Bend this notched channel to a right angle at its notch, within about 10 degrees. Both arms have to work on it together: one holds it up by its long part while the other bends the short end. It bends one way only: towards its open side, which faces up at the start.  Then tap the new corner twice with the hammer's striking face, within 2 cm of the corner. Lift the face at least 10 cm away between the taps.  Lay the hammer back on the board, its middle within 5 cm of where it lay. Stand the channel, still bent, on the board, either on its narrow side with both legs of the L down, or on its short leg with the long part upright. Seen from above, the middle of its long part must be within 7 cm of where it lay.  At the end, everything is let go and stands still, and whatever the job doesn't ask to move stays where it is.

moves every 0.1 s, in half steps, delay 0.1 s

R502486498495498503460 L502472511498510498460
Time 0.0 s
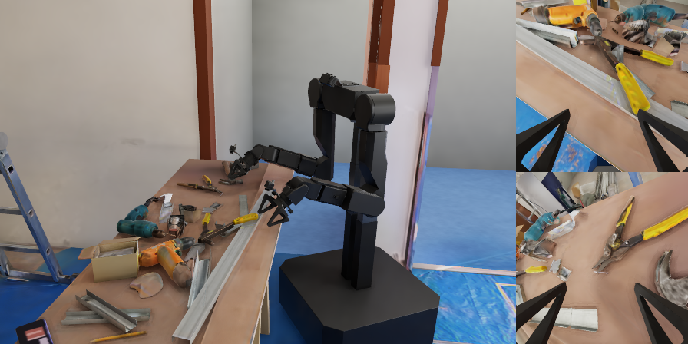C520 R470686732425561474502542591099e577684759 L507686625426563477467496594099e614683650

R504470493488496508460 L499440522497518497460
R506460493486496507460e495500532 L495412523493520503472
R502466498492500506478e490500543 L489426514494514507493
R504460499495496513494 L484446525493522505500
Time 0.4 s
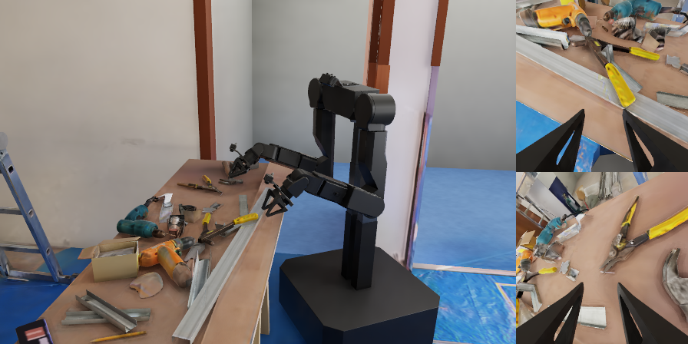C520 R470681731424558469502549587043e576684760 L507677629426566484477498597056e612681645

R512456491485492513500 L485462538493534496500
R516454493481494512500 L477462538491540496500
R513454495481496512500e506500530 L472470535490540498500
R515458497481498510500e507498534 L474486535489538495500
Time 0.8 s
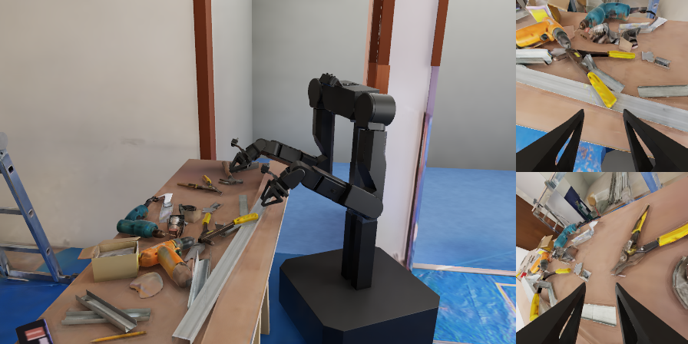C520 R471673728422547459495561579043e576684765 L504671638426568502505503600057e608678636

R517462498485494511500 L476498535492538492500e466468433
R516462493481494512500 L474502533492538490500e461462430
R515466495481496512500 L475502527488538489500
R515470497481498510500e517498524 L474502533492538490500
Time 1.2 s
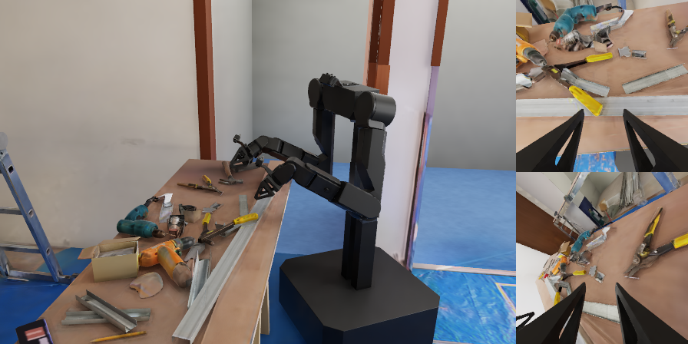C520 R473667727421538451488568572043e577684768 L501670645432572516529507595057e602673626

R516474493479496510500e516498528 L474506535492538490500
R517476496485494513500 L476514532492536490500e452452442
R517478496483496511500 L477518530490536490500e450446441
R518478494481496510500 L484526527486538489500
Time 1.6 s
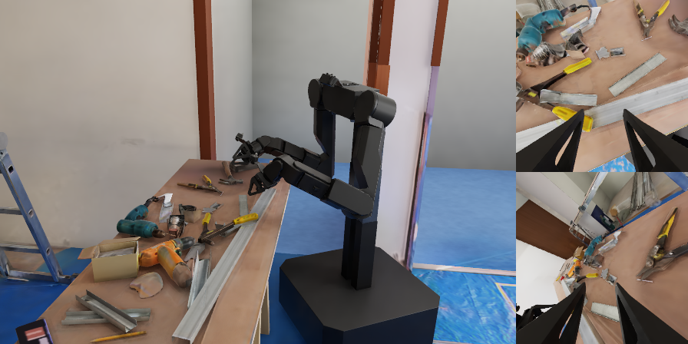C520 R475662725421524444481578560043e580684771 L497672654445577532559509580057e592666617

R515478497479496510500e518498520 L478524534492536490500
R515484495480496508500e517496524 L479528536492538488500
R515488495485496511500 L478526536492538488500e434448475
R513490495481496510500 L476524534492536490500e430442476
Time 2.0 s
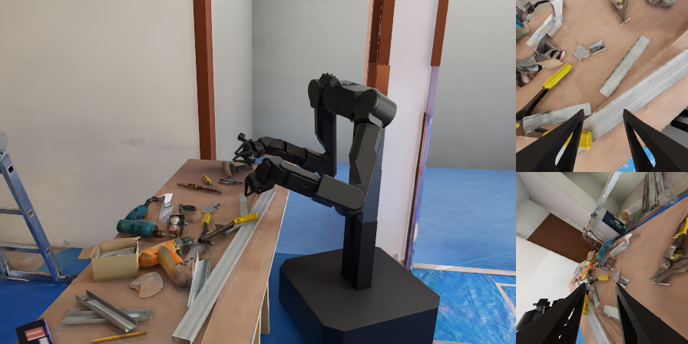C520 R476657724421510440474584548043e583684772 L495676661458582540577509563057e583658612

R513494495480494506500 L480526534490538490500
R509508498490498500500e510496521 L481530529491534488500
R506510501e504496528 L478528534492534488500
R509508498 L482512533497522493500e445464508
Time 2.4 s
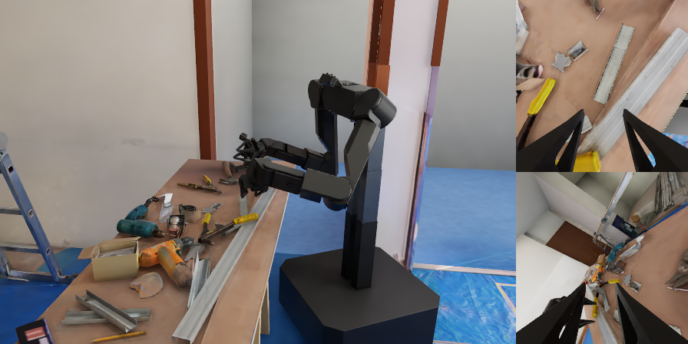C520 R478655724421500438469587539043e585684773 L492681668478587544594506535057e569649610

R507504497 L482512527497518493500e449462507
R507502497 L489514522494524492500
R507502497 L482516516494520492500
R504502499e499496522 L486506524499512496500
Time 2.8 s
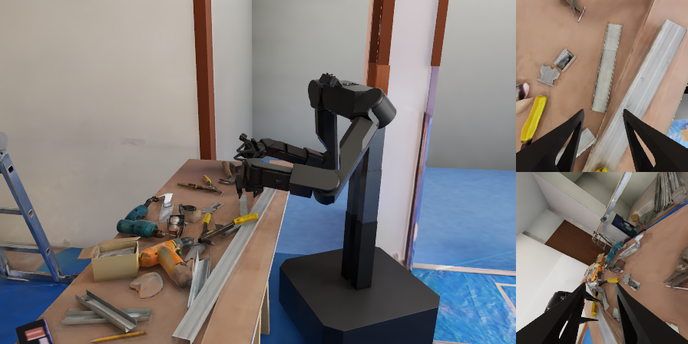C520 R478655723422500438469587539043e584683775 L490683671486589544597504523057e561643612

Re495496523 L489506520498510498500
L493508515497512497500
L488504518497512497500
L487502522497512497500
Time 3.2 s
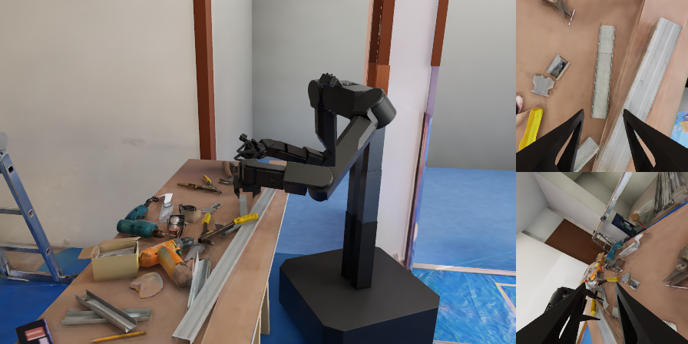C520 R478656724422501438469586540043e584683778 L490684674492589545599501514057e556641615

L488506516497512497500e465474517
L488508516497512497500e465472517
L488504506494508499500
L492500506
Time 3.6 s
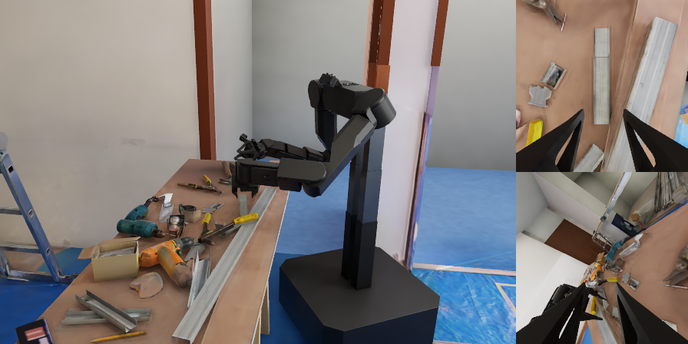C520 R478656723422500438469586540043e584683778 L488685677498590544600500505057e551638617

L495500503
L495500503
L495500503
L495500503
L497498505
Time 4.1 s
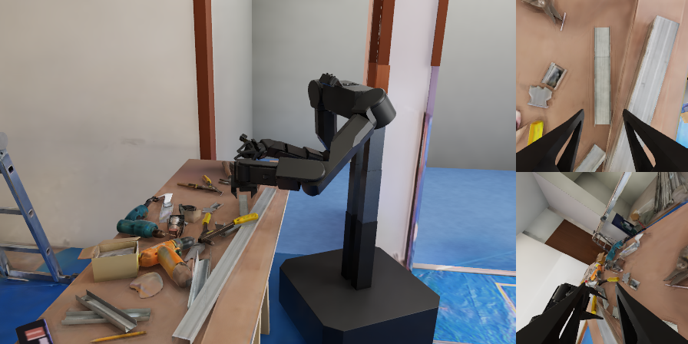C520 R478656723422500438469587539043e584683778 L488686677498590544600500505057e550637618

L497498503
hold
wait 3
L497526505500500500493
L493546511500498498493
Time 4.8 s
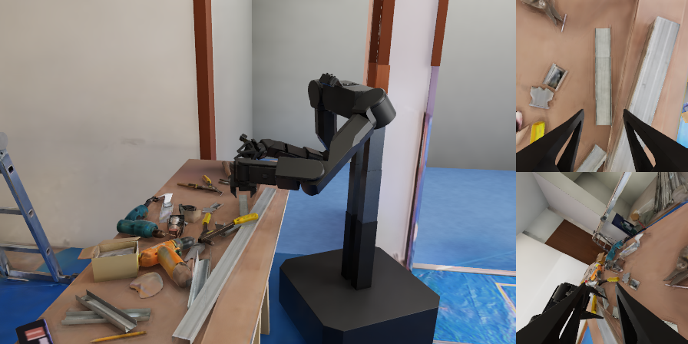C520 R478656723422500438469587539043e584683778 L487687676497591541600502504055e549637619

L496538518505496495495
L503538507
L502534498
L504532499504496499500e502504500
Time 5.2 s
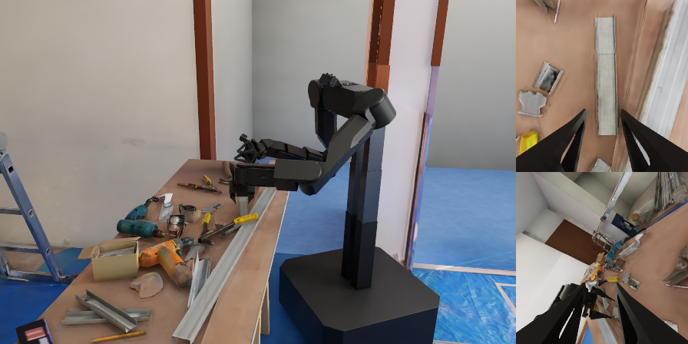C520 R478656723422500438469587539043e584683778 L486693678498591541600501504050e548639622

L505520505e500498498
L509522496
L503516497
L503518495
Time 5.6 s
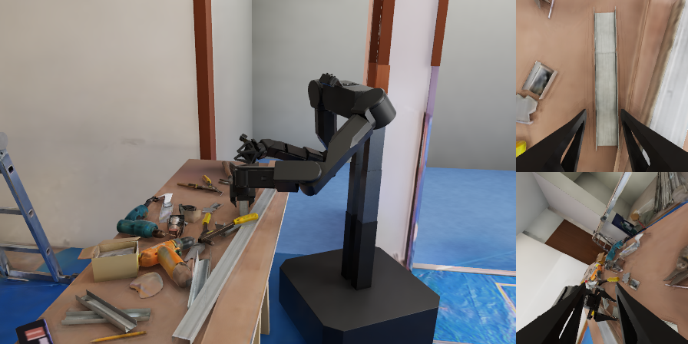C520 R478656723422500438469587539043e584683778 L486698680498590543600501505050e548639623

L504516493
L503514497
L502518498e494492499
L502518500e494490501
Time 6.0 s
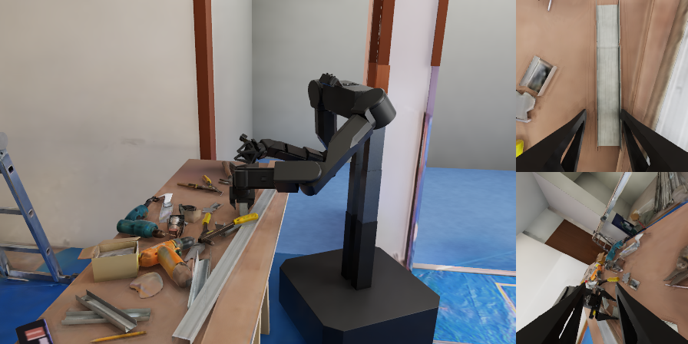C520 R478656723422500438469587539043e584683778 L485699679497590544600501505050e548639623

L508522492495500497500
L507518489
L509518490
L509516490
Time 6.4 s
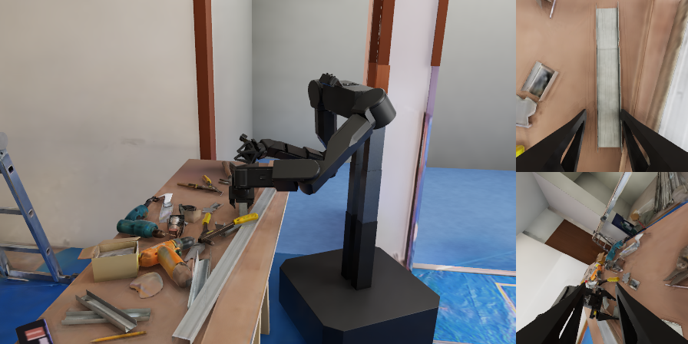C520 R478656723422500438469587539043e584683778 L485699680497589545600501504050e547638623

L509516490
L508516492
L508516492
L508516492
L508516492
L508516492
L508516492
L508516492
L508516492
L510504490
L512492491
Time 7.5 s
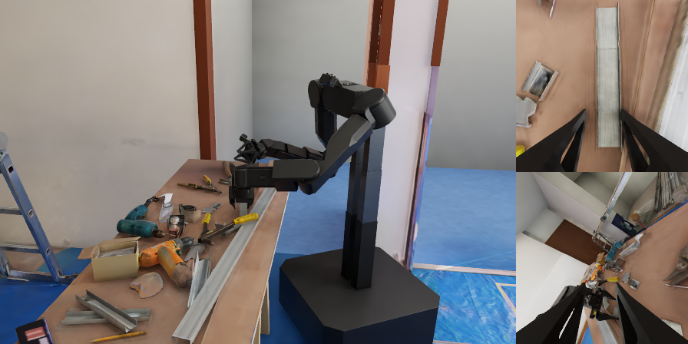C520 R478656723422500438469587539043e584683778 L485699680497590544600501505050e547638623

L511492498
L508494502
L506496499
L506496499
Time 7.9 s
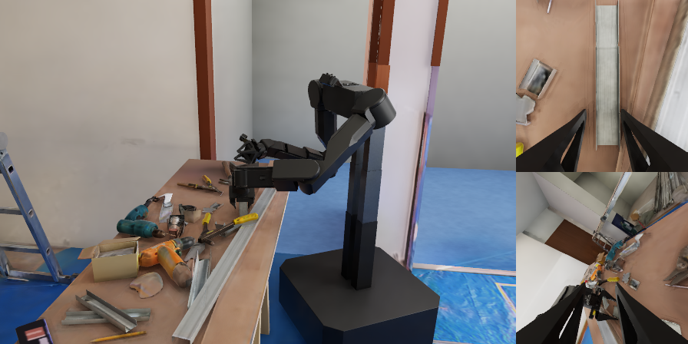C520 R478656723422500438469587539043e584683778 L486699680498591542600500505050e547638623

L506496499
L506496501
L506500501
L503500503
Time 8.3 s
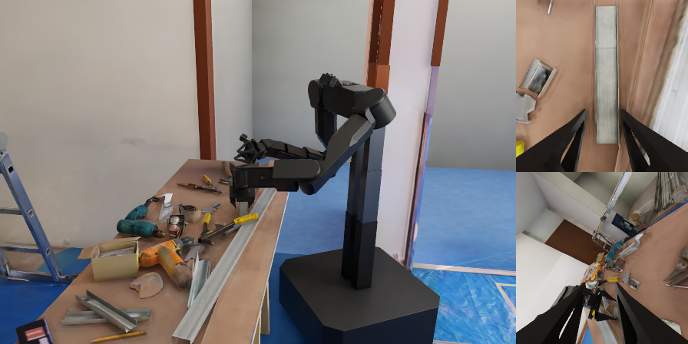C520 R478656723422500438469587539043e584683778 L486698679498590543600500505050e547638622

hold
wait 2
L500502500
L502506500
L502512498
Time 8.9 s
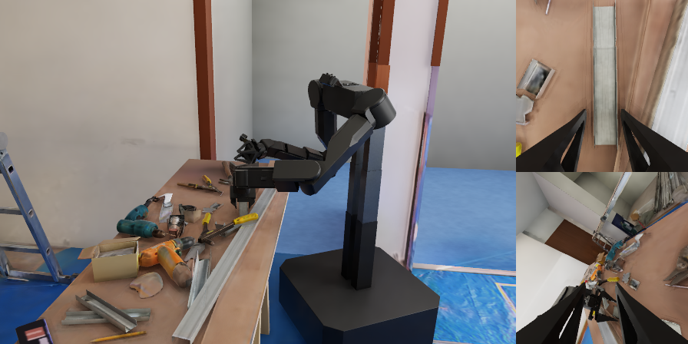C520 R478656723422500438469587539043e584683778 L487698680498590543600500505050e548638622

L500514498
L498512498
L497514497
L496510499e491490504
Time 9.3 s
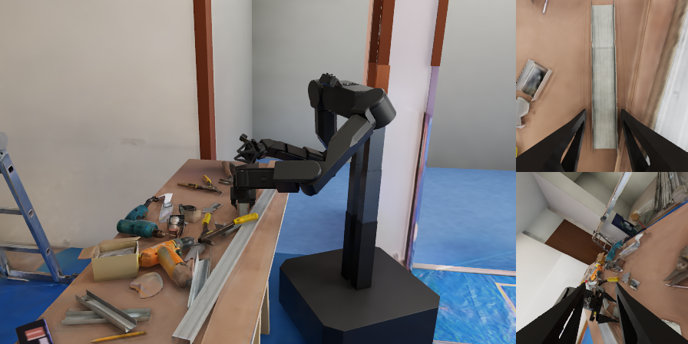C520 R478656723422500438469587539043e584683778 L487700680498590544600501504050e548639622

L498508500e491490502
L499508496
L497506493
L497506493
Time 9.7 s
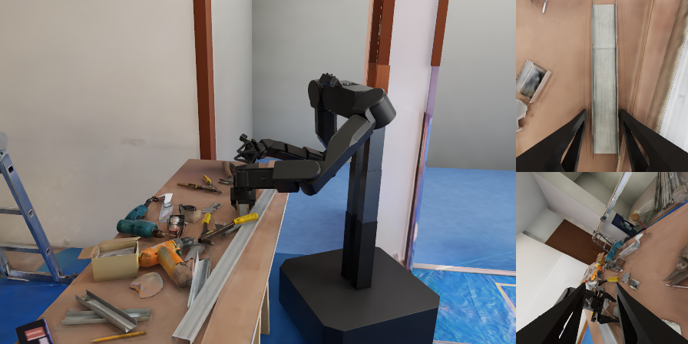C520 R478656723422500438469587539043e584683778 L487701681497590545600501505050e547638623

L499504494
L499504496
L499504496
hold
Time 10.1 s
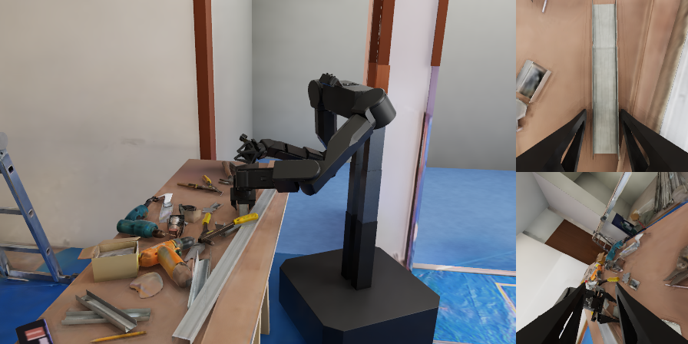C520 R478656723422500438469587539043e584683778 L486701680498590544600500505050e547638623

hold
hold
hold
L500500500500500498460
L500500500500500498460
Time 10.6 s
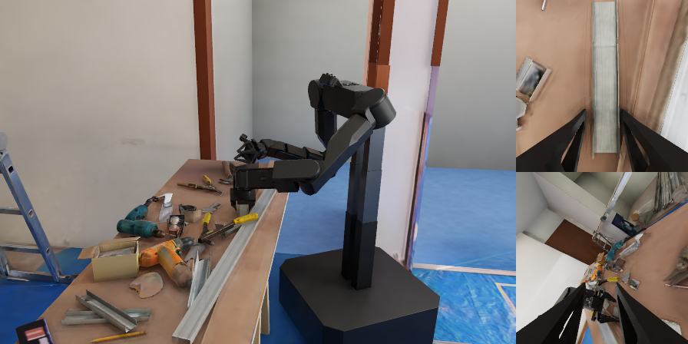C520 R478656723422500438469587539043e584683778 L487702679498590543600499505036e547638623

L498498500500500500465
L500498502500500500465
L500498502502500500465
L496468501
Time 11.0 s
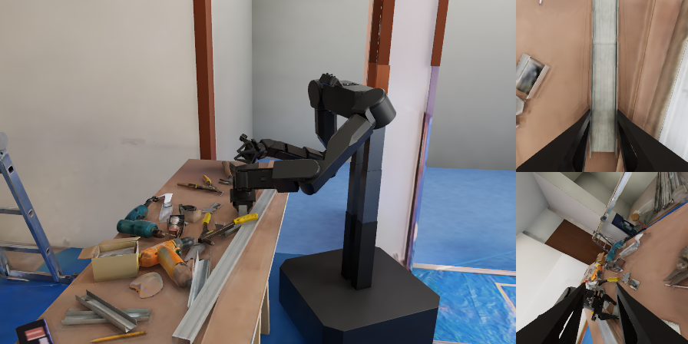C520 R478656723422500438469587539043e584683778 L487702679498590543600499505035e547637622

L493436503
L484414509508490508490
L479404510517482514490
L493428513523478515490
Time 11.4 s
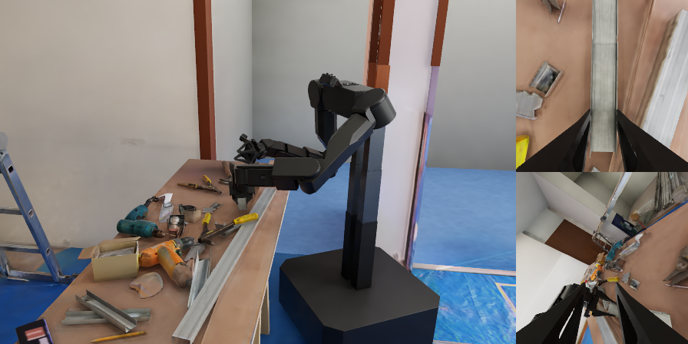C520 R478656723422500438469587539043e584683778 L485690680495588547599499513035e549637619

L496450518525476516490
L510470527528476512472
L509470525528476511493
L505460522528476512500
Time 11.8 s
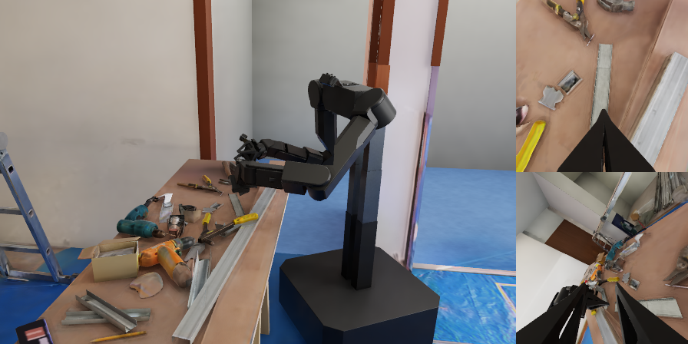C520 R478656723422500438469587539043e584683778 L484684683478579557594502533000e556641615

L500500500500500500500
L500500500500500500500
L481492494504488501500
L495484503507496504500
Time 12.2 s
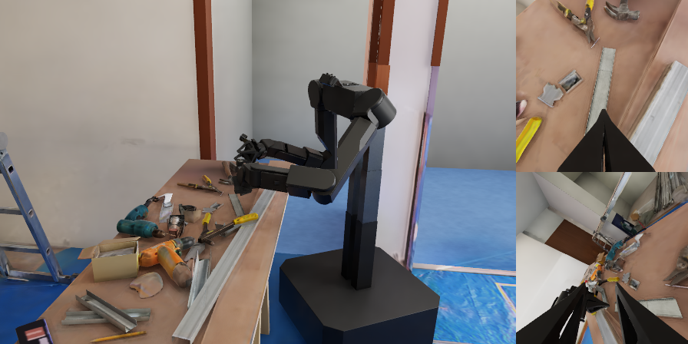C520 R478656723422500438469587539043e584683778 L483684682474578557592501540000e559644614

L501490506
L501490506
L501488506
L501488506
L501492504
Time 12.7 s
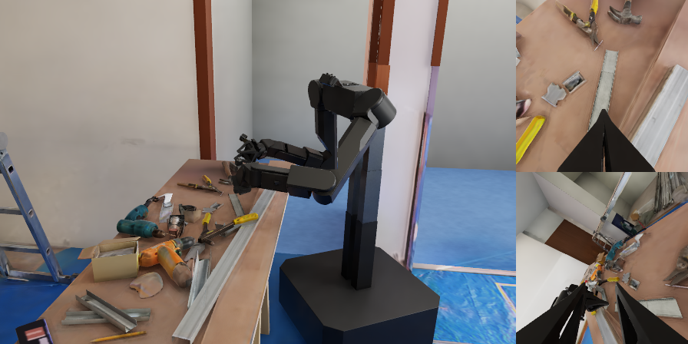C520 R478656723422500438469587539043e584683778 L483684683474577558592501539000e560645614

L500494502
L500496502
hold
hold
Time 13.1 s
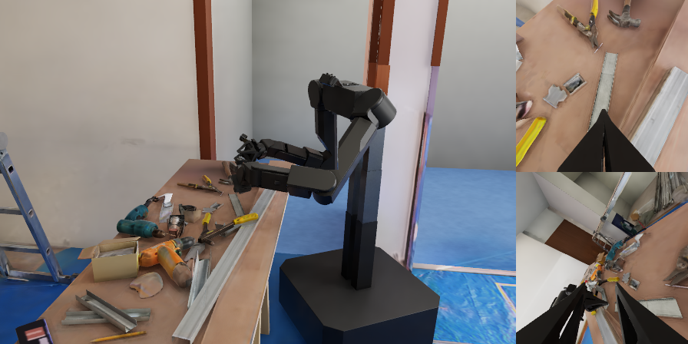C520 R478656723422500438469587539043e584683778 L483683683473576559592502539000e560645614

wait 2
L499512496490508498540
L496522491481516494540
L489530485474518490540
L481528485474516490527
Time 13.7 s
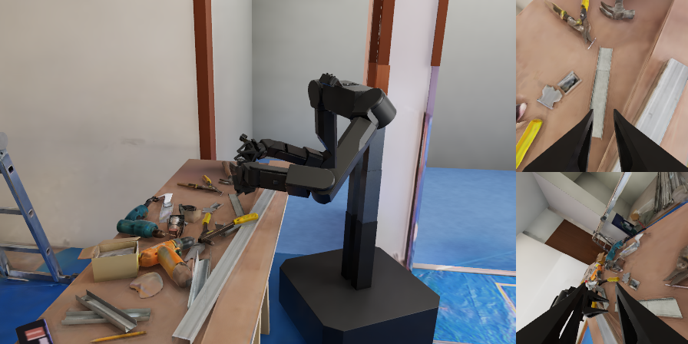C520 R478656723422500438469587539043e584683778 L485685682480580556595502532035e558643615

L485532484474516490514
L488536481474516490505
L489542485483510494500
L490542491491502496500
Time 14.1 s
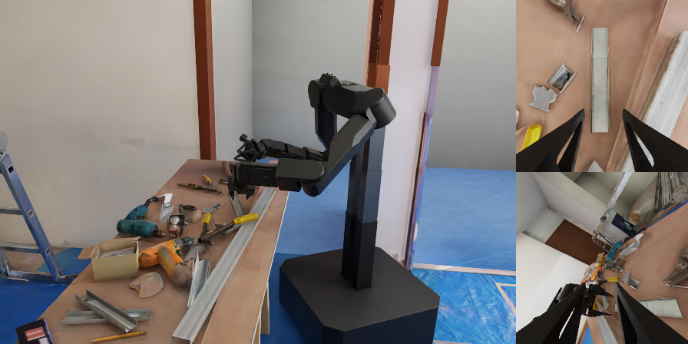C520 R478656723422500438469587539043e584683778 L483690681490589545598501519055e550637619

L497542493495498495500
L499528494
L503526497
L504530499
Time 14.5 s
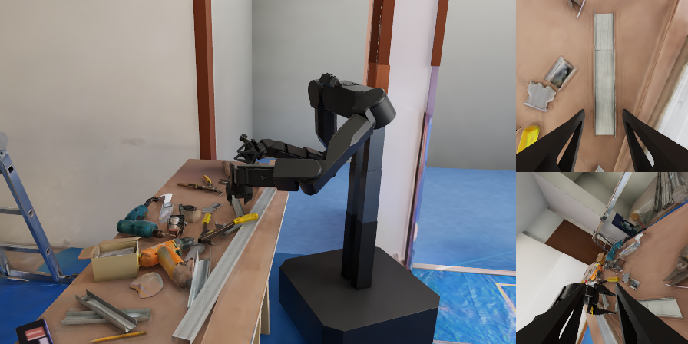C520 R478656723422500438469587539043e584683778 L481695679490590543598502519055e548637621

L504534499
L506528499
L504526499
L504528499
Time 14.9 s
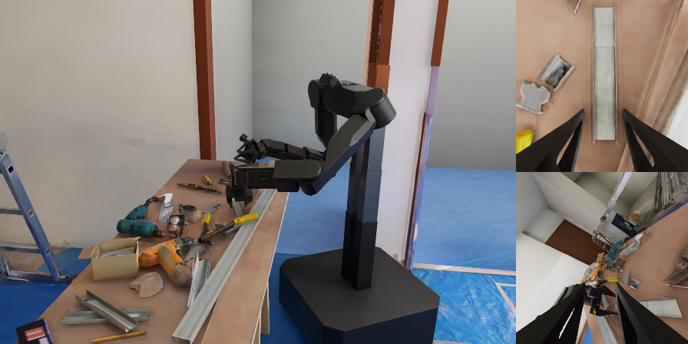C520 R478656723422500438469587539043e584683778 L481698679490590543598501519055e548638622

L504530499
L506524499
L505516497
L504512499
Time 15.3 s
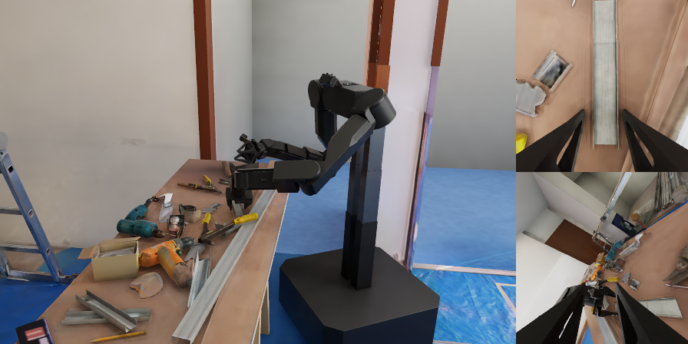C520 R478656723422500438469587539043e584683778 L481700679491590543598501519055e547638623

L504512499
L504512499
L504512499
L502510498
L500506498
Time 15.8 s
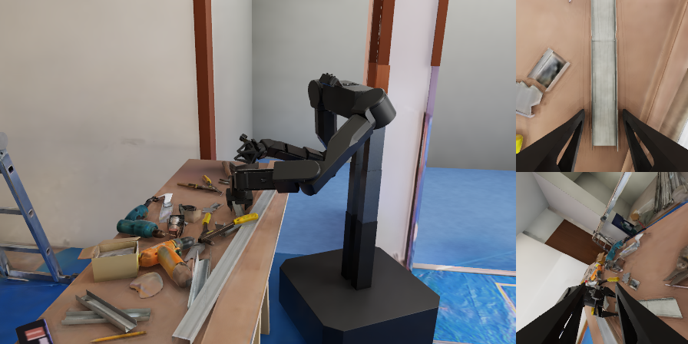C520 R478656723422500438469587539043e584683778 L482701679492590542598500519055e547638623

L500502500
hold
hold
hold
L500500500500500500487
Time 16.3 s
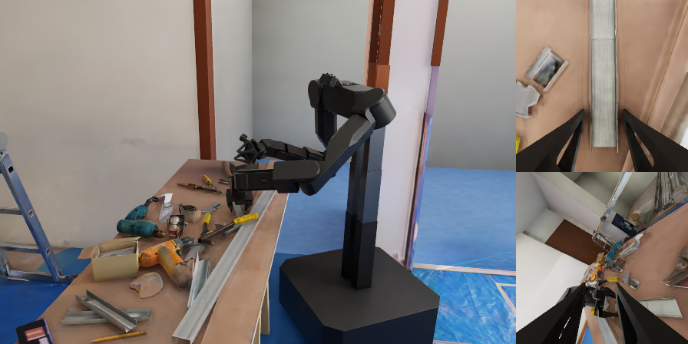C520 R478656723422500438469587539043e584683778 L482702679492590542598500519055e547638623

L500502500500500500487
L500502500500500500460
L500502498500500500460
L500502498500500500466
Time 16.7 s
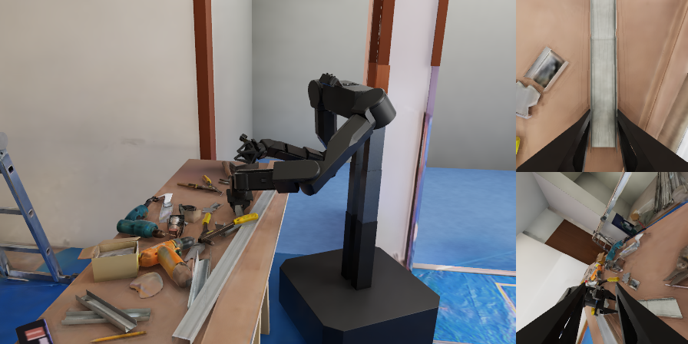C520 R478656723422500438469587539043e584683778 L482702679492590542598500519035e547638623

L500502498500500500465
L500502500500500500465
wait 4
L500468500
L500434500
L497410505512490511490
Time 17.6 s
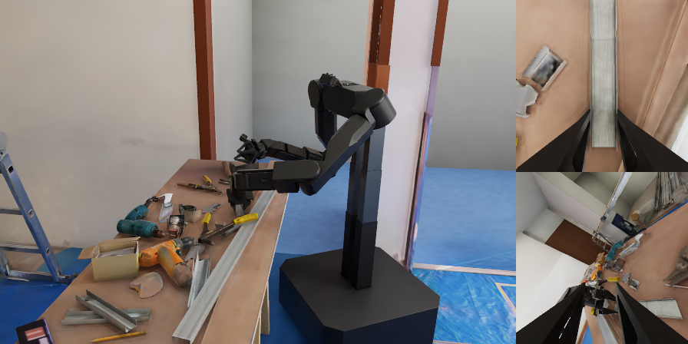C520 R478656723422500438469587539043e584683778 L483700680495591541598497519035e548639622

L491398510524480520490
L501420504529476519490
L514454511529478515490
L516462520531478515490
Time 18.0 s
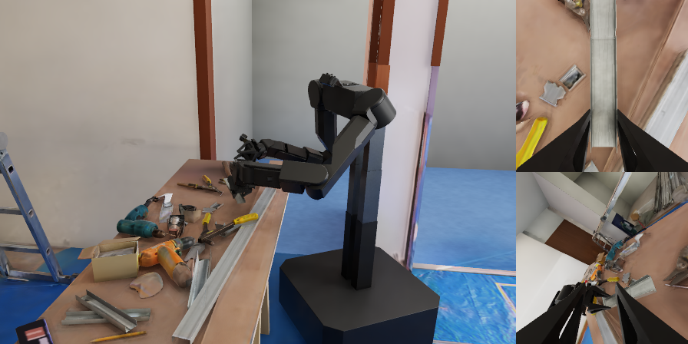C520 R478656723422500438469587539043e584683778 L482687682480584551594502534035e555641617

L511454515531476519490
L508450508529476519490
L510452509529476517490
L508452508529474519490
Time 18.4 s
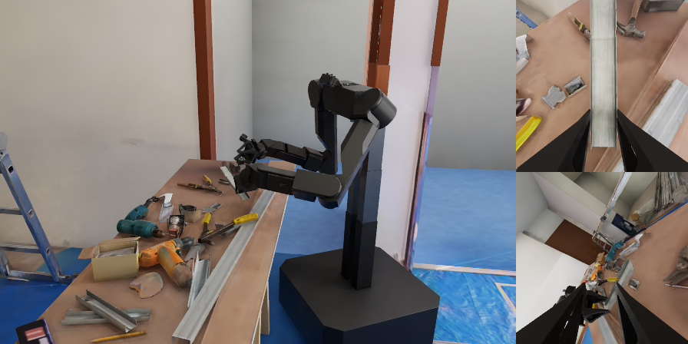C520 R478656723422500438469587539043e584683778 L484682686461568562585500553035e567652616

L510452509529474519490
L510462502518486512490
L505472497506498508490
L494474488501498506490
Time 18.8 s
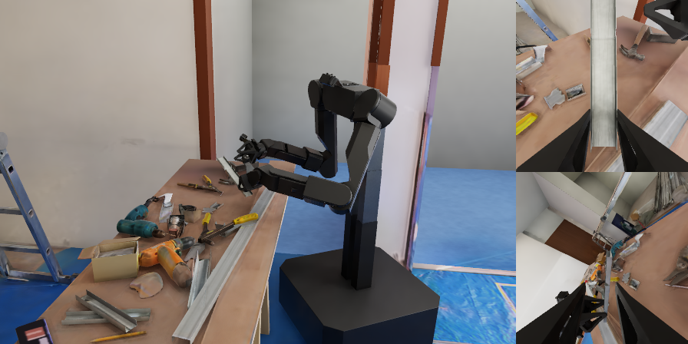C520 R478656723422500438469587539043e584683778 L486679689451558565579497562035e575659617

L492474488501498506490e504502499
L494474488501498506490
L494476490503498507490
L500486498
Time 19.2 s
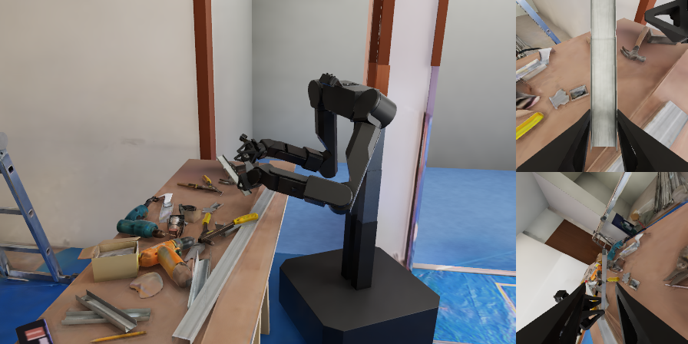C520 R478656723422500438469587539043e584683778 L485677688449557565578499562035e575659617

L499494496
L499496496
L499498496
hold
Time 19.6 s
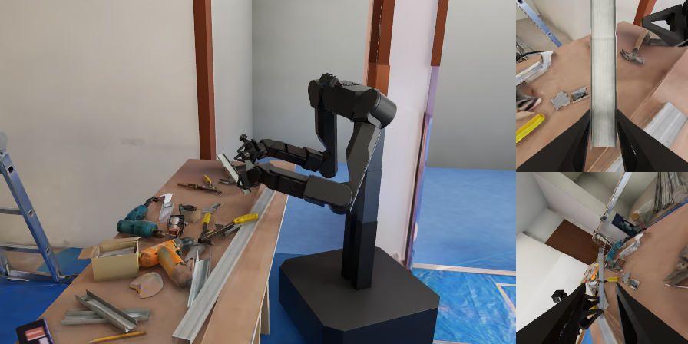C520 R478656723422500438469587539043e583683778 L485676688448556565578500562035e575659617

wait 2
R478500481500500502494
R453498463502500502494
R454500461
R448486459
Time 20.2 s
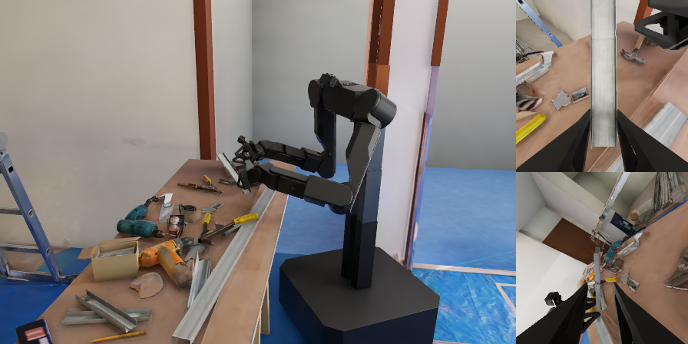C520 R475657720422501438469586541037e580683777 L485676687448556565578500562035e575659617

R445496455500500502500
R452498458
R466494468500498502494e456498488
R476498478500500500494e468496497
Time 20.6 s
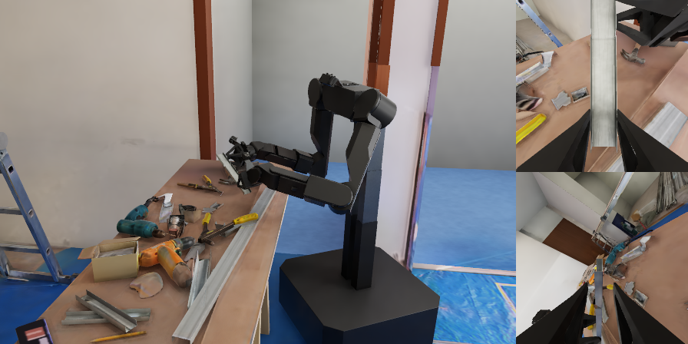C520 R466656713422500438468586540034e570683772 L485676687448556565578500562035e575659617

R483498484500498500467
R485490493499500504470
R490492498500500502485
R492496500500502500492
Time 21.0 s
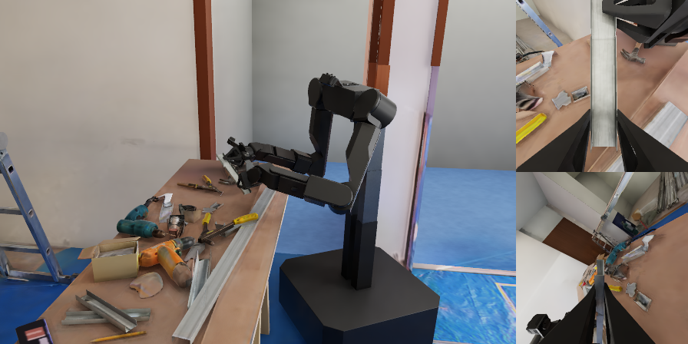C520 R465656711422500437468586540010e568683772 L485676687448556565578500562035e575659617

R492494500500502502492
R492494500500500502492
R495490497512500511492
R497486493526502522492
R501486494531502527492
R506484491531500526492 L503500507
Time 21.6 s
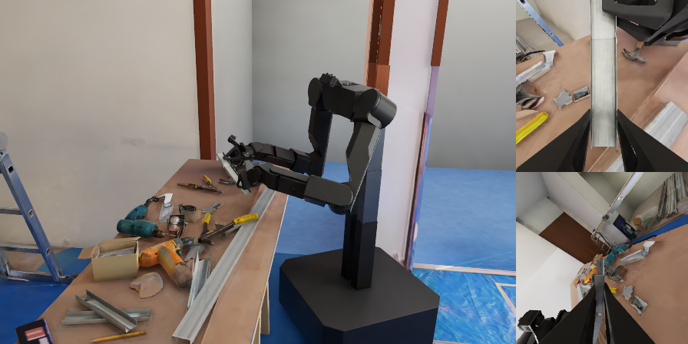C520 R465655709422500437458574552009e566682775 L484676686448556564578500563035e576659617

R509484490531498526492 L503500507
R509484490531498526492 L503500505
R508486492531500526492 L503500505
R509486490531498527492 L503500503
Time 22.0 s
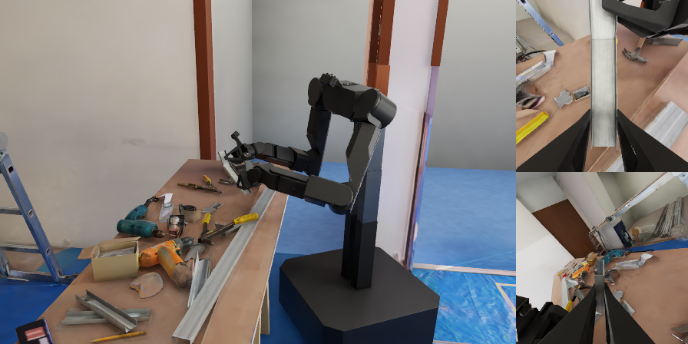C520 R466654708422501437448555565009e563681780 L484676686448556564577500563035e576659617

R511488488531498526492
R509488490531500526492
R511488488531498527492
R509490488531498526492
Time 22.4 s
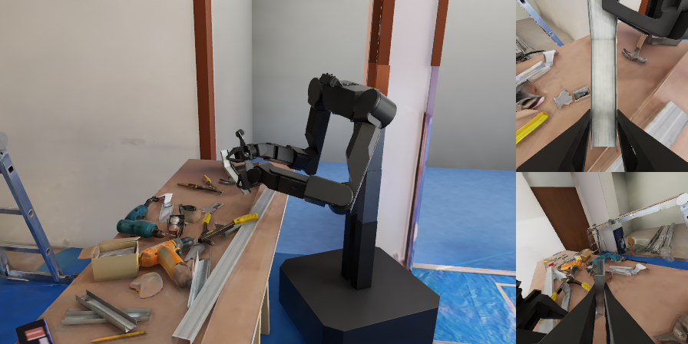C520 R468653706422501438441529575009e560680784 L484676686448556564578500563035e576659617

R509492488531498526492
R511492486529498525492
R509494488531498526492
R509494488531498526492
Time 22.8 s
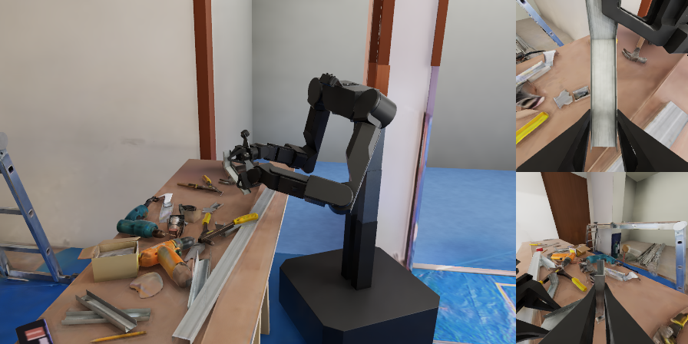C520 R470653703422501438438496578009e556678788 L484676686448556564578500563035e576659617

R509494488531500527492e488492509
R511496488531500526492e488494508
R506496491515498514492
R503494495517498516492
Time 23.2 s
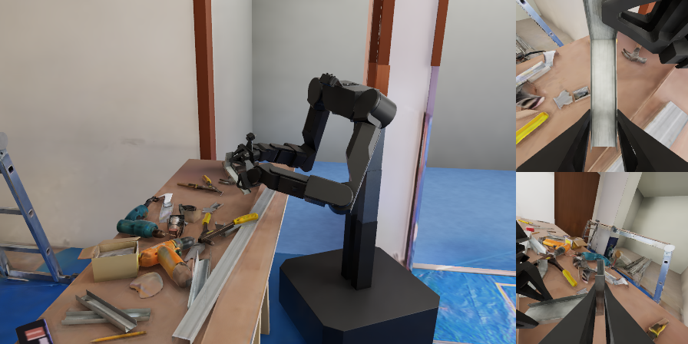C520 R472654702422501438440472575009e554676790 L485676686448556564578500563035e576659617

R506498491526500522492
R503496495517500514492
R504498493517498514492
R504500491526498522492
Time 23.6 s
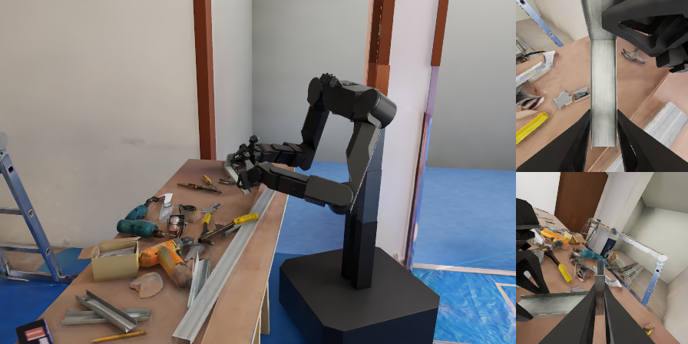C520 R473654701421500438444456571009e553675792 L485675686448556564578500563035e576659617

R501500494517500516492
R498498498505500505492
R498498498
R498496498
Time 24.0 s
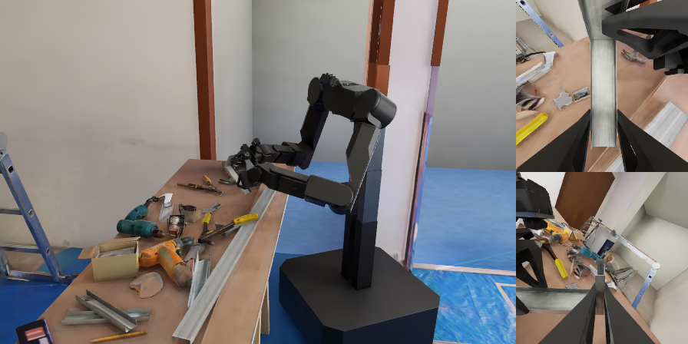C520 R473655700422500438448446566009e551674793 L485675687448556564578500563035e576659617

R498496498
R498496498
R496496499
R496496499
R498496500
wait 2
R500498500500500500526
R500498500500500500526
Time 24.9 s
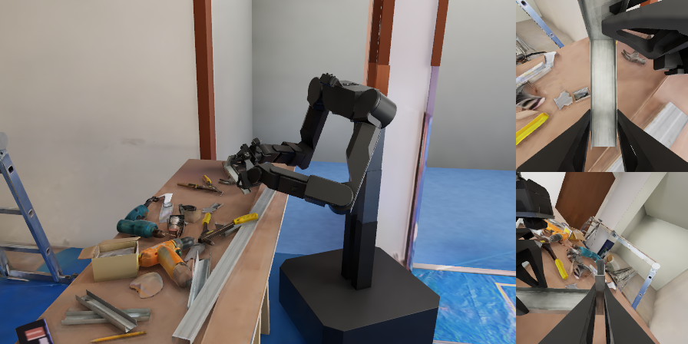C520 R473654700422500438448446566012e551674793 L485675687448556565578501563035e576659617

R500498500500500500520
R504508501 L491496494
R506510501 L491494496
R506510501 L493494496
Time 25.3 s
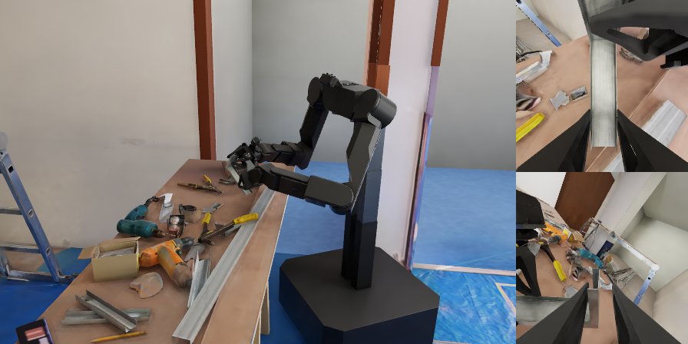C520 R472653699422499438448445566033e550674793 L486676687449556565579500562035e576659617

R504506501 L495498495
R524502520 L495498495
R546504539502500498500 L497498497
R566508552 L496496499
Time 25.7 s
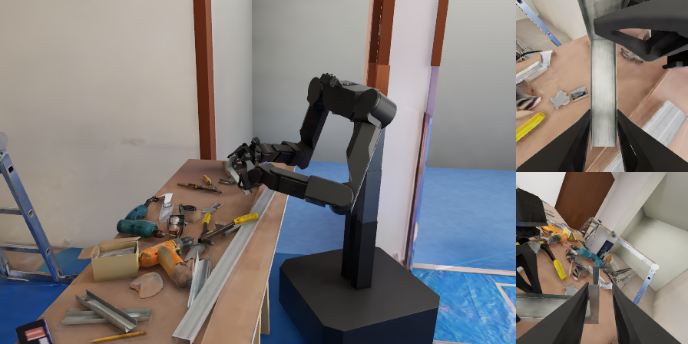C520 R474654701422500438448445565033e551674795 L486676687449556565578500562035e576659617

R551500538 L497496497
R525500545512494491500 L497496497
R511508560523492481500 L498498500
R496506573530492484500 L506498501500486498490
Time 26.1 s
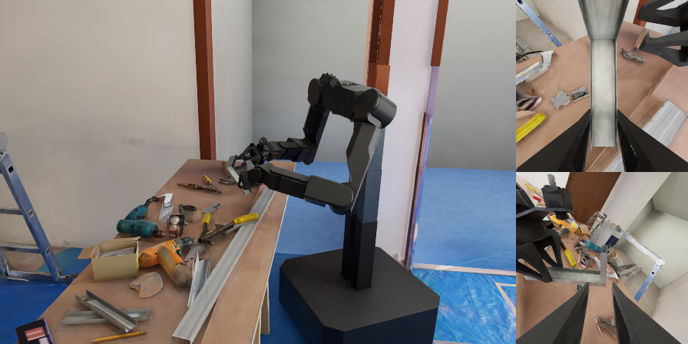C520 R482658712424514436441444558033e556668808 L485676687448556565578500562035e577660617

R492512562529490482500 L515500499501472496490
R488514553529490480529 L530498511505472497490
R481508557531492482529 L536498522507474497490
R475500554528490484517 L528488521508474500490
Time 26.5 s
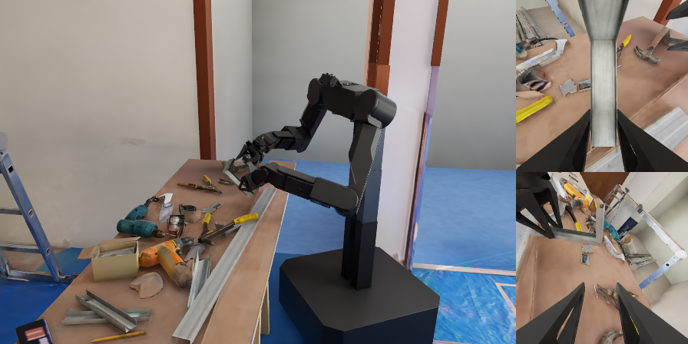C520 R481665724434541437427445540060e550655822 L487678684437560550562498579035e583665620

R475508556531490482500 L527484518508472500490
R472516561533494483500 L526490514506472499490
R470518561531494480500 L527490518508472500490
R475520558530492478500 L527492516506472499490
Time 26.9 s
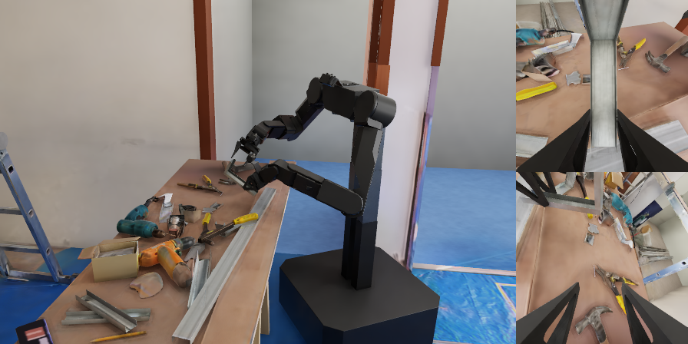C520 R479667735447563444416450522061e542642829 L491678685428560536542496591035e589672629

R470520559531494480500 L527492516507472497490
R472524559532494478500 L527492516507472497490
R475524558532492476500 L527492518509472498490
R472522559532494478500 L527496518509472498490
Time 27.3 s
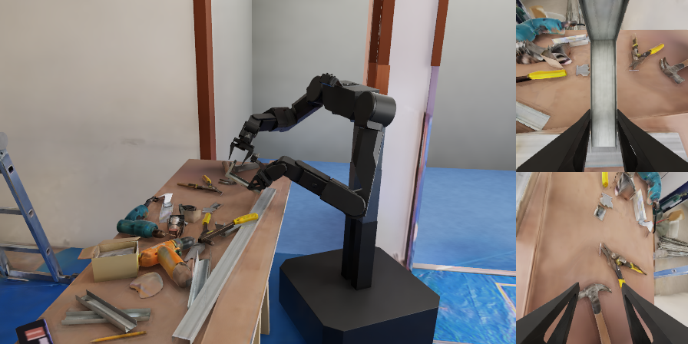C520 R476672746463583457408461505061e534632831 L494677684423561519520494598035e594677639

R470522561532496478500 L527498518507472497490
R474524560532494476500 L529498519507472497490
R474522560530494476500 L530498523507474495490
R479512536517500487500 L521500523507486497490
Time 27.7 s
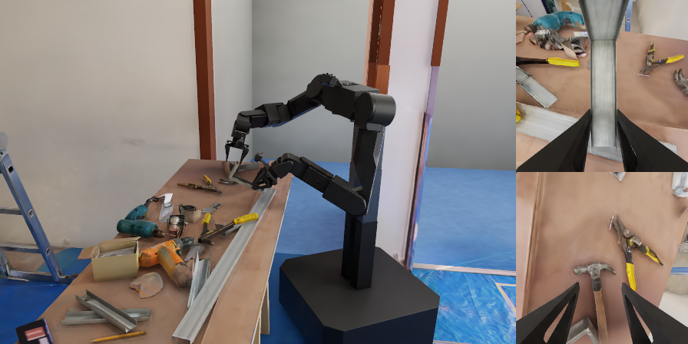C520 R473677758481595476403478491061e527626830 L498677684422563502496492600035e597681649

R480512532515500489500 L509498523
R492516535520494484500 L506498510
R480512534518498486500 L508500510
R486506517508500492500 L506500510
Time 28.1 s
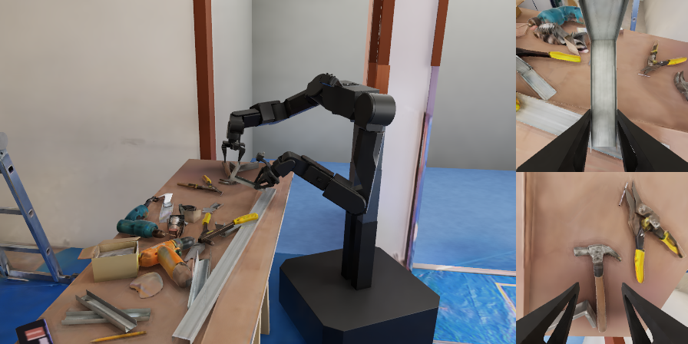C520 R471679765488598487402486487061e523623828 L499677685422563502495491599035e597682653

R492510508506500493500 L508500510e498498491
R497508505508496492500e478478489 L506500510e496498489
R493506505508496492500e474472488 L503498507
R491500510508498494500
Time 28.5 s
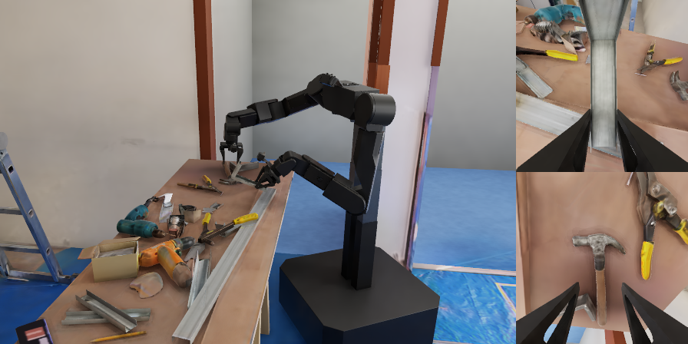C520 R469681768494600494402493484061e520621826 L500677688422563503495489599035e597682654

R495506515506500493500 L499500496
R495506515508498494500 L499500496
R491504510508498494500e482476490 L499500496
R491500502e481472492
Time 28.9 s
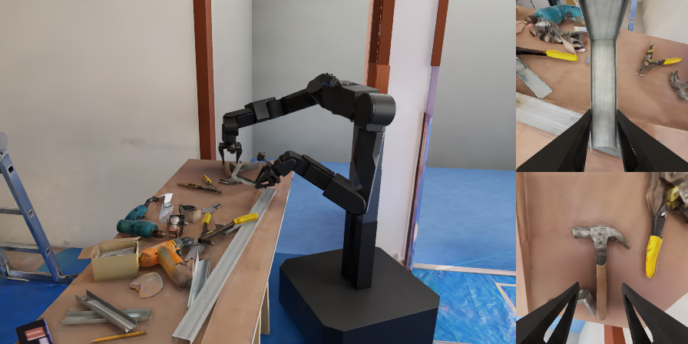C520 R469683771498600500402498482061e517618825 L500677688422563503496489599035e597682653

R494496501
R499498504 Le492496488
R499498504 Le492496490
hold
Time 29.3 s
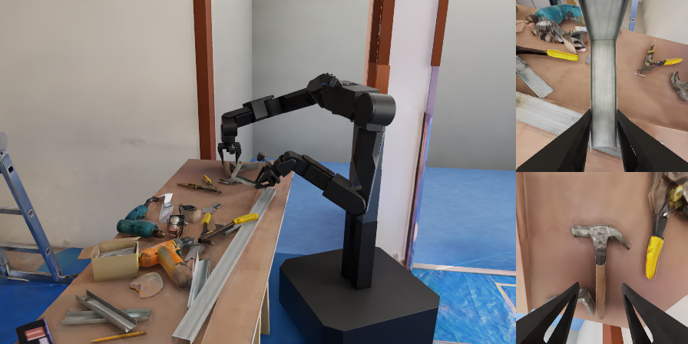C520 R468683771499600501402500481061e515615824 L500677687422563503495489599035e597682652

hold
hold
hold
hold
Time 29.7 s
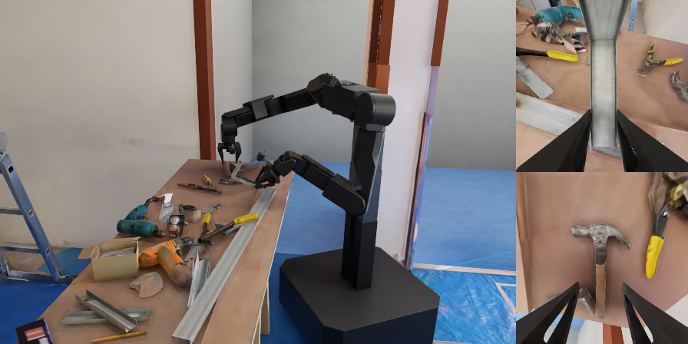C520 R468682771499600501402500481061e515615824 L500677687422563503495489599035e597682652

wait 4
R500530500500500500493
R502556498500500500493
R506566499500500498495
R517566489499498494500
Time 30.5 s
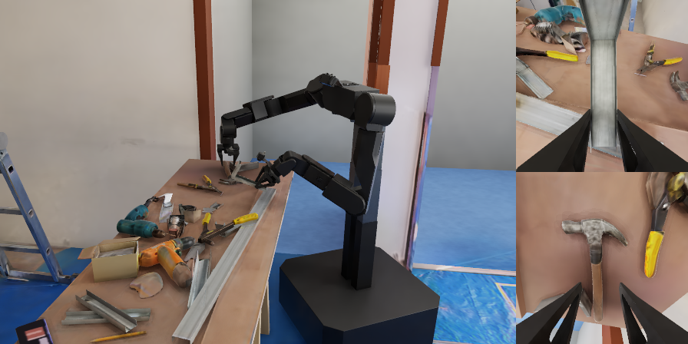C520 R467688772497600501402498482054e515617823 L500677688422563503496489599035e596682652

R512542491
R508532494
R509534496
R514538493
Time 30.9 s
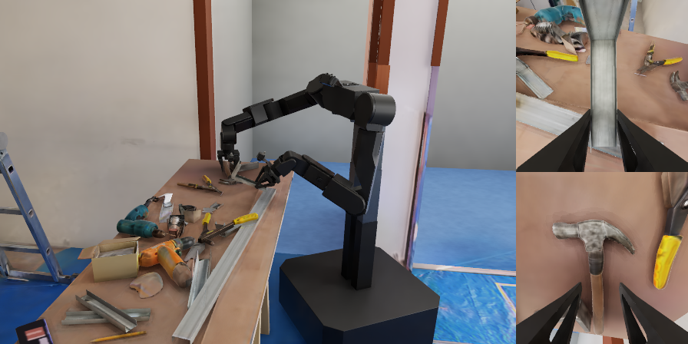C520 R467693772498600501402498482054e515620822 L500677687422563503496489599035e596682652

R514536493
R510530494
R510528494
R512530494
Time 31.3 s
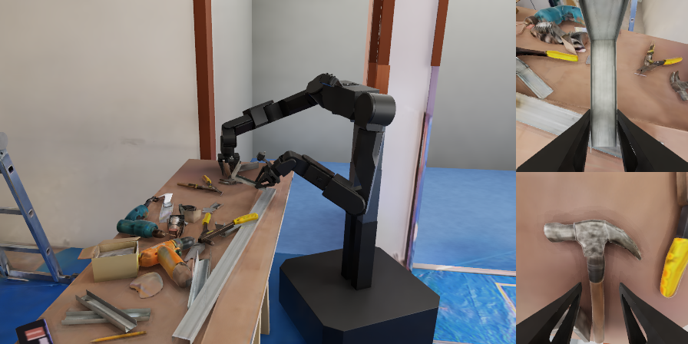C520 R467697772498600501402498482054e515622821 L500677688422563503496489599035e596682652

R514530493
R514526493
R512518492
R510514494
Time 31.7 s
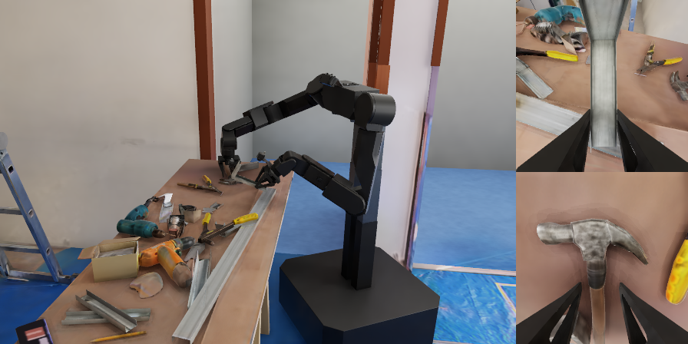C520 R467699772498600501402499482054e515623820 L500677688422563503496489599035e596682652

R510514494
R510514494
R510514494
R510510494
R504506499
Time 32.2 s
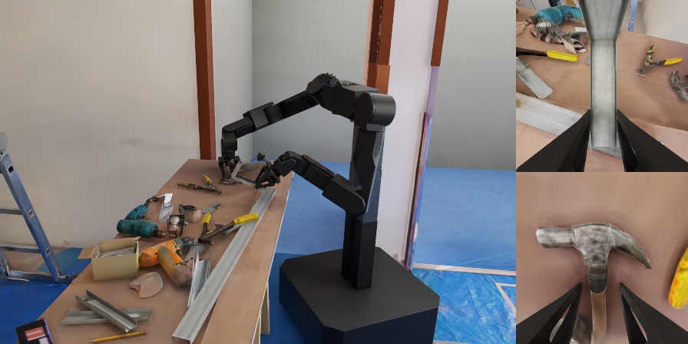C520 R468701771499600501402499482054e515624820 L500677688422563503496489599035e596682652

hold
hold
hold
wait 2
R500500498500498500460
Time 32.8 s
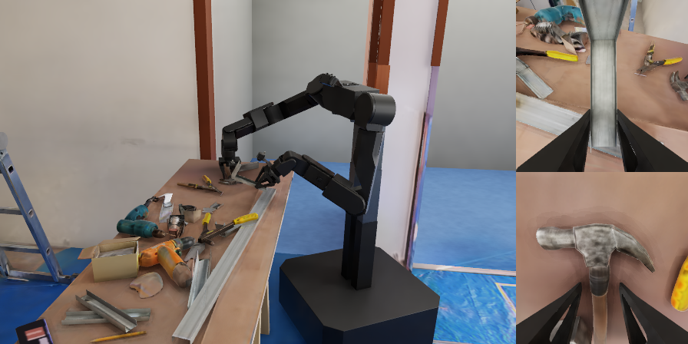C520 R468701771499600501402499482054e515624820 L500677688422563503496489599035e596682652

R500500500500498500460
R500500498500498500461
R500498500500500500478
R500498500500500500478
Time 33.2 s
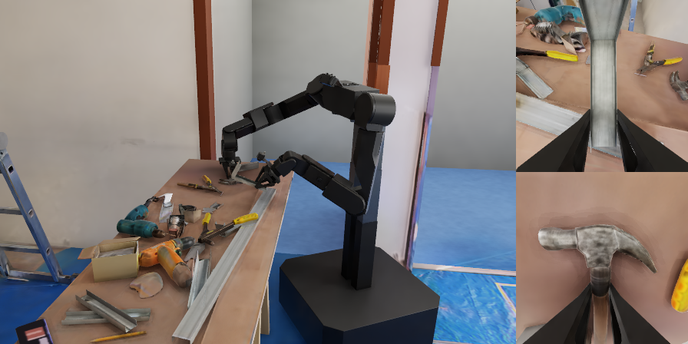C520 R468701771499600501402500481023e515625820 L500677688422563503496489599035e596682652

R500500500500500500478
R496468499
R494438499
R482408488497498505490
R464376478495498513490
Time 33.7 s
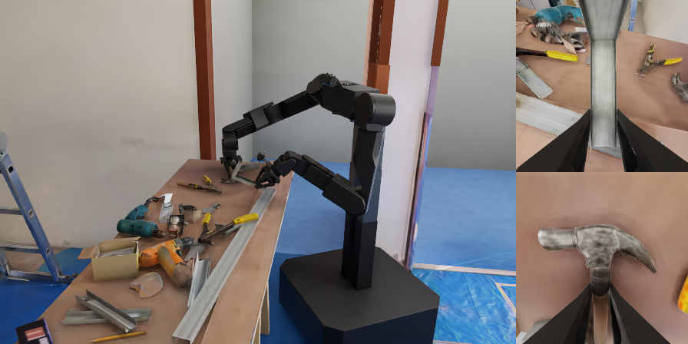C520 R471698771504600502402504482023e515623820 L500677688422563503496489599035e596682652

R453374446492498519490
R458396425490498518490
R465414408488496518490
R467420394486494517490e459466462
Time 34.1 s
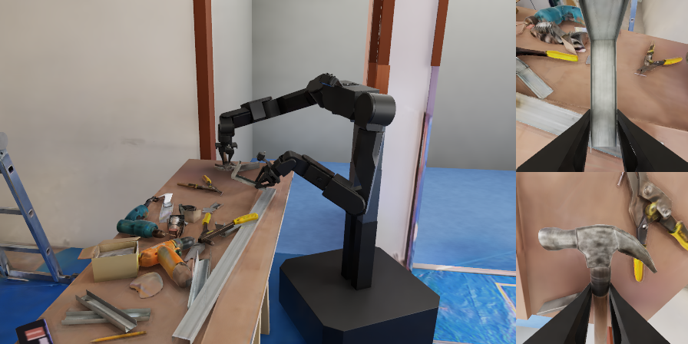C520 R464680763496600499401496484023e512616819 L500677688422563503496489599035e596682652

R466416390486494517490e456460459
R459406400489496522490
R466414398487498520490
R470418397486496517490
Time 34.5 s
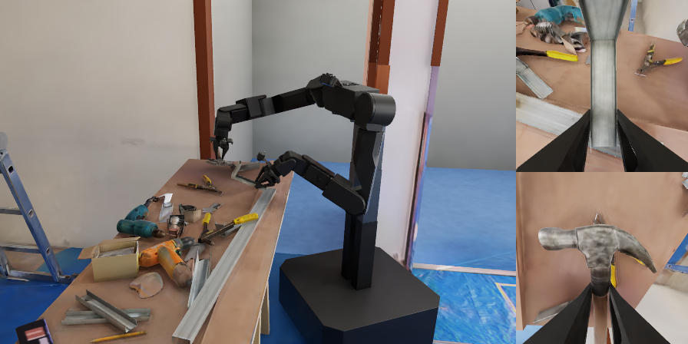C520 R457668743485599493402484485023e503611810 L500677688422563503496489599035e596682652

R465410394483496519490e461456448
R459402399485498521490e461444446
R457404408491500523490
R462414405489500520490
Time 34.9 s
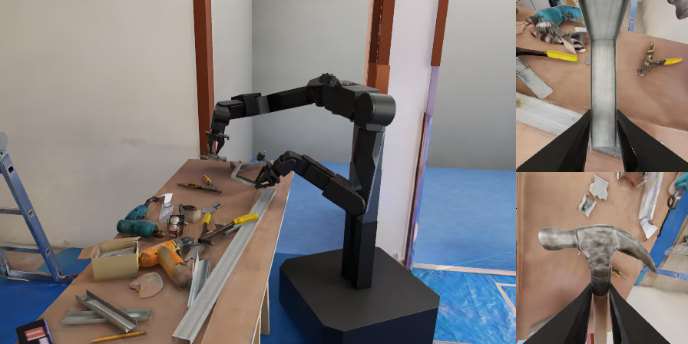C520 R452656725476596485404474486023e498607801 L500677688422563503496489599035e596682652

R464420404488500518490
R460410407488502518490e471448436
R455402410487502520490e474438435
R454402412489500522490
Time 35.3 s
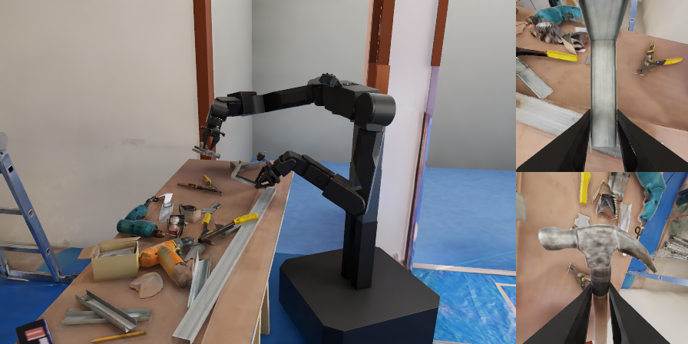C520 R445643705466592479408463488023e492603787 L500677688422563503496489599035e596682652

R472434444491502512490
R488464481495502505490
R489474504
R488474509
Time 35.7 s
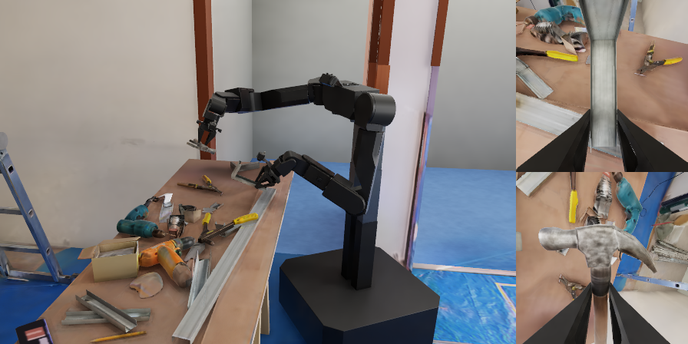C520 R443638696462589476410459488023e490599780 L500677688422563503496489599035e596682652

R490474508
R490474508
R491476504
R494478501
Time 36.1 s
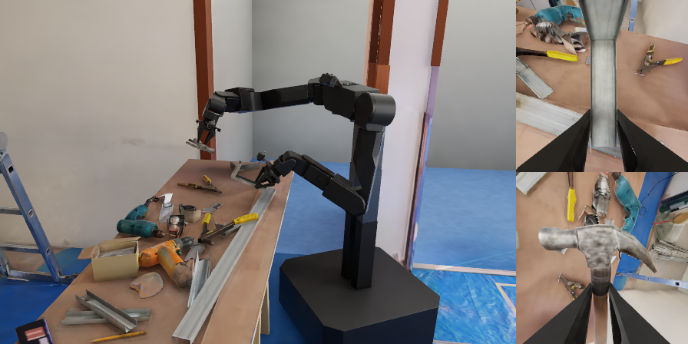C520 R442637698461589476410458490023e490599781 L500677688422563503496489599035e596682652

R498486498
R500496498
hold
hold
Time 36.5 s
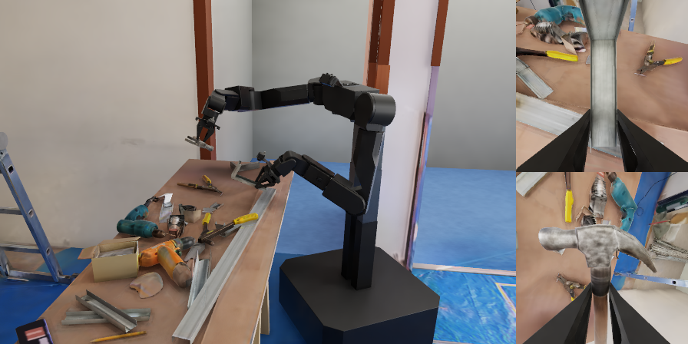C520 R442635698460588475410457490023e490599781 L500677688422563503496489599035e596682652

R530586505504502499490
R559672509506504499490
R622694515510496492490
R664666517511492488490
R613568497503488497490
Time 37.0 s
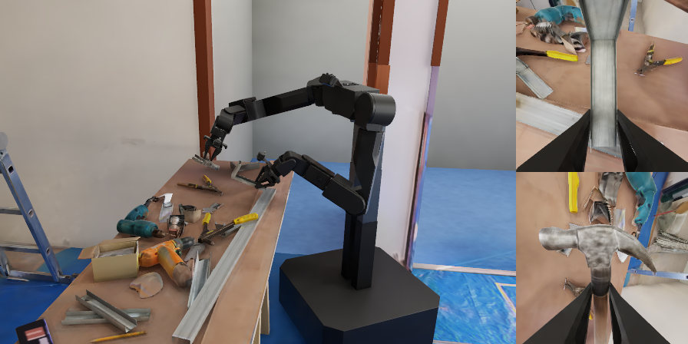C520 R457665702460590483409459494023e493611786 L500677688422563503496489599035e597682652

R545494483496488501490
R459456481498492502490 L497496497
R404434478
R380360479499504504490
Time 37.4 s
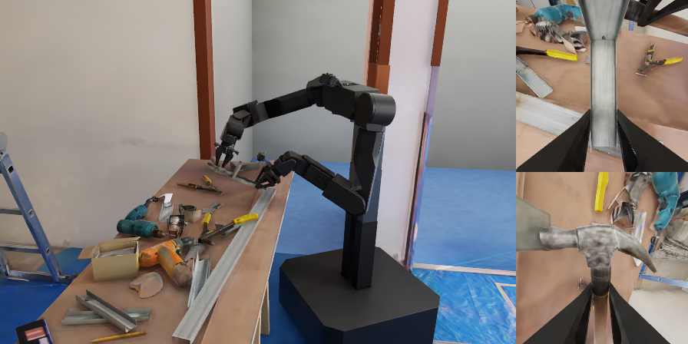C520 R455660700462590478410459487023e493610786 L500677688422563503495489599035e597682652

R390308487497508503490
R435362489496504507490
R474450490
R539610501
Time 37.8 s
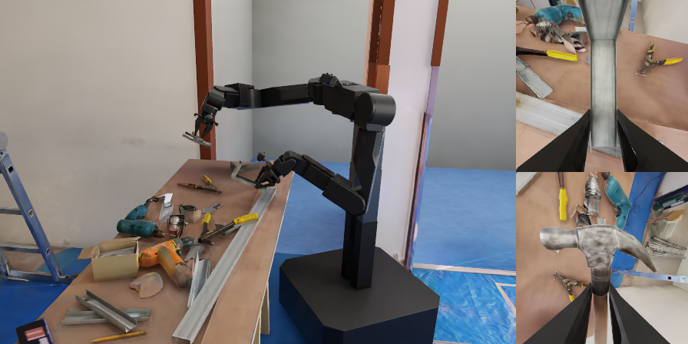C520 R439628698456587476412454493023e490599782 L500677688422563503495489599035e596682652

R577710503506498493490
R637712511507490487490
R659650515507492489490
R603546499500490500490
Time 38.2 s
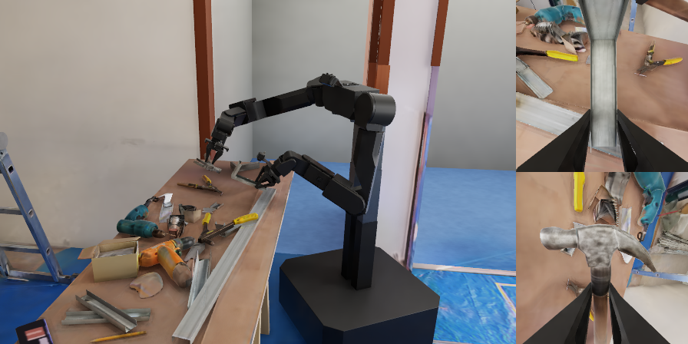C520 R453662701460590481409459494023e492612785 L500677688422563503495489599035e596682652

R545494483497490503490
R467472484500494502490
R420456480500494502490
R408452481
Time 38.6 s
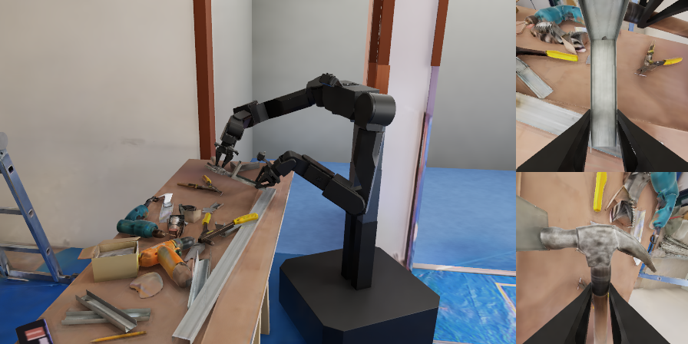C520 R455661700461589478410458488023e494614787 L500677688422563503495489599035e596682652

R428466490
R472498498
R498508491
R507506489
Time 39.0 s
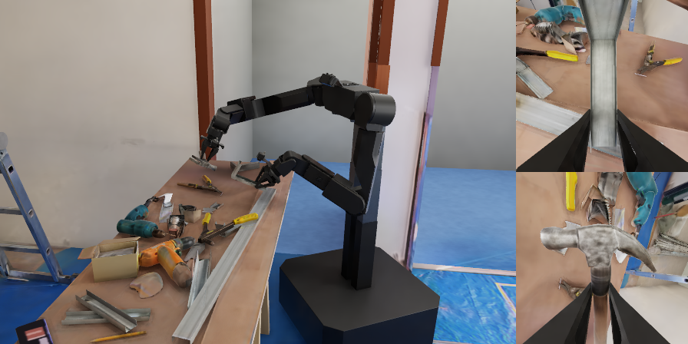C520 R445656701458589480410456493023e491608783 L500677688422563503495489599035e596682652

R509506488
R509506488
R509506488
R506506491
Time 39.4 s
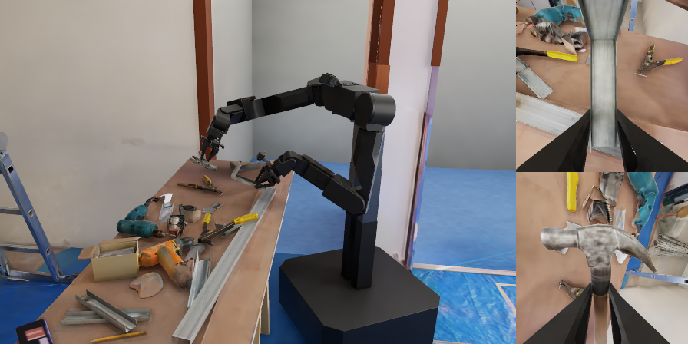C520 R445656700459589479410457492023e491608783 L500677688422563503495489599035e596682652

R505506497
R502504500
R502504500
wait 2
R507510530503498495490 L501490496495508503490
R513518558507498489490 L500478492492516506490
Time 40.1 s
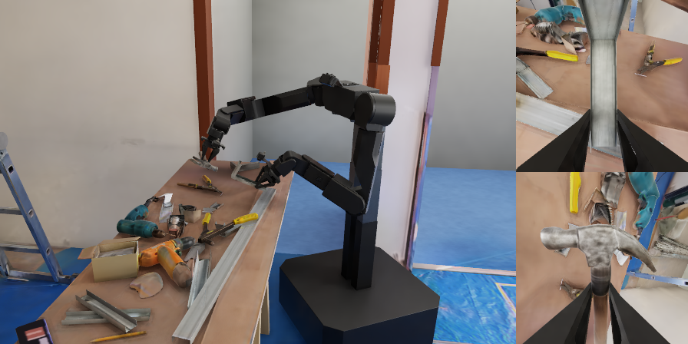C520 R447657699461590478410459490023e492608784 L500677688422563505498490599035e596681650

R510522584509500490490 L500468484490518510490
R503520568508502494490 L501472488493512511490
R511520560506500493490 L501474494496514509490
R522522558507496489490 L505474497494520509490
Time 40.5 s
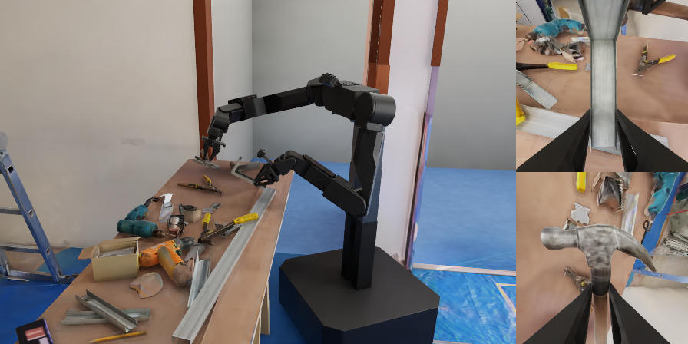C520 R448660712467593483407465489023e494607792 L500673687421560511510494599035e595679642

R522524573507496487490 L500464484489518512490
R508520565508502494490 L501472488492512508490
R510522564508502494490 L502472492494512509490
R521524562506496491490 L503472497493518511490
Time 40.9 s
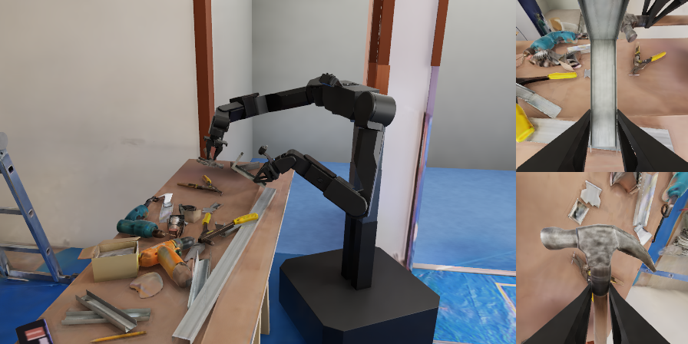C520 R450663723473595486405471486023e496607799 L499669685419556517521500598035e594676635

R525532571507496487490 L501466486491518512490
R513524562506502491490 L501474486494512509490
R516530557506502491490 L501472488494512509490
R523536561507498489490 L504472493494516509490
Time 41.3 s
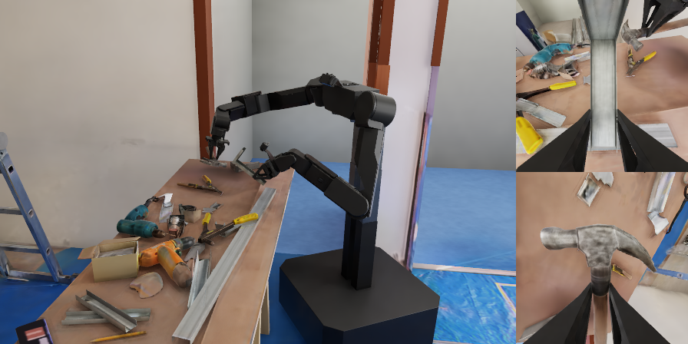C520 R453666732478597488404476483023e499606804 L499665683418553523530506595035e594673628

R526542574509498490490 L500464484491518512490
R515528563508502494490 L501474486494512509490
R520532558506500491490 L500474484492510508490
R526538557506498491490 L502470492491516510490
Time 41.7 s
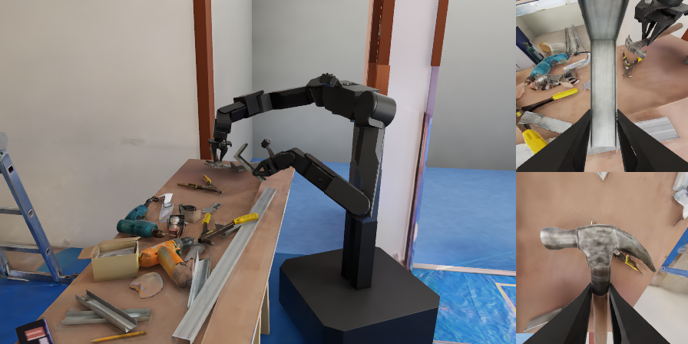C520 R456671743485598491403483481023e502606810 L499661682418550530540512591035e593669621

R525542571509500490490 L501464486491518512490
R516530565508502494490 L501474488494512509490
R517534561508502494490 L502488490474516515490
R523538563509498490490 L502494498452526522490
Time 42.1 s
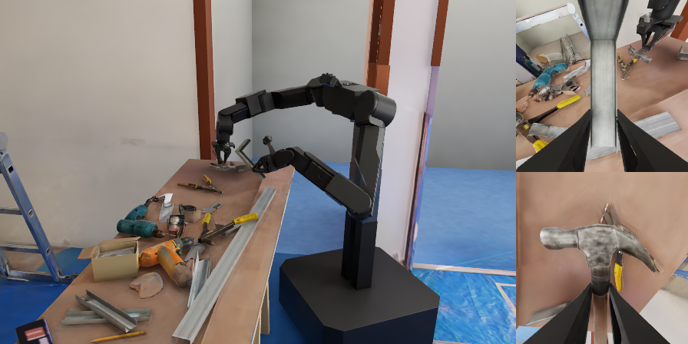C520 R460676751490599493403489479023e505606814 L499656680419546536549521585035e591664614

R525544579511500488490 L503500497441530524490
R514534567510504494490 L503504503464522514490
R513544560508504494490 L505508503462522514490
R517554553506500493490 L505510503447528519490
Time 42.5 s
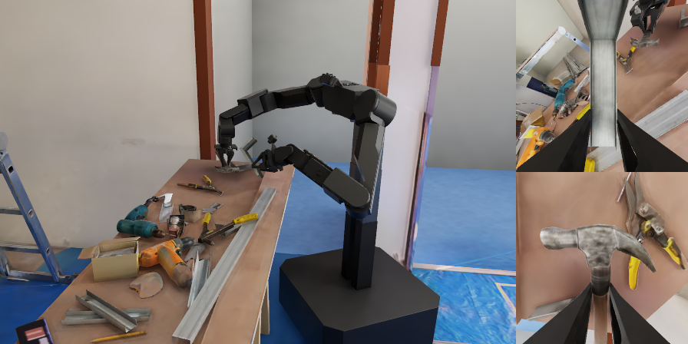C520 R464683761495600497403495477023e508607817 L499655680418545535556554563035e587655606

R520564564509502490490 L504506501442532522490
R517544551508504492490 L500502498466520515490e487472483
R508544537507504497490 L506510501453526516490
R503554523 L505510503425542530490
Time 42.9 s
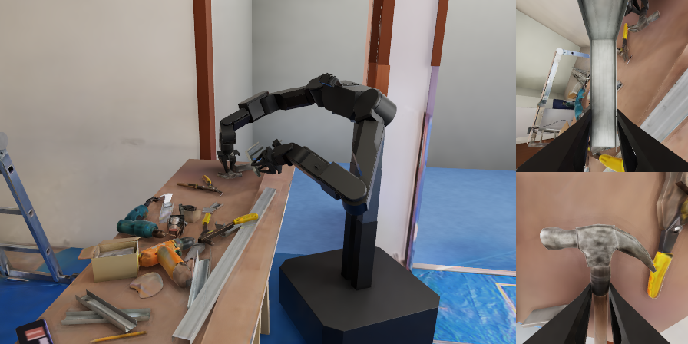C520 R467693768500600500403500475023e509610818 L498656680418545534554581522035e581645600

R504548517 L504500501412550535490
R508538510 L506496499414548536490
R505524505 L514502511414550534490
R503520507 L518506512412552533490
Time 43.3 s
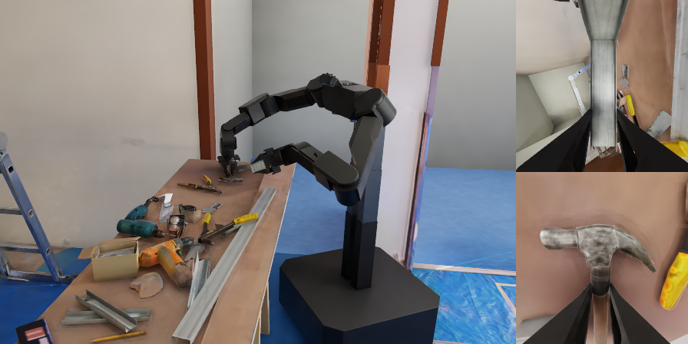C520 R468700769500600500403501476023e509613817 L497655678417544533524583450035e572629596

R500514508 L518506510412552533490
R502512509 L517508506413550532490
R501510506502502498524 L519514506411550529490
R503508507502502498524 L518512510411552531490
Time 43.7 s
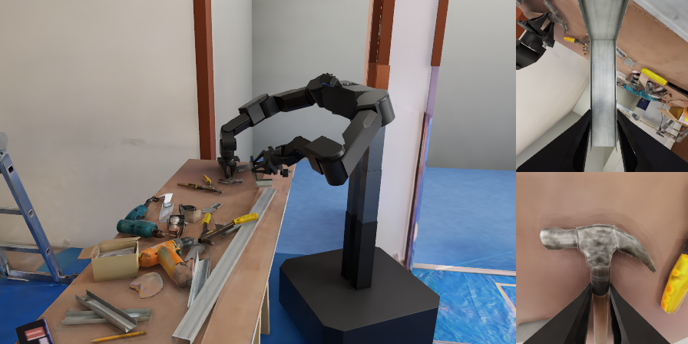C520 R467700769500600500403500476024e509613817 L497654677416543533487543410035e561611595

R498484510502502498522 L501520523449550519490
R497460514 L485530529483546504490
R488438516 L460538495489530502490
R483424523 L451538483487522501490e500500500
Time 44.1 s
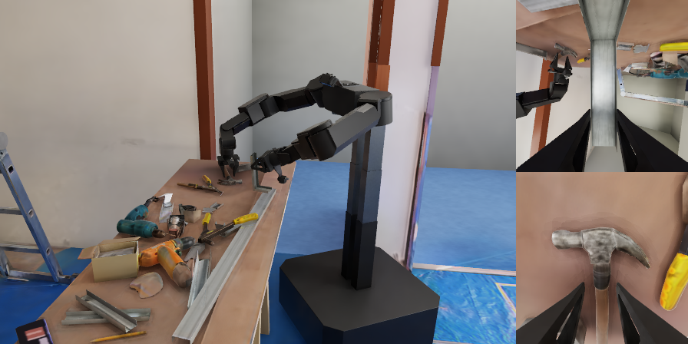C520 R467696769502600500403502478046e509612817 L497655684425543550450513414035e553594599

R489440520e512478521 L458520488490518506490e503512497
R494444517e510480519 L461520493497516503490
R495438513 L465526502495524503490
R492442519 L462526494493518503490
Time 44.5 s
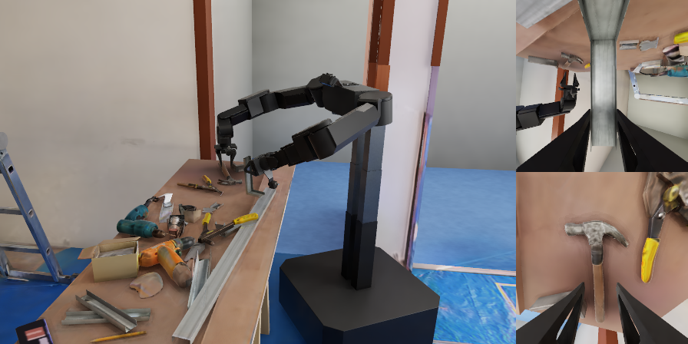C520 R464681771502600499402501478046e510606820 L490658685435543563433508426035e552594600

R493468515 L457530499493524503490e484518515
R507500514 L456528504493534505490e479520520
R512510511 L436528500494528507490
R510508510 L436532500492530506490
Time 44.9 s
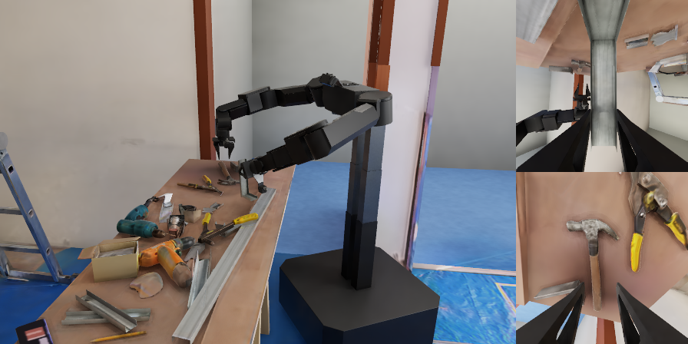C520 R462676771499600499402499479046e510603821 L486662687450544574418505442035e549595603

R510508510 L453540500493518503490
R508508510 L466550488493504503490e483538521
R506506510 L488552489496504499490e496544507
R505504507 L496546499
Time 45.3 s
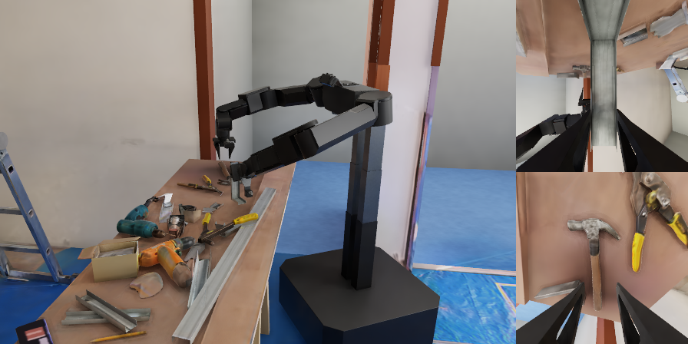C520 R462676772500600500402500478046e510603821 L479668688460545580411501455035e543597609

R503502505 L489530495498500502490
L491520504
L494520507500504500490
L499526506
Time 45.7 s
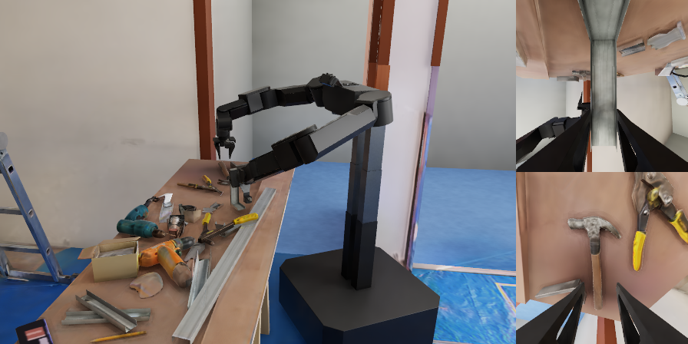C520 R462676772500600500402500478046e510603821 L477671687461545580410500456035e542601610

L497530503498502500490
L501530504
L502522502e501522504
L505518503e502520500
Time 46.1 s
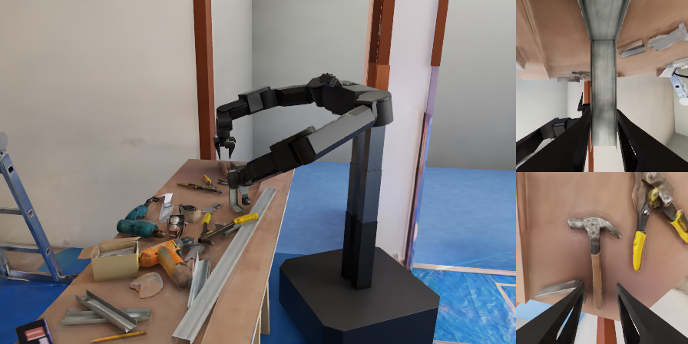C520 R462676772500600500402500478046e510603821 L477674687461545580410499457035e541603612

L503512503
L500508500
L500508500
L500508498
L502508498
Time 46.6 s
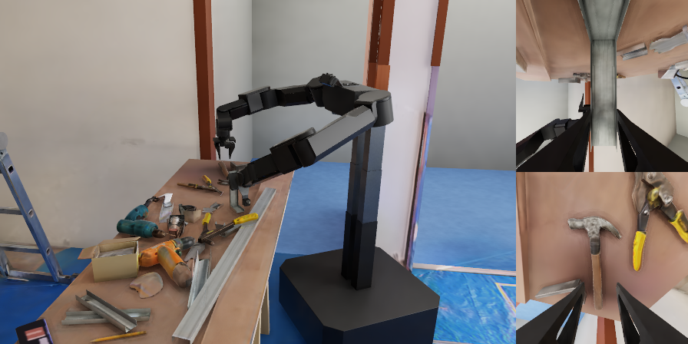C520 R462676772500600500402500478046e510603821 L477674688461545581410499457035e542604612

L502506500
hold
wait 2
L500502498500500500530
L500502500500500500530
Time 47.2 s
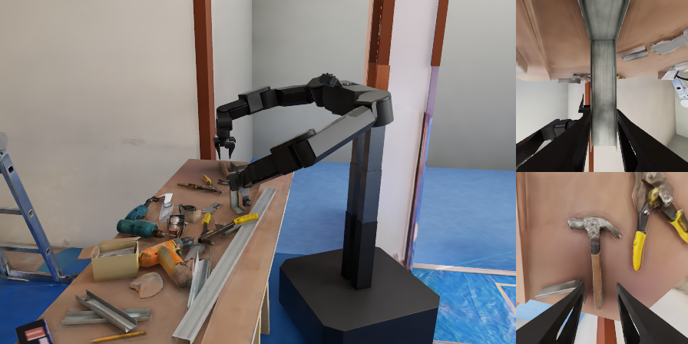C520 R462676772500600500402500478046e510603821 L477675688461545581410500457036e542605612

L500502500500500500527
L500500500500500500507
hold
hold
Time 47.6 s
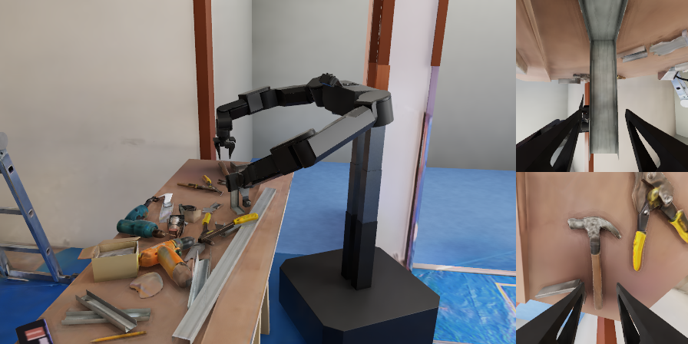C520 R462676772500600500402500478046e510603821 L477675688461545580410500457063e543603610

hold
L510482482
L519462461
L529438443
L528418429
L519440459
L510470494
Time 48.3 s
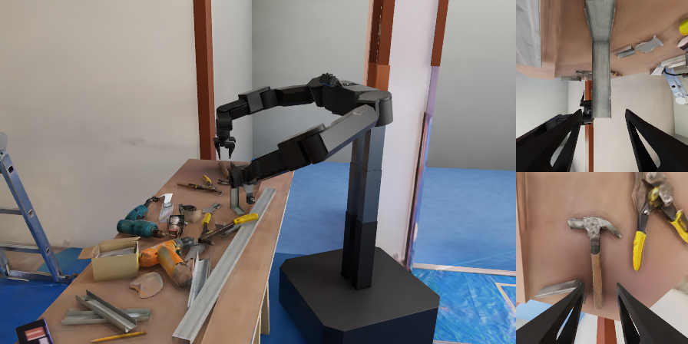C520 R462676772500600500402500478046e510603821 L481665674460546579411498455063e549598603

L508490512
L508492518
L508492518
L508492518
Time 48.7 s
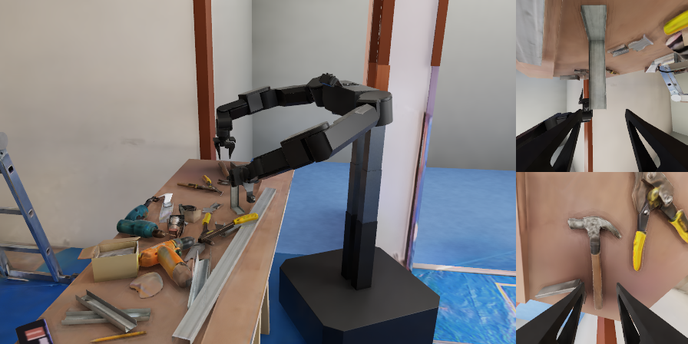C520 R462676772500600500402500478046e510603821 L481665674460546579411498455063e551596601

L505494513
L503498507
hold
hold
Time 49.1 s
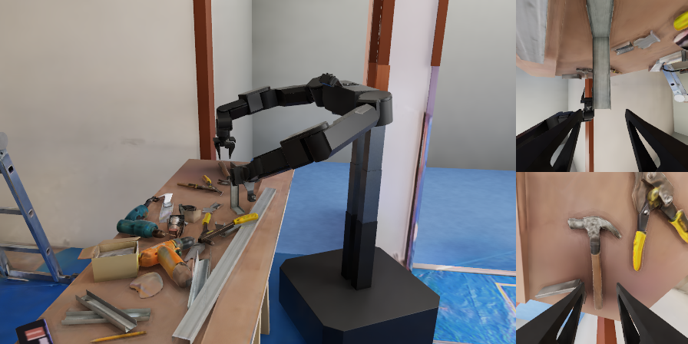C520 R462676772500600500402500478046e510603821 L482664675461545580410499456063e550596601

hold
hold
hold
hold
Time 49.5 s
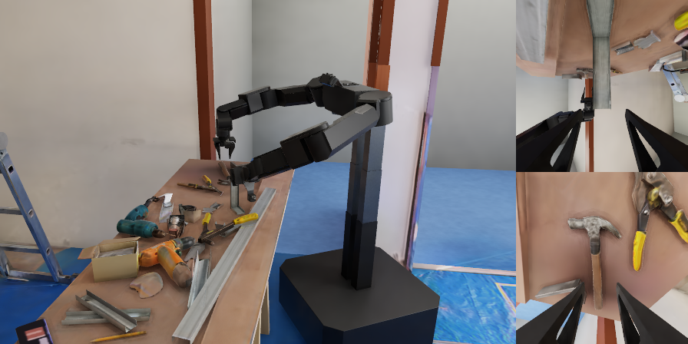C520 R462676772500600500402500478046e510603821 L482664675461545580410499456063e550596601

hold
hold
hold
hold
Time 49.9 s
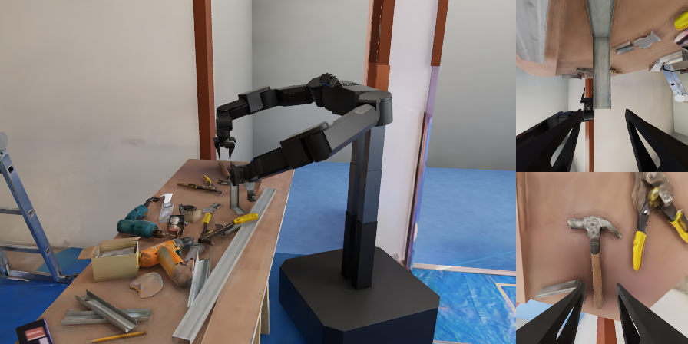C520 R462676772500600500402500478046e510603821 L482664676461545580410499457063e550596601

hold
hold
hold
hold
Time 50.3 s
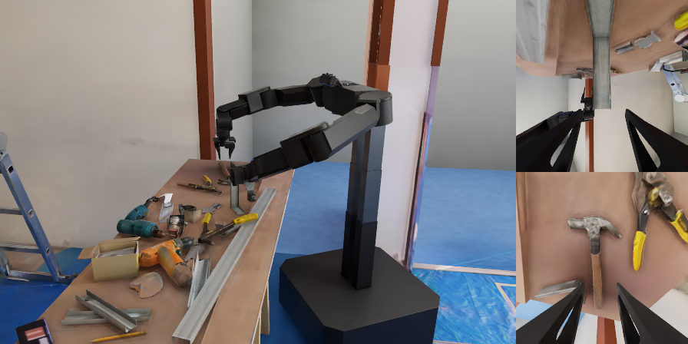C520 R462676772500600500402500478046e510603821 L482664676461545580410499457063e550596601

done
